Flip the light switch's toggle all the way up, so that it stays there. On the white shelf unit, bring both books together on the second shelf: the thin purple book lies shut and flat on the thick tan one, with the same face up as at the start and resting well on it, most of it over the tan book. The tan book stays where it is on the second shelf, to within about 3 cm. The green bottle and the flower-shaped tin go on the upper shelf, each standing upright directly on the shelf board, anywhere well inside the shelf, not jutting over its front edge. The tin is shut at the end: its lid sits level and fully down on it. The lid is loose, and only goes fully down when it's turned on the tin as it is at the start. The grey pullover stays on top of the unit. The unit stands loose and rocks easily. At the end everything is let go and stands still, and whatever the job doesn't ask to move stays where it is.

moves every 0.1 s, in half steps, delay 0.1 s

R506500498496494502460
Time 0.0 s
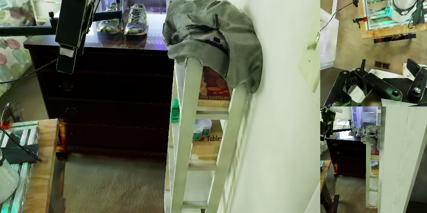C536 R464555349473594478491520598089e364486362

R510500497492488503460
R527498492482470507460
R543496487473454510460
R563494482461436516460
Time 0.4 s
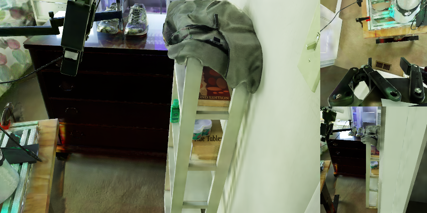C536 R465555349473592472484524596060e366485362

R577494481455424519460
R587492479451418521460
R591492482450414523466
R591492482450414523477
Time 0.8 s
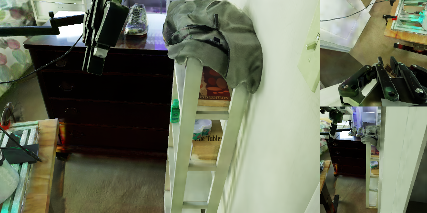C536 R475554347481581444448541575018e372483362

R587494481450412525487
R587494485448412523500
R585494489447412521500
R586494499445414519500
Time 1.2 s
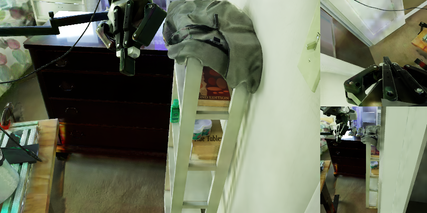C536 R489553344504561421419548533000e376482363

R586494507443414518500
R585492517443416516500
R585492523441416514500
R584492533441416512500
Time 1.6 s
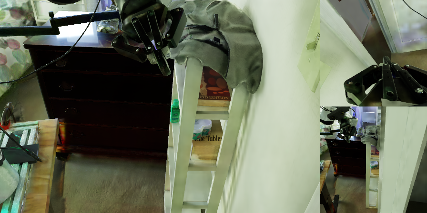C536 R503553346536538415411543482000e376482363

R584492539439416510500
R582492541439418508500
R582494541439420508500
R574494537445430507500
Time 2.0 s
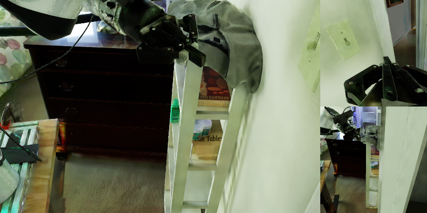C536 R518552353570514430429525434000e376482363

R566498534454436505500
R551500525466454504500
R539504516478466503500
R523506509490480501500
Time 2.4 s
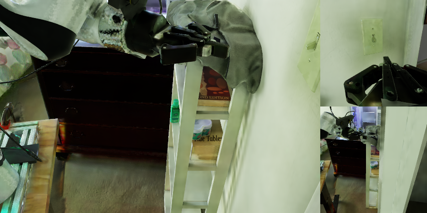C536 R527551358588501453453503412000e377482363

R514504505496490502500
R508504501
R506502498
R506500498
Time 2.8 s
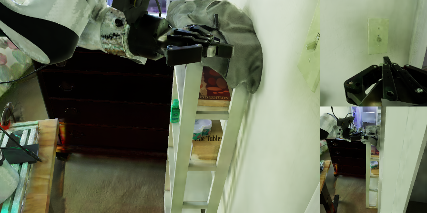C536 R529552359591499458458499409000e378482363

R506500498
R506500496
R506498496
R506498498
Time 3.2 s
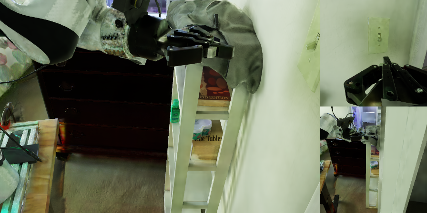C536 R529552359591500459459499409000e378482363

R504498500
hold
hold
hold
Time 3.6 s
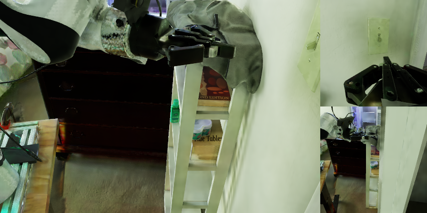C536 R530552359591500459459500409000e378482363

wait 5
R510498497
R519496491
R543494479
R564494466500498500500
R583496457
R593498452
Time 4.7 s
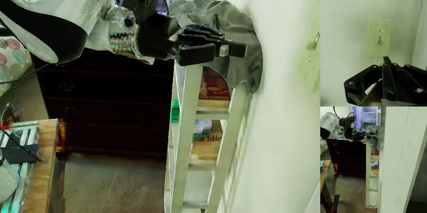C536 R535550356591499460460500409000e383481364

R589500461
R580502471
R565504484
R553504493
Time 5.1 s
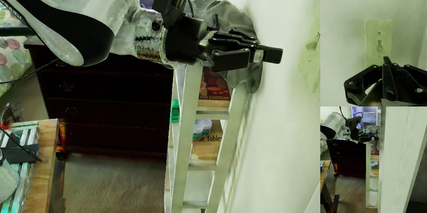C536 R546549350591499459459500409000e393480364

R542502497
R536502500
R524500500
R516500501
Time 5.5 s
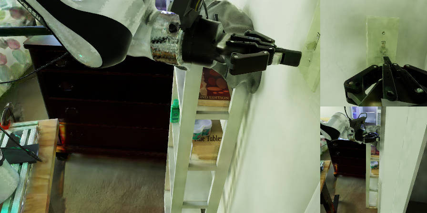C536 R552550349591499459459500409000e399481364

R508490501
R504478502
R502466502
R498458502
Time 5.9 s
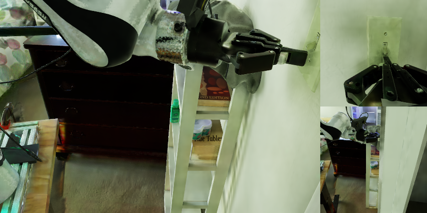C536 R554549349592500460460500408000e400481364

R494452502
R494442502
R494440500
R494436500
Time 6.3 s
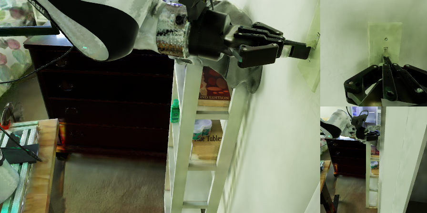C536 R555546349592501461461501408000e399481364

R494446500
R494456500
R496462498
R496462498
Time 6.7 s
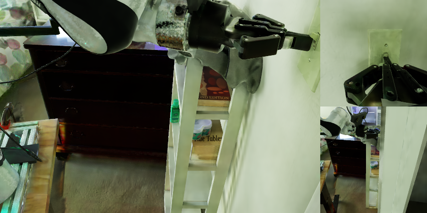C536 R554543349592501461461501408000e397481363

R496462498
R496462498
R496462498
R496462498
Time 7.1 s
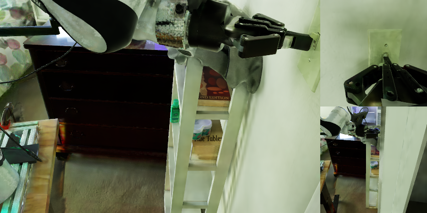C536 R554543349592502461461500408000e397481363

R498464498498500494500
R500464498498500494500
R500466498499500492500
R502466496497500492500
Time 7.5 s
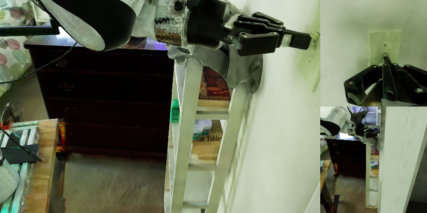C536 R554543349592504460460500408000e396480363

R502466496497500492500
R502466496497500492500
R490472501497500492500
R480480507497500492500
R447496521498502496500
R418514533500504500500
R377544548505506512500
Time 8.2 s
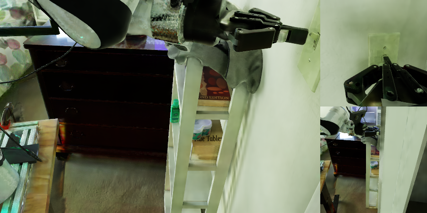C536 R552539350592501460460500408000e392481363

R340598560512508529500
R317634567516510539500
R309648572517508543500
R317658579515504541500
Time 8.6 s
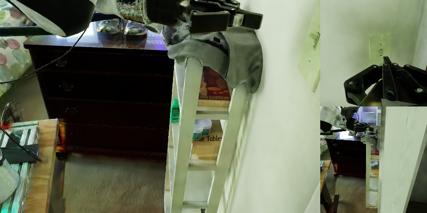C536 R534540359589509455455503411000e376483363

R328664583514500539500
R348676589508496533540
R368684592506492526540
R386692593503490522540
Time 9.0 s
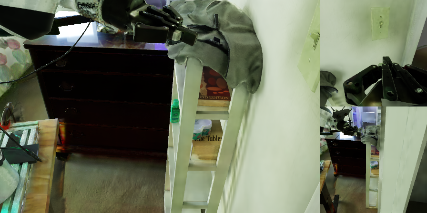C536 R513554374587524457455503411008e360487361

R400694592501492518540
R410696595501492514539
R420700597501492514530
R429702602501492514520
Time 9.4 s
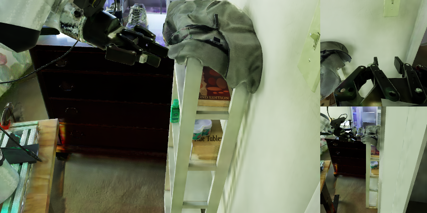C536 R500572391589527464462502408047e362487361

R437706606501492514510
R451706613501492512500
R458708622501492512500
R470712628501490512500
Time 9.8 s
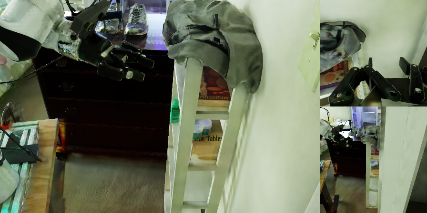C536 R493590408592525470468502405063e381482371

R480716633501490510500
R488718633501490510500
R490720632501490508500
R492720630502490506500
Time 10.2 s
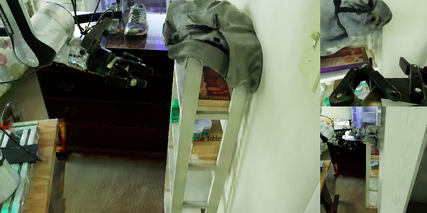C536 R493607429594523476475502403063e414488388

R492716628500492504500
R492712626500492502500
R490706626498490500500
R488704624498488498500
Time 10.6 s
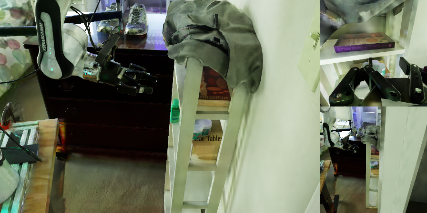C536 R497627451596521482481503402063e436507406

R486702623498488498500
R483692611498490498500
R482680599496490498500
R478654569494492500500
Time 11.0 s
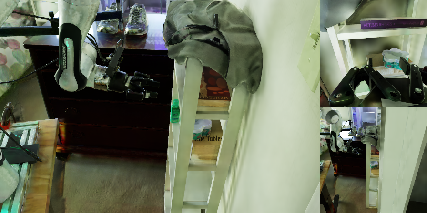C536 R499645471598517488487505401063e441528421

R475632543494494502500
R471606514494496504500
R468588496494496506500
R465576486496496506500
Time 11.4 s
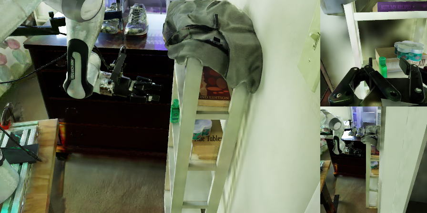C536 R501654481598514489488505401063e440541428

R463570482496496508500
R461570480496494508500
R459570477494494508500
R461566480496494508500
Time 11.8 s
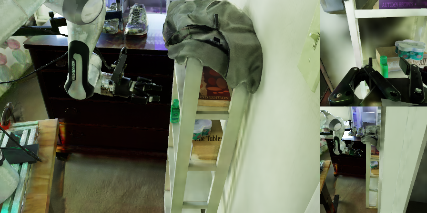C536 R501656481598514489488505401063e441544428

R471548484498496504500
R485522489
R496500496
R502490500
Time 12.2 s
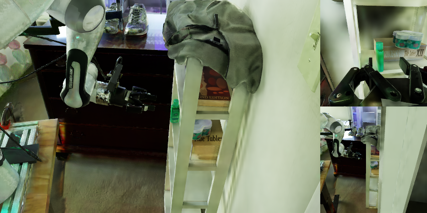C536 R496665479598517491491502400063e441548429

R504488500
R502488500
R502490500
R500492500
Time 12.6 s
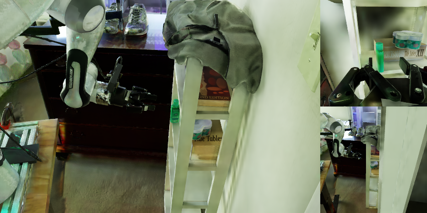C536 R497664479598516491490503401063e441548429

R500496498
R498498496
R496500496
R498502496
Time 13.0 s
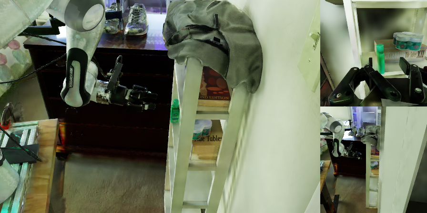C536 R497663479598516491491503401063e441547429

R498502496
hold
hold
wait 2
R512500499500500502486
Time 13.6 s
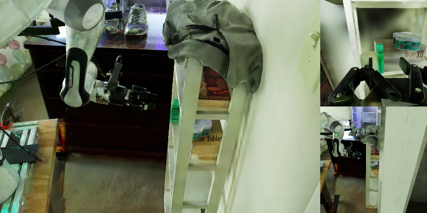C536 R496663479598516491491503400063e441547429

R524500500500498502486
R550500501500494502490
R572500505500488502500
R578502507500486502500
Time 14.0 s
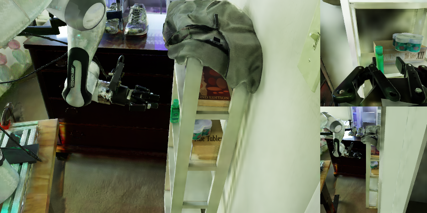C536 R500662478598516491491504400048e442546428

R576504507498486502500
R563506510498490502500
R553506513498492502500
R545506517498492502500
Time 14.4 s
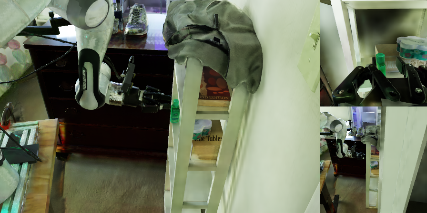C536 R511662477599516495494504400049e445545425

R541508521496492502500
R529508520496494502500
R521510519496494502500
R513510519496494502500
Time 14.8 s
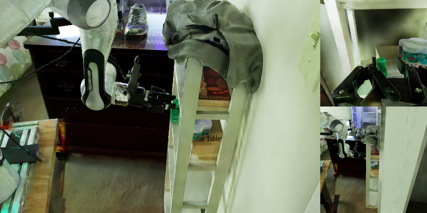C536 R515662477599516496495505400049e446545425

R509510521496494502500
R509510519496494502500
R509510519496494502500
R509508515496496502500
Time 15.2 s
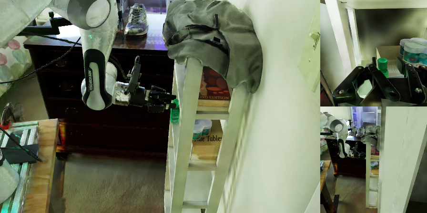C536 R516662478599516496496505400049e446545424

R505508510
R504508506
R500508504
R498508500
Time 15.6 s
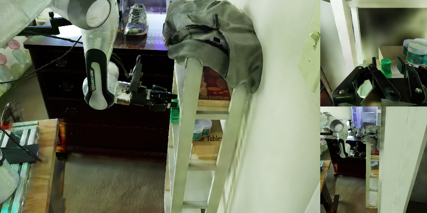C536 R517662479599517498497503400049e446545424

R498506500
hold
hold
hold
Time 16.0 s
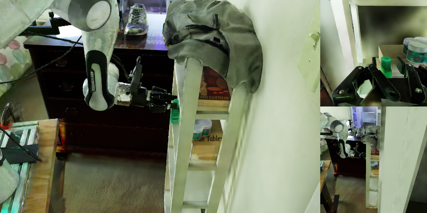C536 R517663479598517498497503400049e446546425

R500496500
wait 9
R498496500500500498460
R498496500500500498460
R498496500500500498460
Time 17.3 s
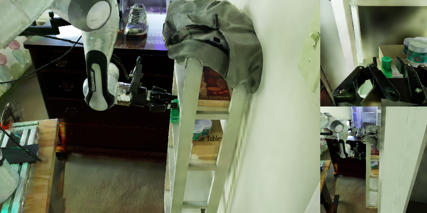C536 R517663479599517498497503400041e446546425

R500498498500500500465
R500498498500500500475
R500500498500500500478
R500500498500500500478
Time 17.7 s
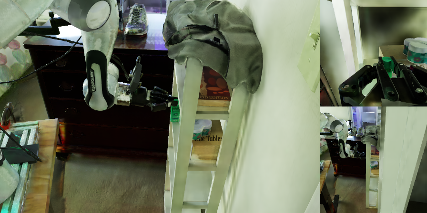C536 R517663479599516498497503400022e446546425

R498500498500500500478
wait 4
R500490502
R502482504
R505482520500504502490
R506480534500506502490
R507488541500508502490
R505500540500508502490
R504516528498508504490
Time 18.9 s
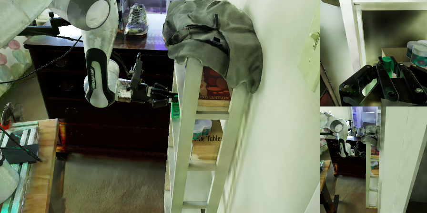C536 R517660483599515497497504400022e445546425

R503530516498508504490
R503532508498508506490
R504526504498506506490
R506518504498506504490
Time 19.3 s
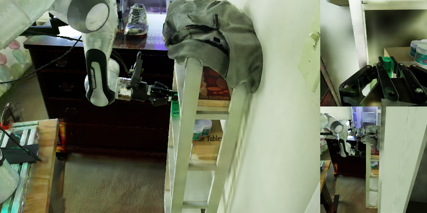C536 R517661486599515497496504400022e444548427

R504512504498506504490
R504512504498506504490
R504512504498506504490
R502510504498504504490
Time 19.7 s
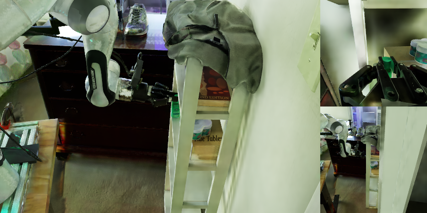C536 R518662485599516496495504400022e444549427

R502510504
R500508502
R500504500
hold
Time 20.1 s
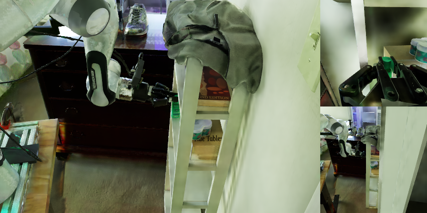C536 R518663486598516494493503400022e444550427

hold
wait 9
R500504500500500502523
R500504500500500502523
R500504500500500502523
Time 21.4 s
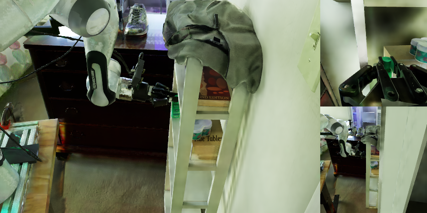C536 R518663486598517494493503400026e444550427

R502496496500500498514
R504492496
R502492496
R502492498
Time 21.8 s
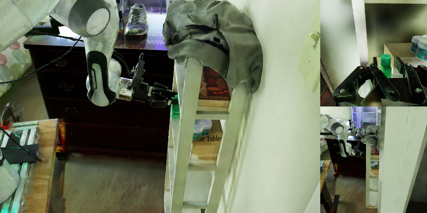C536 R518664486598519494494503400045e445550427

R502492498
R502492498
R500492498
R500492498
R500494500
R486494501
R472492504
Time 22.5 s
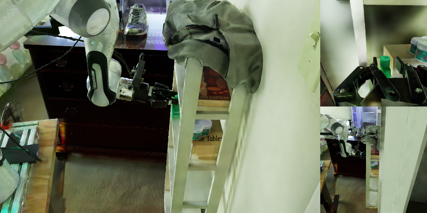C536 R518664486598517494493503400045e444550427

R454490497500502500500
R441488488502504500500
R451490457502514502540
R468492430502522502540
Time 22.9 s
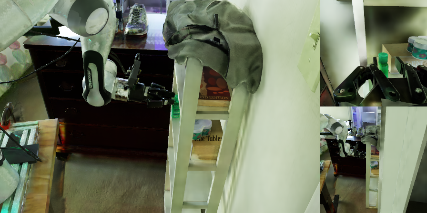C536 R513664485598517492492502400046e443550428

R489494395502532504540
R502496374504538504531
R508498368504538504521
R510500372504536504512
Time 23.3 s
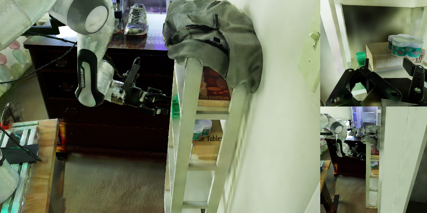C536 R511664471596517477477501403081e444549427

R518502401504528504500
R527502428504518504500
R533502454504510502500
R534502470504506502500
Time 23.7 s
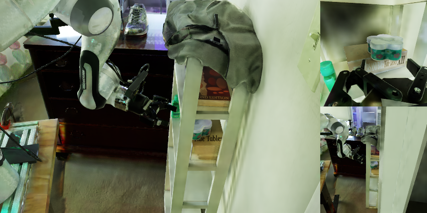C536 R515665456592518465464501407089e448548424

R521502485
R512504497
R506504506506500504500
R503504508506498504500
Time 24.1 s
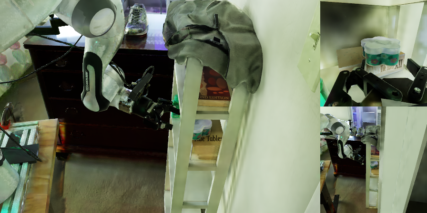C536 R518665452591517462462500408089e449548422

R503504508506498504500
R503504508506498504500
R504502506
R504500504
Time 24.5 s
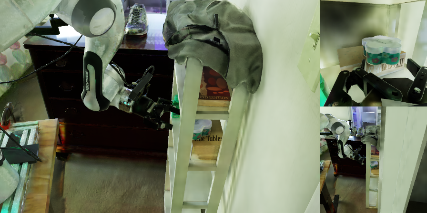C536 R518666453591518463462501407089e449548422

hold
hold
hold
R498502496
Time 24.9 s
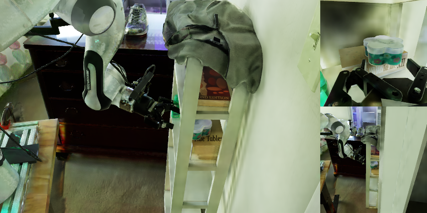C536 R519666454591519463462502407089e449547422

R498500498
R498500498
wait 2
R508498497
R518498493
R529500490
R537502486500502500500
R541504487
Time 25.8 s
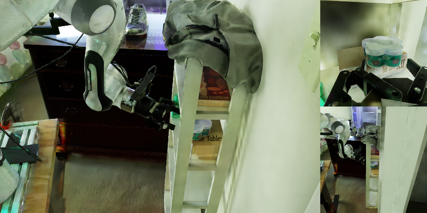C536 R520666452591519463462502408089e449547422

R543504491
R542506495
R542506499
R532506502
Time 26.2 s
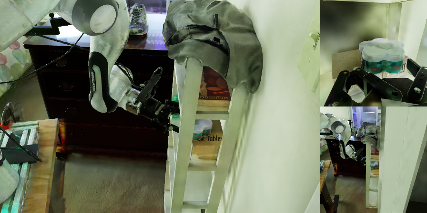C536 R525666449590519462461502408089e451547420

R522504505
R514506507
R511506509
R511504509
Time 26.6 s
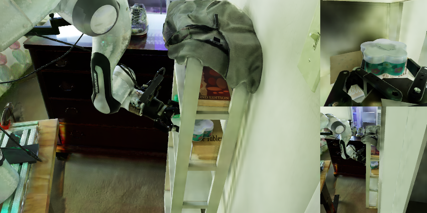C536 R527666448590519462461503408089e451547420

R511504511
R509506509
R508506506
R504508504
R500508502
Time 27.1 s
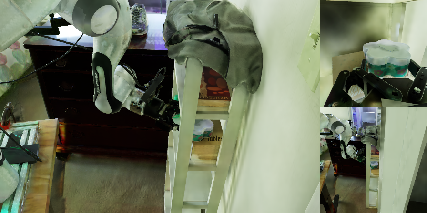C536 R528665449591519463462502408089e452547419

R498508500
R498506500
hold
hold
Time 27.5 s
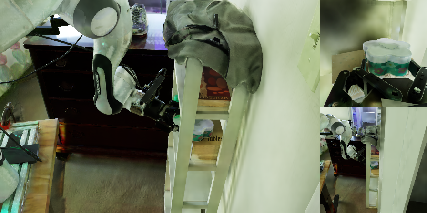C536 R529667449591519463462502408089e452548419

hold
R498496500
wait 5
R500496498
R500496498
R500496498
R500496498
R500496498500500498460
R500496498500500500460
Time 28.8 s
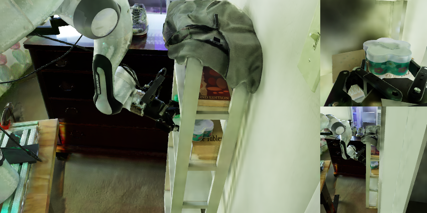C536 R529667449591519463462502408087e452548419

R500498500500500500460
R500498500500500500460
R500498500500500500460
R500498500500500500460
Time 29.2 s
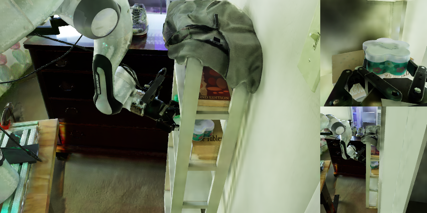C536 R529666449591519463461502408083e452548419

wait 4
R496488500
R492478499
R472470502500496500490
R454464505500494500490
R425458507500490500490
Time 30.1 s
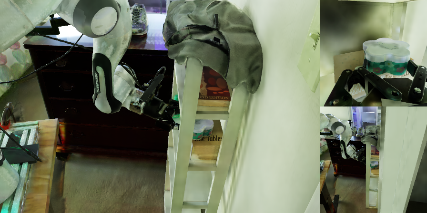C536 R527665450591520463462502407082e451547420

R405454508500486498490
R381446507502478496490
R364440503502472494490
R356432499502468494490
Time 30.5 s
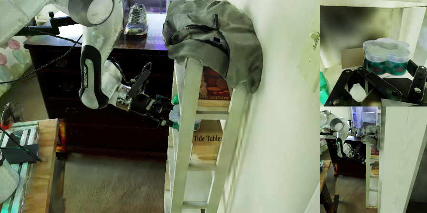C536 R514661453593520470469501405082e448540421

R356426497504464494490
R384416493504470496490
R414406491504474496490
R455390487504484496490
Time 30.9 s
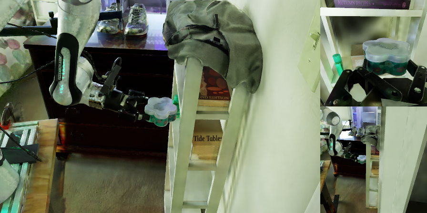C536 R494654454597520485484501401082e440529422

R481378485504490496490
R495392484504496496490
R499414482
R497450482
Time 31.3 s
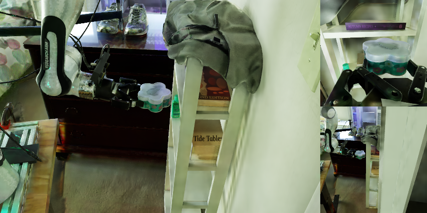C536 R490639455598517491491502400082e435517418

R497478484502502506490
R497494488502502506490
R497502490502504506490
R499502492502504506490
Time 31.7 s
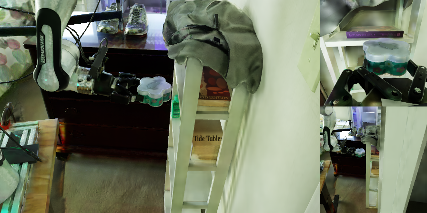C536 R490634454598516492492503400082e433512415

R499502492502504506490
R498500494
R500498496
R500496496
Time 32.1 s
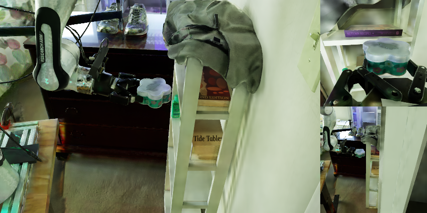C536 R489635453598518491490503401082e433512415

hold
hold
hold
hold
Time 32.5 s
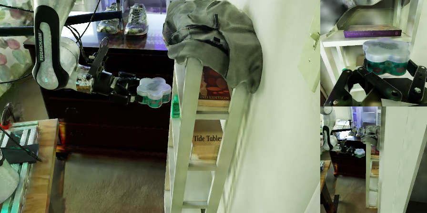C536 R489634453598519491490503401082e432510414

hold
R502488500
R502476498498498500490
R502438492498496500490
R503406486500492500490
R507394484500492500490
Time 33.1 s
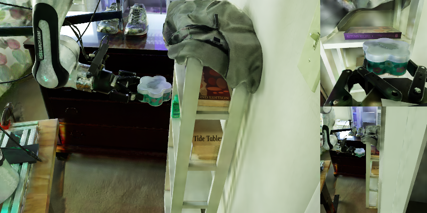C536 R490631452598519491491503400082e431508412

R509394483500492500490
R533424488500494500490
R553456491
R580486499
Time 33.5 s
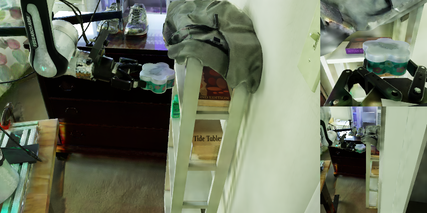C536 R493618450598519493493503400082e425497403

R602506506
R614514511
R617516517
R617520523
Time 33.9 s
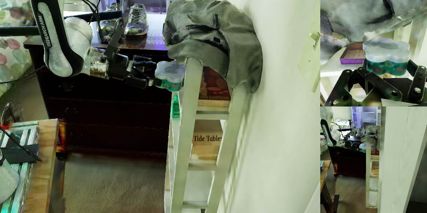C536 R506615448598519494493503400082e427496399

R615522525
R611524527
R609526527
R589530526
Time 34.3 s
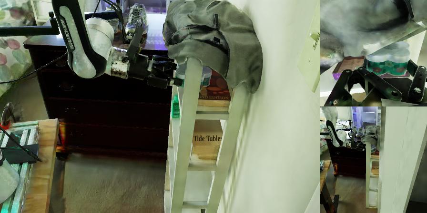C536 R522615448598519494493503400082e432499398

R569534524
R547536525
R530538526
R520534525
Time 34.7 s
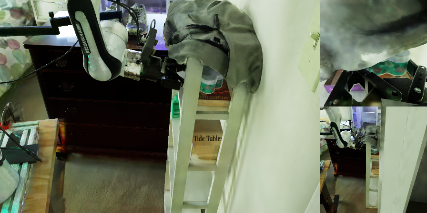C536 R530617448598519493492503400082e437502398

R515526523
R515520521
R515516519
R513514519
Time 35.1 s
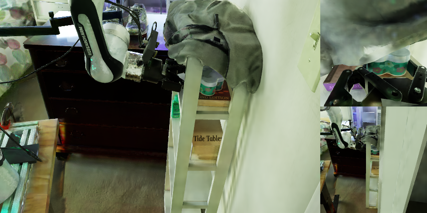C536 R531619449598520493492503400082e438503399

R513514519
R511514515
R509512509
R506506504
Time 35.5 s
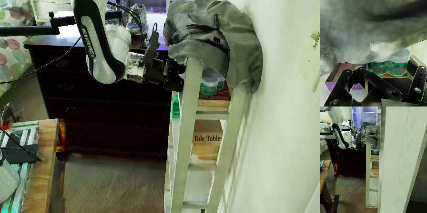C536 R532621451598519495494503400082e439505400

R500504502
R496504500
R496504500
R496504500
R496504500500500500514
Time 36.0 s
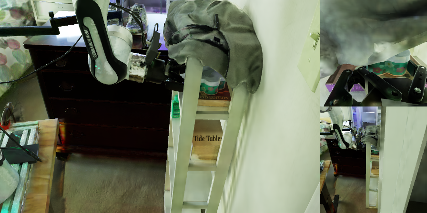C536 R533621451598519495494503400082e440505400

R496504498500500500507
R496504500500500500507
R496502500
R500494500
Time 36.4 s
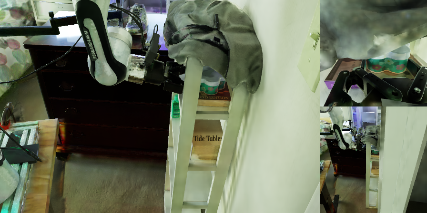C536 R532622451598519495494502400089e440506400

R500494500
R500494500
R500494500
R500494500
R500494498
R500494498
R488492499
R476488498
R448484501502500500500
R424480499504500500500
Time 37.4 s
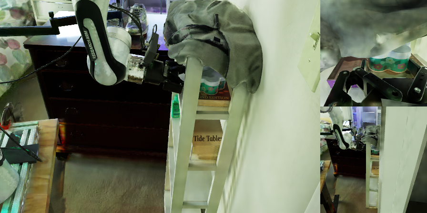C536 R531622452598519496495503400089e440506401

R396482499512498499500
R380484500520494499500
R393492505528492500500
R413500509534490500500
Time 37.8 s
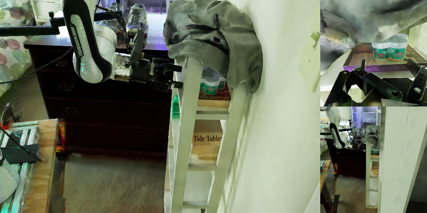C536 R519621456598519501499510401089e436503402

R445508521546486499500
R468518536556482498500
R483530551568476496500
R488546561574474497500
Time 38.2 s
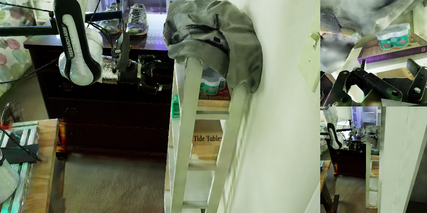C536 R510622461598516513507534406089e434503403

R490556560574476499500
R494560558570478500500
R507554551556482502500
R517544543544486501500
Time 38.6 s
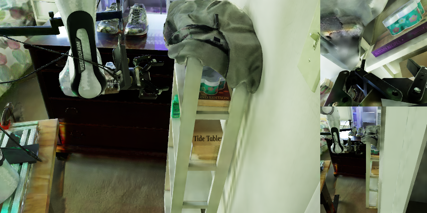C536 R508628470595507531519566427089e439510407

R538532532528492500500
R553522523518496499500e515536521
R563516518510500501500e507526518
R565514518
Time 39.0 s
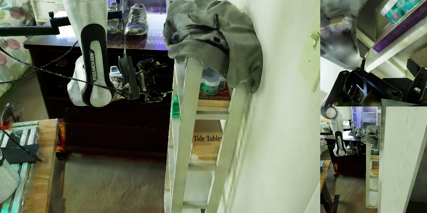C536 R512631475593501536523576439089e444517410

R555516519
R549518517
R531520512e497512514
R520520507e495510514
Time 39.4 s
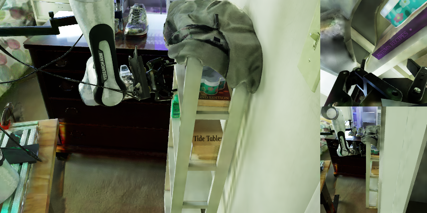C536 R520631477593499536523577441089e444519411

R508520506
R502518504
R502518502
R504518498
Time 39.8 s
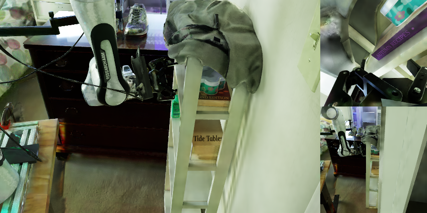C536 R521632478593499537524577441089e444520413

R504514498
R504508498
R502504500
hold
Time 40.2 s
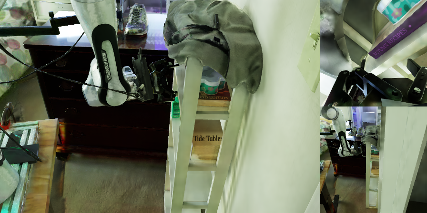C536 R522633477593501537522577440089e444520413

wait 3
R508500501
R518502503
R528504506
R534506508e495512516
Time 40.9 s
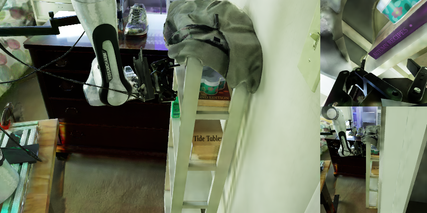C536 R523634478593501536522577440089e444520413

R531510510e493514520
R527510512
R515508511
R510506507
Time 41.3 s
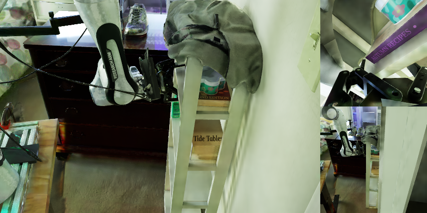C536 R528634479593501536522577440089e443522415

R506504502
R504504500
hold
hold
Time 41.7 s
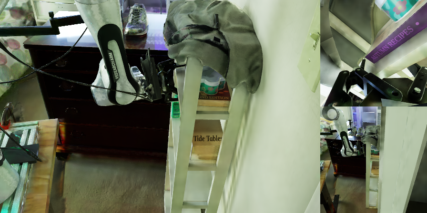C536 R528635480593501536522577440089e443523415

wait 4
R499500490
R497500482500504500500
R496500472498506500500
R492500465498508500500e486492507
R488498461498510498500e481490509
R487498453498510500500
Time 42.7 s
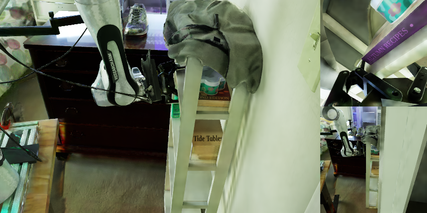C536 R529636478594502534520577440089e443523416

R487498445500512500500
R488500437500512500500
R488500429498512500500
R487500425498514500500
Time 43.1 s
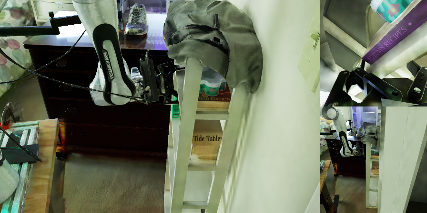C536 R528636475595502530518577439089e441523417

R487500423498514500500
R485500423498514500500
R478496431498516500500
R474492436498520500500
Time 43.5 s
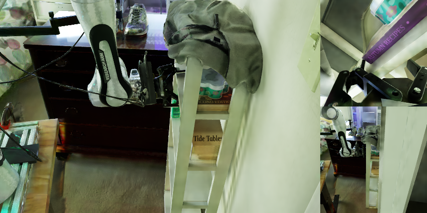C536 R528636470597501525515577438089e441522417

R468486442498522500500
R466482442496526500500
R472482442494520500500
R477482444494516498500
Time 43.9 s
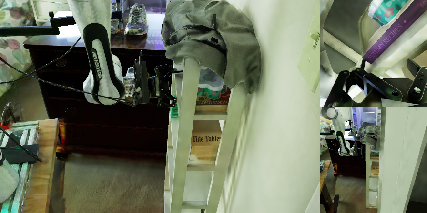C536 R525636469598503518509578438089e440522418

R483482445494512498500
R485484445494510498500
R487484445494510498500
R487484445494508496500
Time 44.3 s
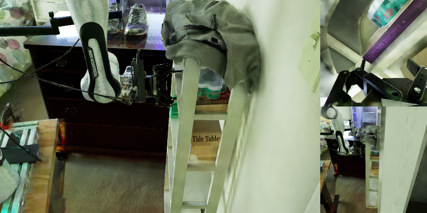C536 R523636469599503515507578438089e439521418

R487484455494508496500
R486484465494508496500
R485484483494508498500
R482484499494508498500
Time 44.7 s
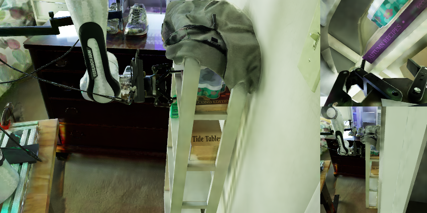C536 R522636469599503515507578438089e439521419

R478484505494502496500
R473482508494494496500
R472482502494490494500
R468482494496486494500
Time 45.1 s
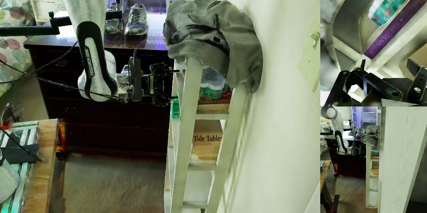C536 R520636470599504514506578438089e438521419

R472482492496486494500
R476482493496488496500
R480484493496492496500
R482484493498492496500
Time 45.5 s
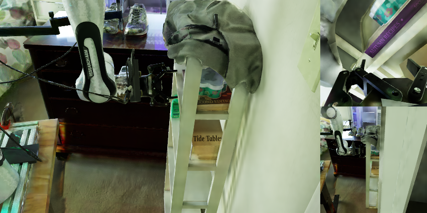C536 R519636470599503517508577437089e438521419

R484482495498492496500
R486482495498494496500
R490480493
R496480496
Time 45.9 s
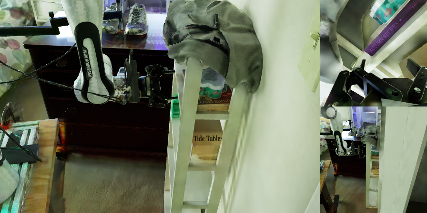C536 R517636469598503519510577437089e437520419

R498486500
R500492500
hold
hold
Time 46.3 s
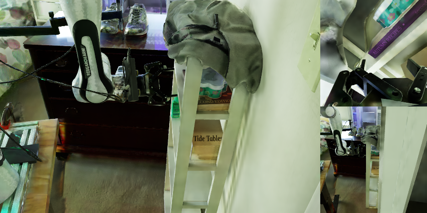C536 R516633469598501520512577437089e437519418

R502504498
R502504500
R502504500
R502504502
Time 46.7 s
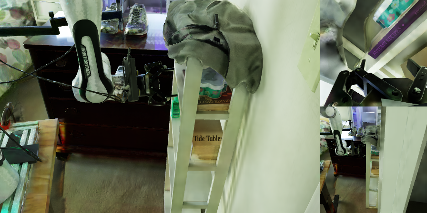C536 R517633469598502520511577437089e437518418

R502504502
R502504502
R502504502
R502504502
R502504502
R502504502
R502504502
R502504502
R502504502
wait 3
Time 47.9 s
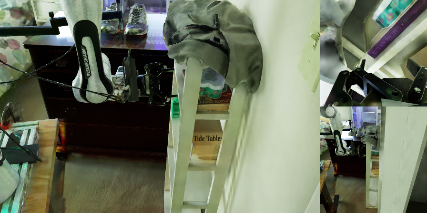C536 R517634469598502520511577437089e437519418

hold
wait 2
R510498503
R520500505
R534500508
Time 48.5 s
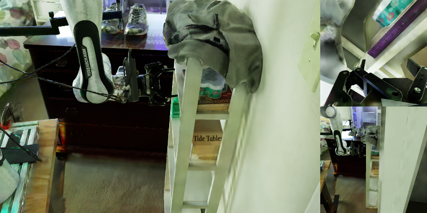C536 R517634469598501519511577437089e438519418

R544504509
R549510511
R549516511
R543520513498498506500
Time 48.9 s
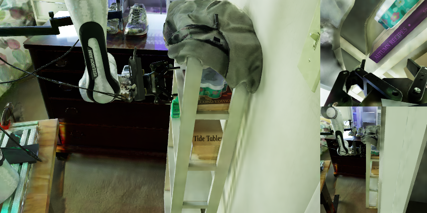C536 R523633470598499519513577437089e439521417

R537522512498498506500
R523518509498498506500
R514514507
R506512506
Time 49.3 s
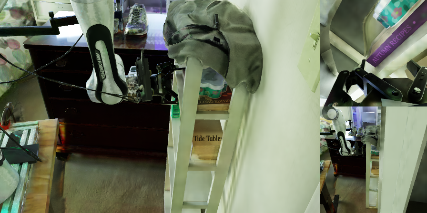C536 R528634471598499519513577437089e441523417

R502510504
R502510504
R502506504
hold
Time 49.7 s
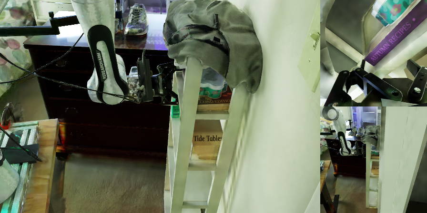C536 R528635472598501520512577437089e442523417

hold
hold
R498496502
R498496500
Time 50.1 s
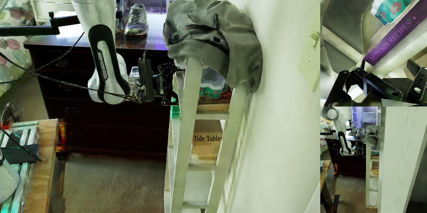C536 R528636472598502520511576437089e441523417

R498496500
hold
hold
R500498498
R500498498
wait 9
R497500488
R497500480500504500500
R496500470500506500500
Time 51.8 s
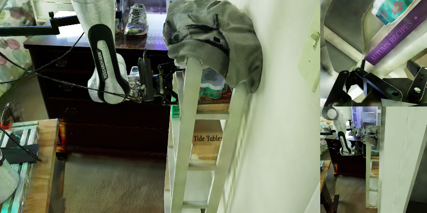C536 R528636472598502520511576436089e441523418

R494500462502508500500
R493500455502510500500
R493502449502510500500
R487496449502510500500
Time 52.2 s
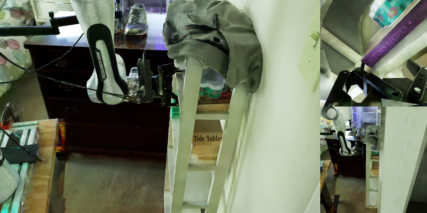C536 R528636470598503519510576436089e441522417

R483490447504512498500
R479486447504510498500
R475482446504508498500
R473482446504502496500
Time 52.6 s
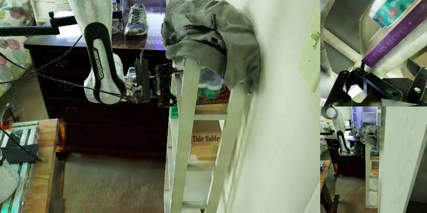C536 R525636469598504520510575435089e440521417

R471482446506498496500
R471482446506492494500
R471482446506490494500
R473482446506488494500
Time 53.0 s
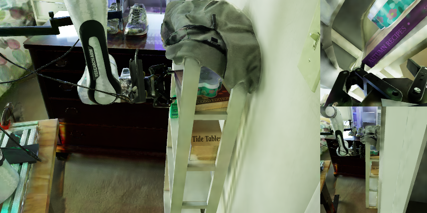C536 R520635469597505525513575436089e438518416

R475482446506488494500
R475484446506486494500
R477484446506484494500
R477484446508484495500
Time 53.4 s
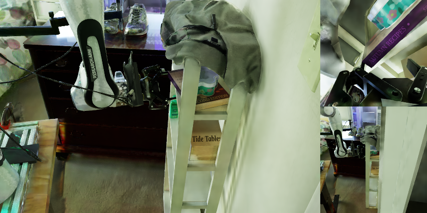C536 R515635468594504535520575437089e437516415

R479484449508486495500e482486501
R487486449508492497500e480490507
R493486451508498497500
R499488454506502496500
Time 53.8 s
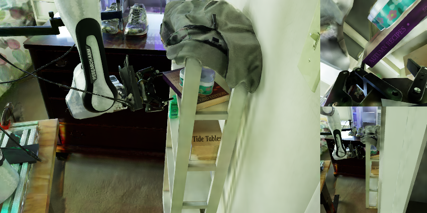C536 R510635466590504544526576440089e435514416

R505490456506504496500
R509490456506506496500e487500509
R511490459506506496500e485502513
R506492470506506496500
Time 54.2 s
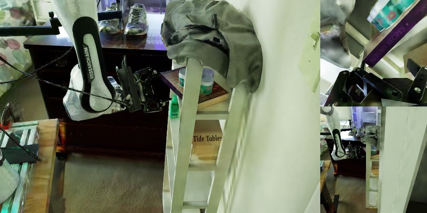C536 R508635465589503546528576441089e433514417

R501492484506508496500
R494492500508510499500
R487490515508508499500
R477482511518506503500e475494510
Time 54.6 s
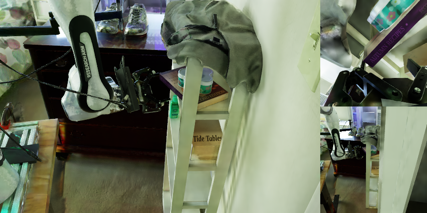C536 R507634465589503545527576441089e430514419

R468472506528504508500e474484502
R470466492539502514500
R473462476549502519500
R484462461562502526500
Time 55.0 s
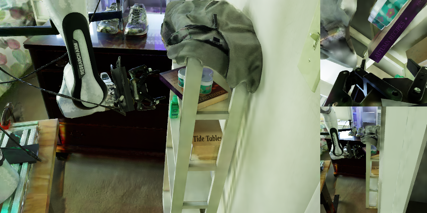C536 R503633466590503544522584450089e428512419

R491460453574500533500
R495462454574498531500
R499464458572496529500
R498468470557496522500e503482478
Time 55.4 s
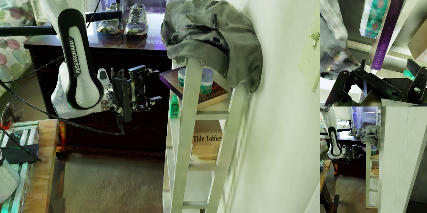C536 R502630460590504544506598480089e428508415

R495472482543496515500e495486488
R492476496528496506500
R492480505516496501500
R494484508510496497500
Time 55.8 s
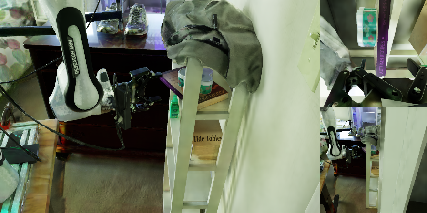C536 R503628456589504544496600500089e428506412

R496486506506496496500
R498486504506496496500
R498486504504498494500
R498488504504498494500
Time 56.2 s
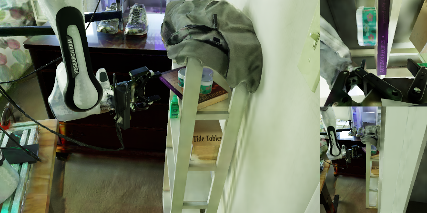C536 R502627456589503545496600502089e428506412

R498492504
R498498502
R500502502
hold
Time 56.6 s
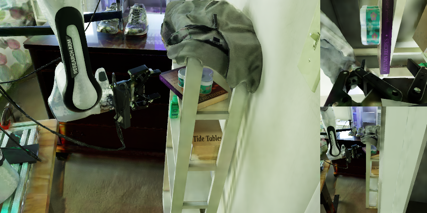C536 R502626456589500546498600503089e428506413

hold
R502504500
R502504500
R502504500
R502504500
R502504500
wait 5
R510500507500498500473
R517500509500496500473
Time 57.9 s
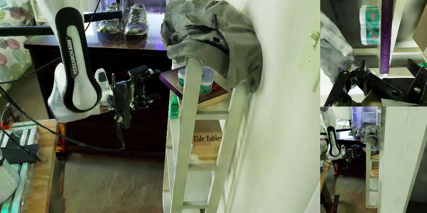C536 R502626456589500546498600503088e428506413

R527502512500492502476
R535504514500492502487
R537506512500492502500e493506512
R535508512498494504500e487508517
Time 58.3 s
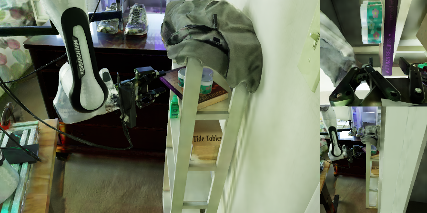C536 R505625458587498550499600504062e429507413

R521510511498496504500
R507510514498496506500
R501512512498498506460
R500512506498500506460
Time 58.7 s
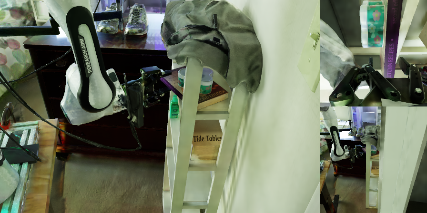C536 R509625459585498552500600504060e428508414

R502510504498500506460
R502510504498500506460
R502506504498500504462
R500502504498500502473
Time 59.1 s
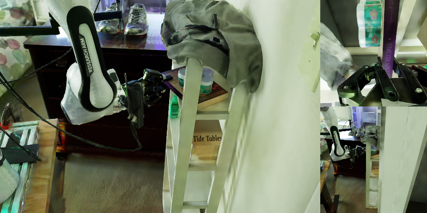C536 R509626460585500552498600504026e428508415

R500500502500500502475
R500500502500500502475
R500500502500500502475
hold
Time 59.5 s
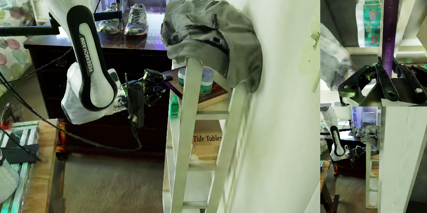C536 R509626460585500552498600503025e427508415

hold
hold
hold
R494492502
R492486503
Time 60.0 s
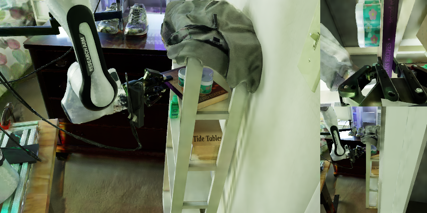C536 R509626460585501552497600503025e427508415

R488480503
R484476505e466482502
R484476505e468486504
R484478503
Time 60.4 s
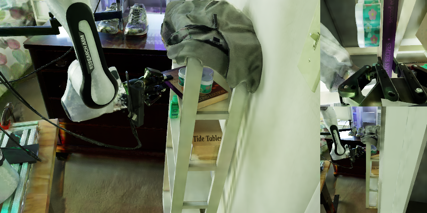C536 R509626461585502552495600503025e426507414

R486478499
R490478493502504494490
R495478490502504494490
R495478490502504494490
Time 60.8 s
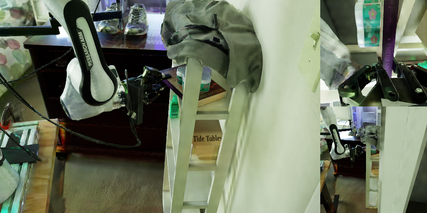C536 R507626462584503553495600502025e424506416

R495478490502504494490
R497478490502504494490
R500478494502502494490
R504480498502500494490
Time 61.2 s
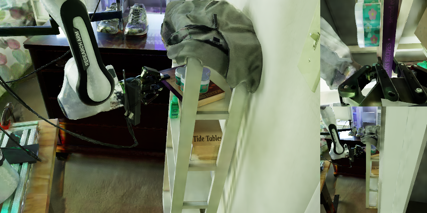C536 R506625461585503552495600503025e423506415

R504484500500500494490
R504490500
R504496500
hold
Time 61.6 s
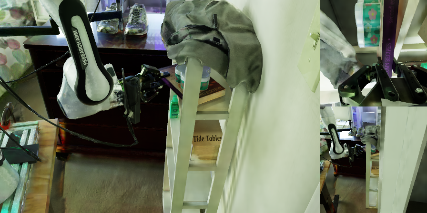C536 R506623461585501552496600504025e422505415

hold
hold
hold
hold
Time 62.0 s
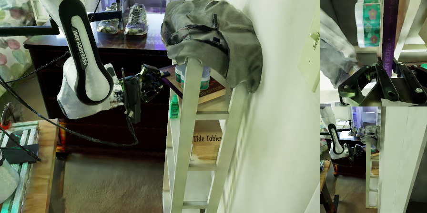C536 R507623461585501552497600503025e422505415

R490502505500506500490
R477500509500512500490
R453498519500522500490
R432496530500528500490
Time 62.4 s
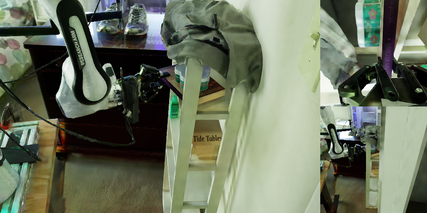C536 R506623460588501548498600503025e421505415

R418496535500534502490
R413494539500536502490
R412496535500540502490
R410498530500544502490
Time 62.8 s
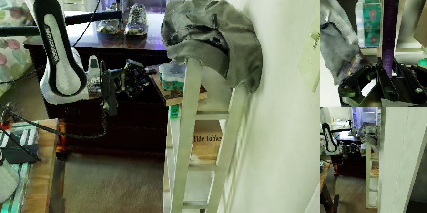C536 R494622463595501531498600503025e415504417

R416504525500544502490
R422512523498542500490
R446544525498530500490
R466574524498522500490
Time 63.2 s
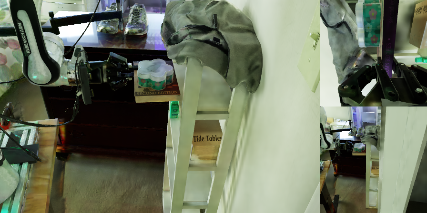C536 R481620465600502509497600504025e409505421

R486612525498514498490
R496638524498512498490
R496650526500508496490
R494656528502508496490
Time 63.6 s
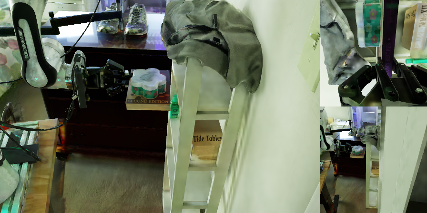C536 R479631467600504501496600502025e409514428

R495632524504506496490
R493606522504506496490
R493568518504504496490
R493538514506502496490
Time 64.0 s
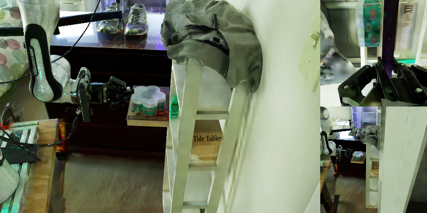C536 R479648469600504498496600501025e411529437

R491522511506502496490
R490514507506502496490
R490514505
R488514503
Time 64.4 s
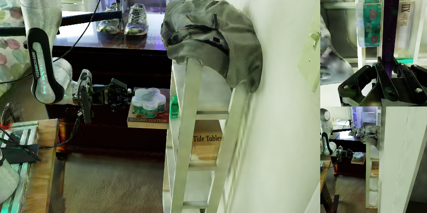C536 R480650470600503497497600502025e412532438

R488516503
R490512501
R496508502
hold
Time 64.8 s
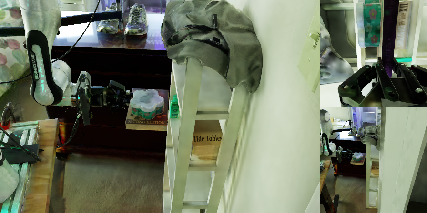C536 R478652470600502497498600503025e411534439

hold
R504496500
R502496498
R502496498
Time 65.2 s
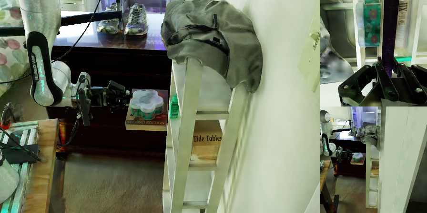C536 R478652471600502497498600504025e411535440

R502498498
R502498498
R514500497
R526504496
R559512494498498502490
R586520495
R608532501498492504490
R620542502500492506490
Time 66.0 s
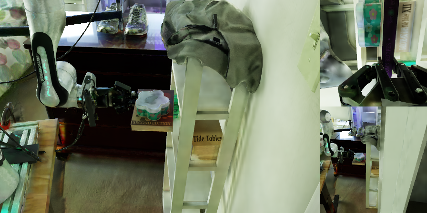C536 R485651469600500496500600503025e414536439

R616548503500492506490
R606550505500492506490
R598548508500492506490
R593548512500492506490
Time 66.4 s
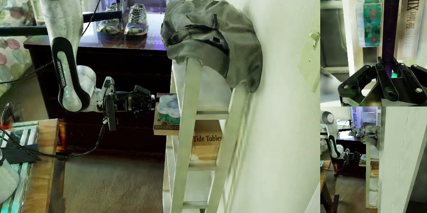C536 R503655467600501497499600503025e421539437

R593548512500492506490
R595548512500492506490
R583546511498492504490
R571546513498492504490
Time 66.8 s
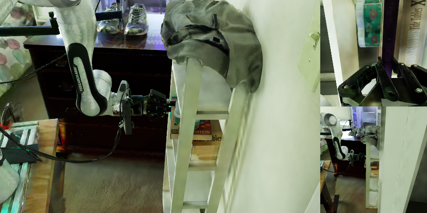C536 R517658466600501497499600504025e427543436

R547548515498492504490
R527548518498492506490
R513548519498492506490
R509546519496492506490
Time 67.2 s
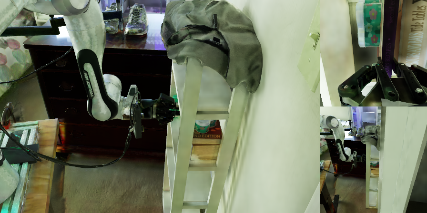C536 R524662465600501498499600504025e430548436

R507536516496492506490
R507530516498492506490
R507524516498492506490
R507520514498492506490
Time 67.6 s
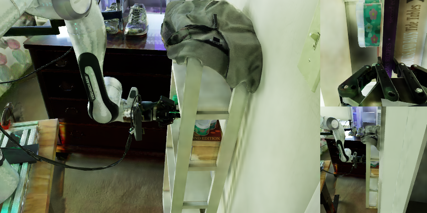C536 R524664466600501498499600504025e431550436

R507520514498492506490
R505520512498492506490
R505518508498494504490
R504512504
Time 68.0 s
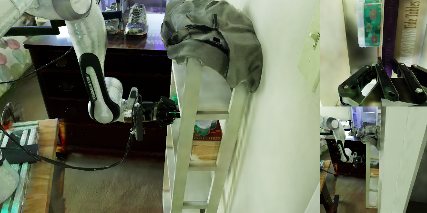C536 R524666467600502500498600504025e431550436

R502508502
R500508502
R500506502
R500506502
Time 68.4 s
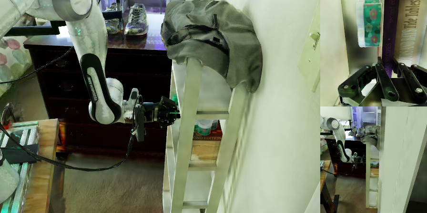C536 R525666467600502501498600503025e431551436

R498506502
R498506502
R498506502
R498506502
R498506502
R498506502
R498506502
R498506502
R498506502
R498506502
R498506502500500502524
R498506502500500502524
R498506502500500502524
R498502496500502500516
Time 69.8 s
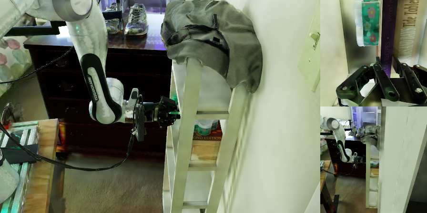C536 R525667468600504502496600503037e431551436

R499498492498502498506
R499496492
R499494492
R498492494
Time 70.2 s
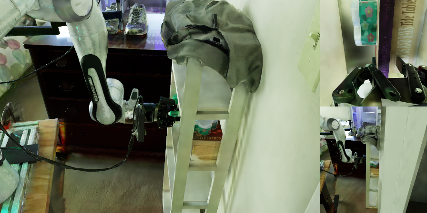C536 R525668468600504502496600503049e431552436

R498492494
R498492494
R498492494
R498492494
R484494495500502504500
R468494494499502508500
R446492495497500516500
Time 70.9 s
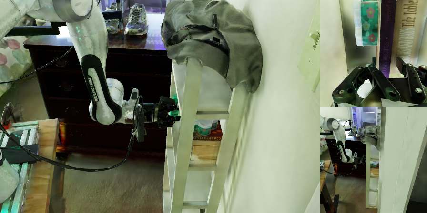C536 R524668468600503502497600502049e431551436

R430484494493500520500
R440476490475498520540
R457472485461496520540
R475468478435494518537
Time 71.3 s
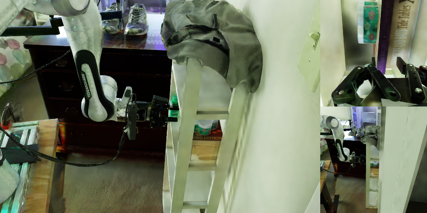C536 R517667467600509501491599495056e430546436

R488466471417492517527
R494464466403490516517
R494462464395490515508
R493464459391488515500
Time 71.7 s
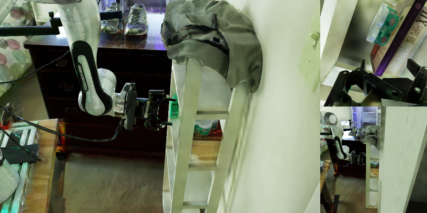C536 R516663464599515499487588454089e429539434

R491470455389486513500
R493478449391484511500
R494486443391482509500
R495492446407484508500
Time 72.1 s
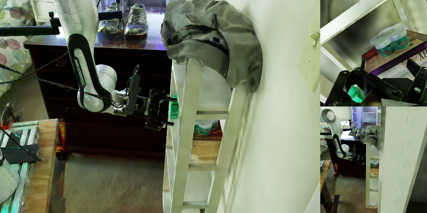C536 R517660457599516496489547413089e426534434

R495496454421486509500
R510500469445490509500
R525502482463492508500
R536504494482494507500
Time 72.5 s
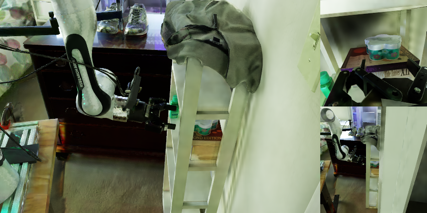C536 R517660450599516494493509401089e425534434

R542508501492494505500
R532510508498496506500
R521514511500496506500
R513516513502496506500
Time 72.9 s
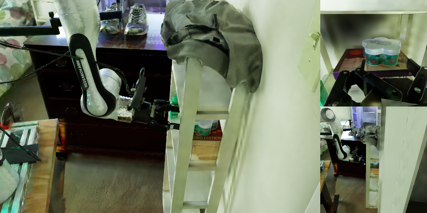C536 R522659448599516494493503400089e426534434

R509516513502496506500
R509514513502496506500
R509514513502496506500
R509510511
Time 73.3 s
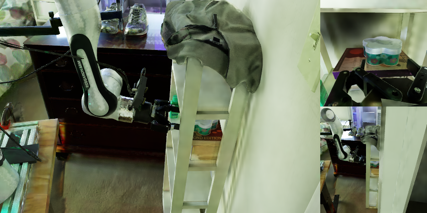C536 R522660448598517494494502400089e426534434

R506506506
R502504502
hold
hold
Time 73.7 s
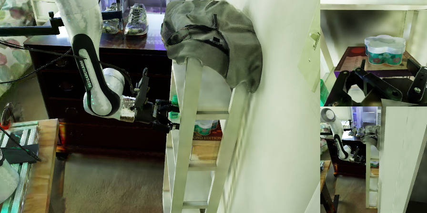C536 R523661449598519495495502400089e427534434

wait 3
R508498499502506500500
R516496499502512500500
R526498496500514500500
R535500492500514500500
R537504490498512500500
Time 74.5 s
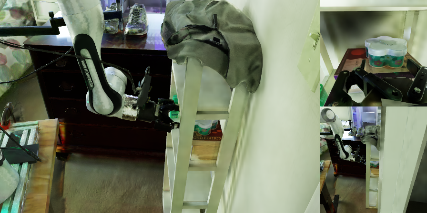C536 R526660450598519493493504400089e428535433

R539506488498508500500
R537506488498508500500
R535506490496506500500
R522504495
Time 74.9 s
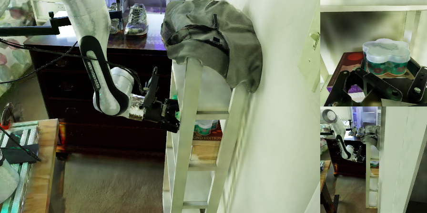C536 R531660448598518491490504401089e430536432

R512504499
R502504500
hold
hold
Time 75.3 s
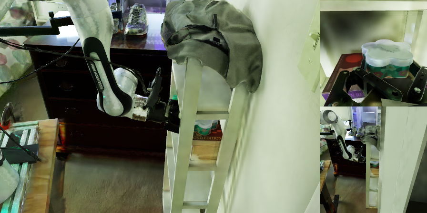C536 R534660448598518490489504401089e432537432

hold
hold
hold
hold
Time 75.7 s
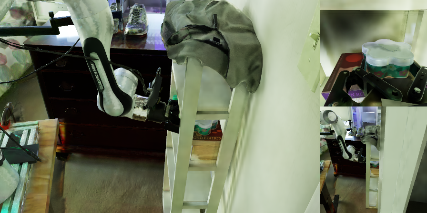C536 R534661448598518490489503401089e432538432

hold
hold
hold
hold
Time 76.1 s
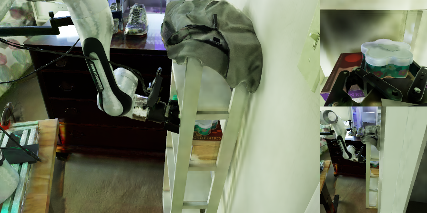C536 R534661448598518489488502401089e431538432

hold
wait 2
R500498498502500500460
R500498498502500500460
R500498498502500500460
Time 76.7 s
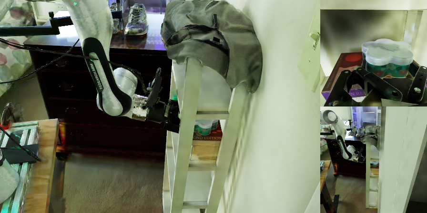C536 R533661448598518489488502401084e431538433

R500498498502500500460
R500498498502500500460
R500498498502500500460
R500498498
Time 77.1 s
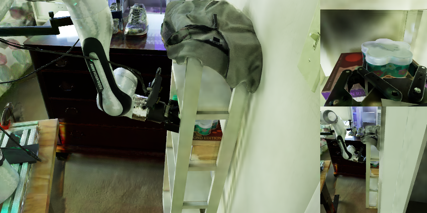C536 R533661448598518489488502401083e431538432

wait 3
R498488498
R494478498
R470468498
R446460499500498500490
R414456503
R389450505498496500490
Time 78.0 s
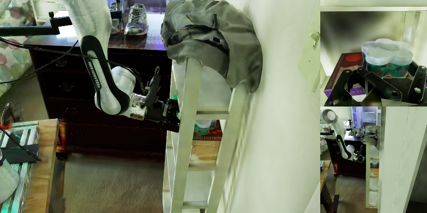C536 R530660448597519489488503401083e430535432

R359448507
R341446506498494496490
R333446506498494494490
R335446504499494492490
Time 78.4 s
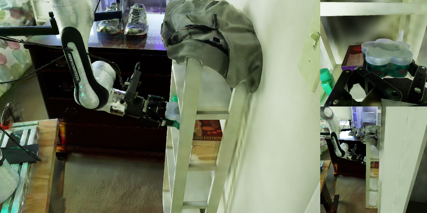C536 R511657451597522491490503401083e421528433

R368434500499496492490
R400422496499496492490
R444396490498498494490
R477374487
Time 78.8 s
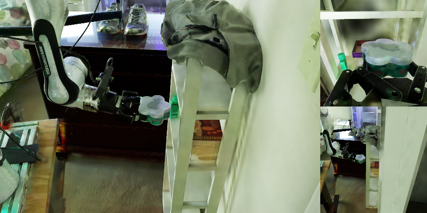C536 R491652453598521494494503400083e412522433

R495380484
R499392482496502496490
R499422482494502496490
R499450482494502496490
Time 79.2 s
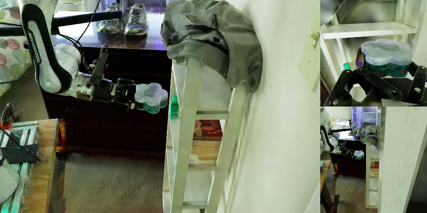C536 R489640453598520495494506400083e409512427

R501468484494502496490
R501478488492502496490
R503480490494500496490
R502478492494500496490e507490488
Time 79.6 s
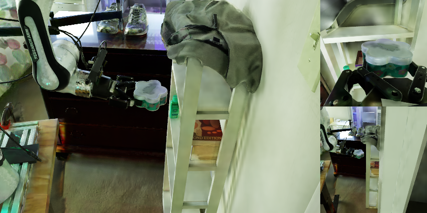C536 R488637452598520495494505400083e409509424

R502480494494500496490
R500484496
R500490500
R498494502
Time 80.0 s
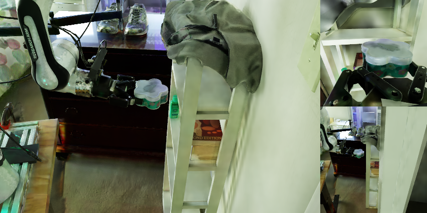C536 R489635451598518494493503400083e409508424

hold
hold
hold
hold
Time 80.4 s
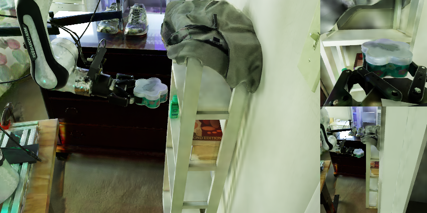C536 R489634451598518494493503400083e410507423

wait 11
R502490506500496500490
R501478512500494500490
R501448522502486500490
R500420530502482500490
R512416527500482500490
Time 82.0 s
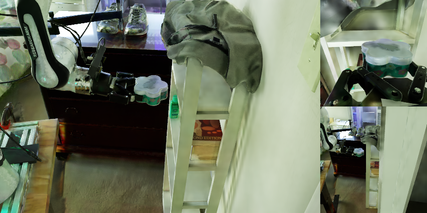C536 R489632454598518498497503400083e410506421

R523424519500484502490
R554456507500490504490
R576488501500494506490
R596508498498498508490
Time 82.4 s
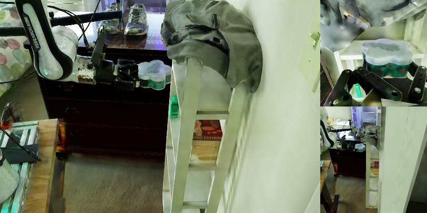C536 R494621458599515506505504400083e410500415

R606518501498500508490
R608522509498500506490
R607524515
R607526519
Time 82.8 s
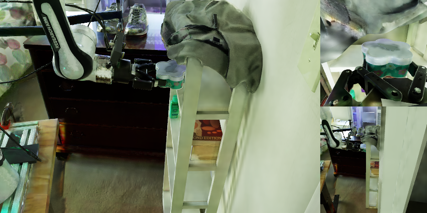C536 R508620456599516506505504400083e415500413

R607528521498498506490
R605526521498498506490
R603526520
R581528519
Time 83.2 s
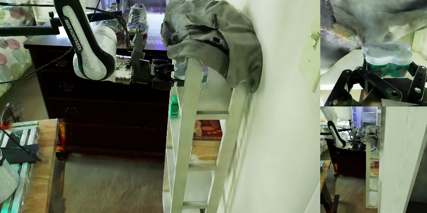C536 R523621457599516505505504400083e421504415

R559532518e535534514
R535538518e527530516
R519540517500498506490
R509536517500498506490
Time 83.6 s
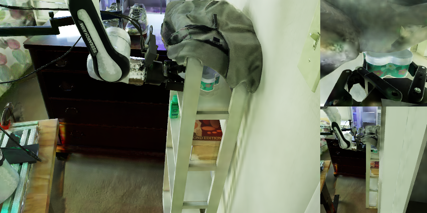C536 R532623457599516505505503400083e426507416

R505528516500498506490
R505522516
R505516514
R505516512
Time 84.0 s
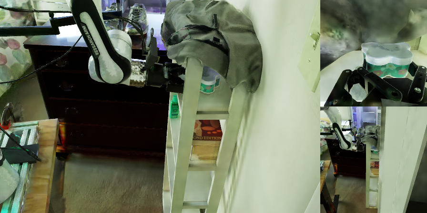C536 R532625458599516505505503400083e427509417

R503516510
R503514508
R504512504
R502506502
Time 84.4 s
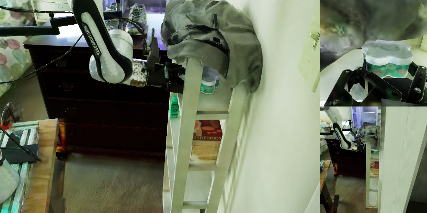C536 R533626459598518506505503400083e427510417

hold
hold
hold
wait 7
R498502500500500500514
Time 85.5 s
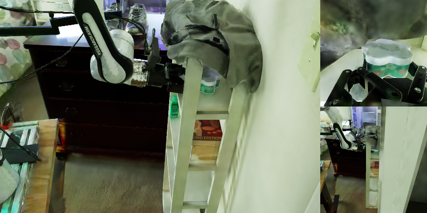C536 R533626460598518506505503400083e427510417

R498502500500500500506
R498502500500500500506
hold
R502496498
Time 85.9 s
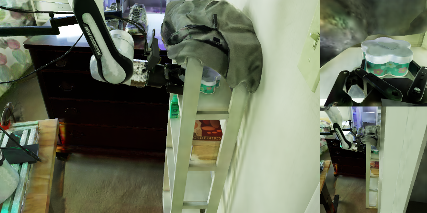C536 R533628460598519506505503400089e427510417

R502494500
R502494500
R502494500
R502494500
R500494502
R500494502
R486492501
R472488498
R442484496
R414480491
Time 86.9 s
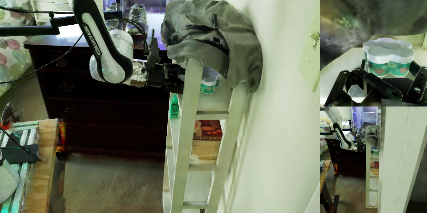C536 R532627461598518507506503400089e426510418

R378476488
R353472487
R354484489
R370496490
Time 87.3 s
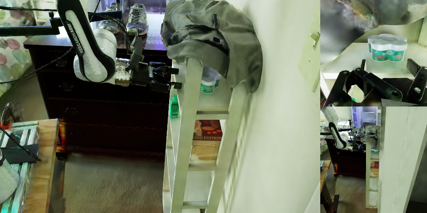C536 R517626462598518507507502400089e421507418

R408534500502502498460
R439566508502500496460
R464612524502500494460
R480652537501500492467
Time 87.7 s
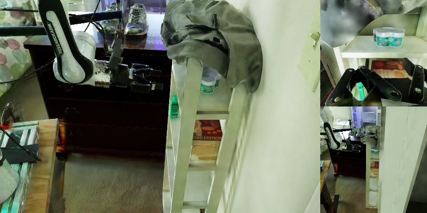C536 R502631465598517510509503400070e415509422

R487676551501500490478
R490686560501498488488e530694598
R502668558501498490500e527682576
R515646555501498492500
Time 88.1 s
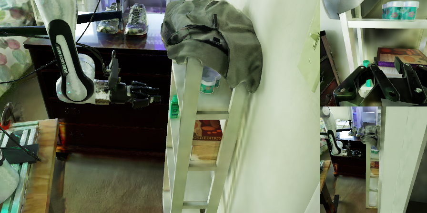C536 R499652472598514513513502401042e417527434

R533618554498498494500
R545596557496494494500
R545574549494494496500
R542560539492496498500
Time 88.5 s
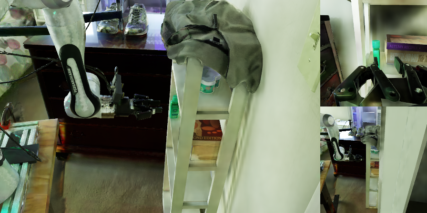C536 R502669480598511516516501401042e419546440

R529542524492498499500
R517528513494500502500
R510520507
R506514502
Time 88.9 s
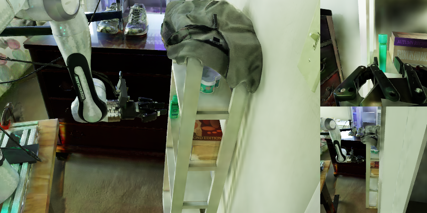C536 R505674483598509518518499402042e421553441

R506514500
R506514500496502504500
R504514498
R502510498
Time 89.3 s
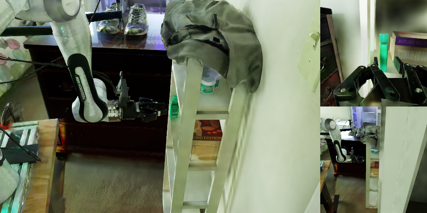C536 R506674484598509518518498402042e421554441

R500508500
R498504502
hold
hold
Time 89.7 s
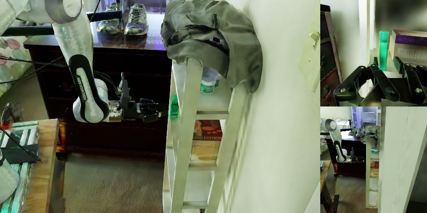C536 R506676484598511517517497402042e422554441

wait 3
R512498501
R524498504
R538500506
R550500509
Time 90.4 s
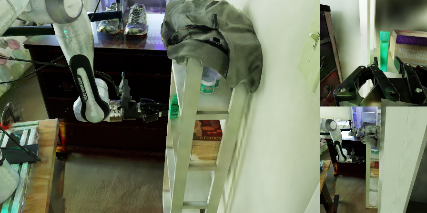C536 R507675484598511517517498402042e423555440

R552502509
R548502509
R532504508
R516504507
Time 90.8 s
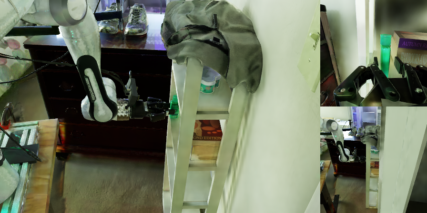C536 R515675485598511516517498401042e426555439

R506504506500498500460
R500502506500498500460
R500502504500498498461
R500500504500498498471
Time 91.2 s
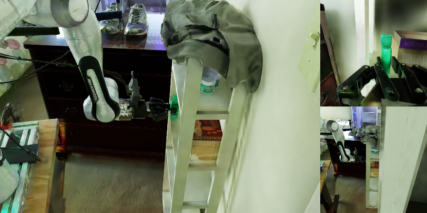C536 R516676485598511516517498401025e427556439

R500500504498498498479
R500500504500498498480
R500500502500498500480
hold
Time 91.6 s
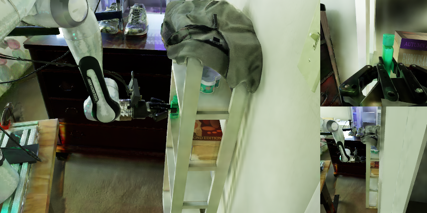C536 R516676485598511517517497402020e426557439

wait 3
R496488498
R492478498
R471464488502504500490
R449450479502510500490
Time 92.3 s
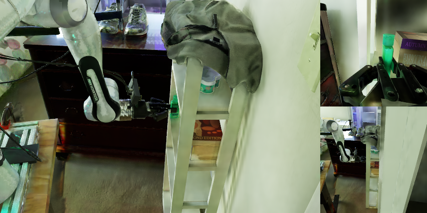C536 R516676486598511518518497402020e426556439

R422434461500516500490
R405420448500522500490
R411400424500524498490
R424384405498524498490
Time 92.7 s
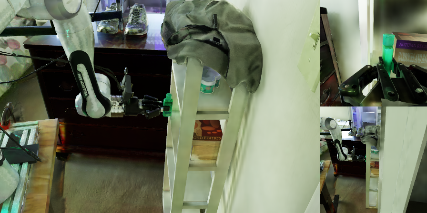C536 R507672484598512512513498401020e422550440

R454362375498524498490
R477344352498526498490
R490330335498526498490
R495324327498526498490
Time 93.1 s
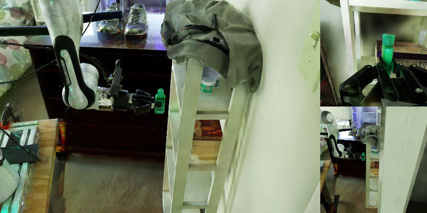C536 R501658471599512502503497400020e419535437

R495324325500524500490
R493326327500524500490
R493332349500520500490
R496340371500516500490
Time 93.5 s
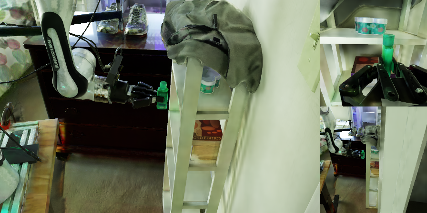C536 R503637451599512492492497400020e418515426

R496368406500510500490
R494396432498506502490
R491432453
R492458467
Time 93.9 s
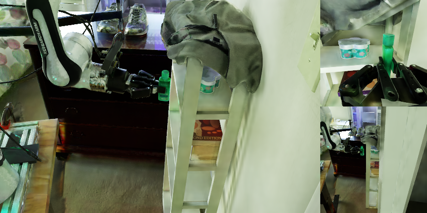C536 R504621440599511487487499401020e416501414

R494474476
R495480480
R497482482
R497482484
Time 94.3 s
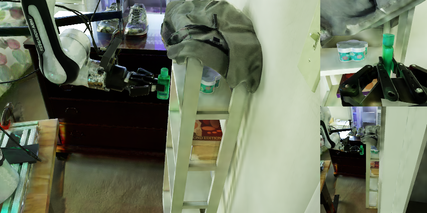C536 R503619438598512487487498401020e415499411

R499482486
R499484490
R498488494
R498494500
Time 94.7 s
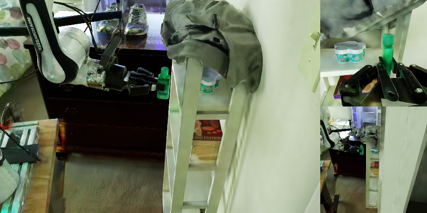C536 R503617436598512486487497401020e415497409

R496500502
R498504504
R500506502
R502504502
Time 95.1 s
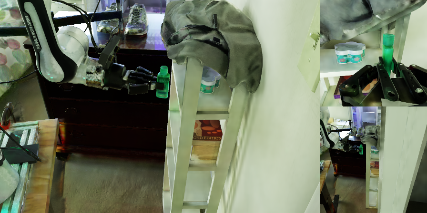C536 R503616436598512487487497401020e414496408

R502504500
R502504500
R502504502
R502504502
R502504502
R502504502
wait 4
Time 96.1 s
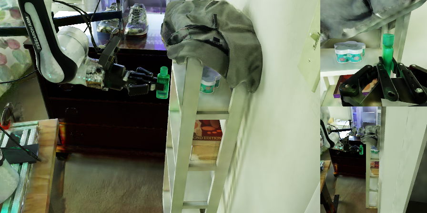C536 R503617436598512487487496401020e414497408

hold
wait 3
R510500495
R522500493
R549504493
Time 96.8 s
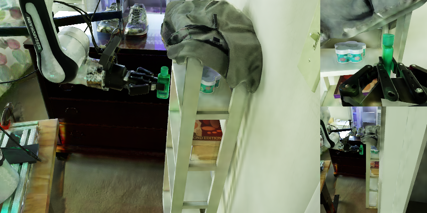C536 R503617436598512486487496401020e415497409

R570506494
R586508495
R592514500
R592516504
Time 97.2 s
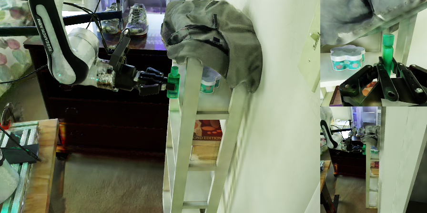C536 R512616435599510486486497401020e418498409

R590516508
R584516509498498506490
R580516509498498506490
R560518510498498506490
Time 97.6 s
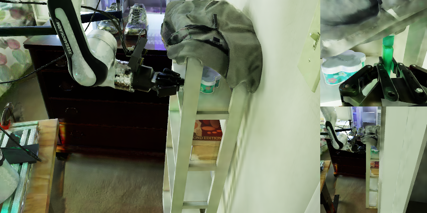C536 R525617435598510486486498401020e424501410

R540522508498496506490
R521526509496496506490
R511528509496496506490
R507522508498498506490
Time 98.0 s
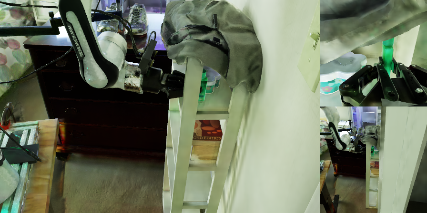C536 R531619435598510486486497401020e427504411

R505514508
R506508506
R504506506
R502506504
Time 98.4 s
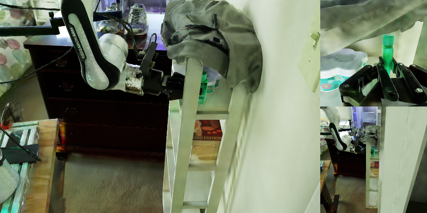C536 R532620436598510486486497401020e427505412

R502506504
R502504502
R502504502
R498504502
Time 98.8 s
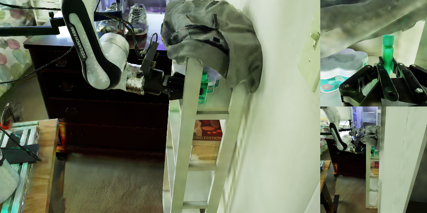C536 R532621436598511486486497401020e427505412

R496504502
R496504502
R496502502
R496502500500498502523
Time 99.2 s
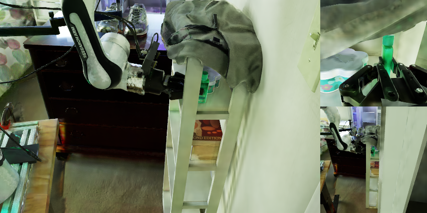C536 R533621436598512486486496401020e427505412

R494502500500498500523
R494502500500498500522
R496496498500500498513
R498494498
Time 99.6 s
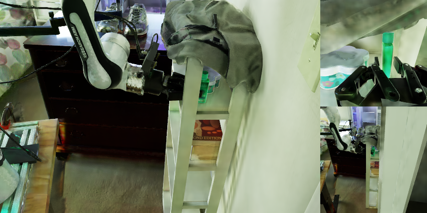C536 R532622436598513487487496401041e427505412

R500492498
R500492498
R500492498
R500492498
R500492498
R500492498
R500494498
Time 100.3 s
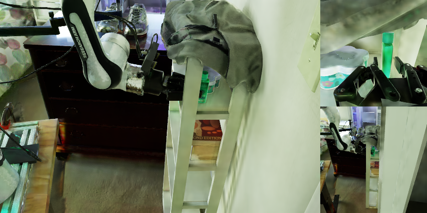C536 R532622436598513487487495401043e427505412

R486494501
R472496502
R454494505
R439492506
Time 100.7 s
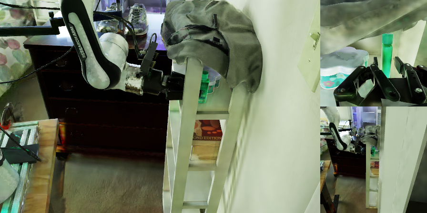C536 R531621437599512488488496401043e426505412

R430492504
R426492503
R412496502
R398500504
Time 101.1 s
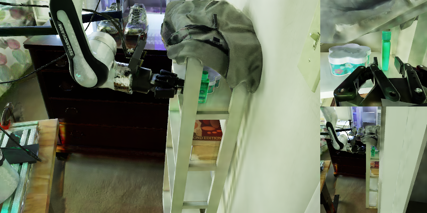C536 R521620439599512489489496401043e422503412

R383506507
R377508508
R397506506
R422504501
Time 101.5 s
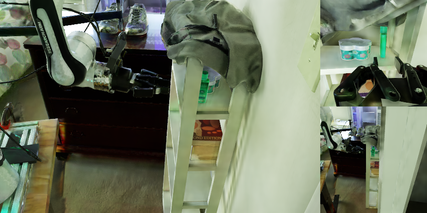C536 R505621441599512489489496401043e417501414

R458500495
R483498491
R495498490502506500500
R499498490502506502500
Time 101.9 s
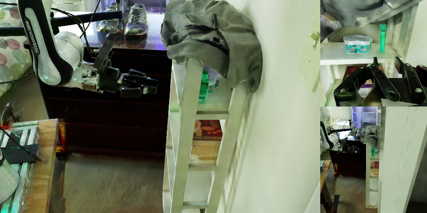C536 R498622442599511489490496401043e414501415

R499500490502506502500
R499500492
R498500496
hold
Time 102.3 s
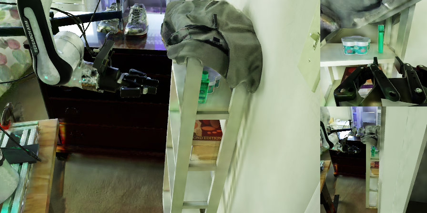C536 R498621441599511487488497401043e414501414

hold
hold
hold
hold
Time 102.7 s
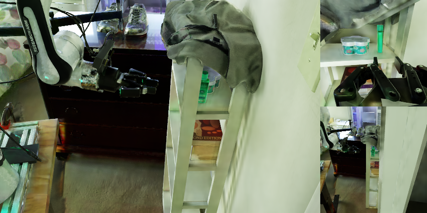C536 R497621441598512487487497401043e414500414

hold
hold
hold
hold
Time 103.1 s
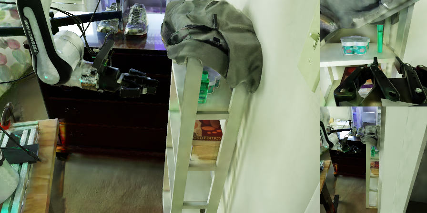C536 R497621441598512487487497401043e414500414

hold
hold
hold
hold
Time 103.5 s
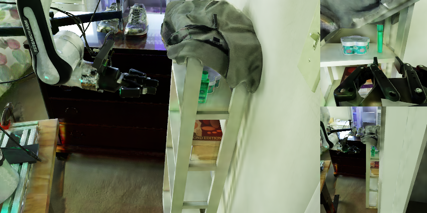C536 R497621441598512487487497401043e414500414

hold
hold
hold
hold
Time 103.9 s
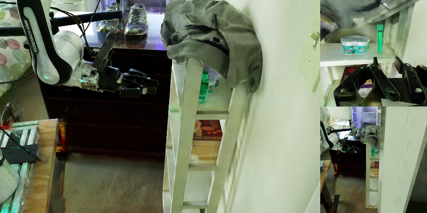C536 R497621441598512487487496401043e414500414

done
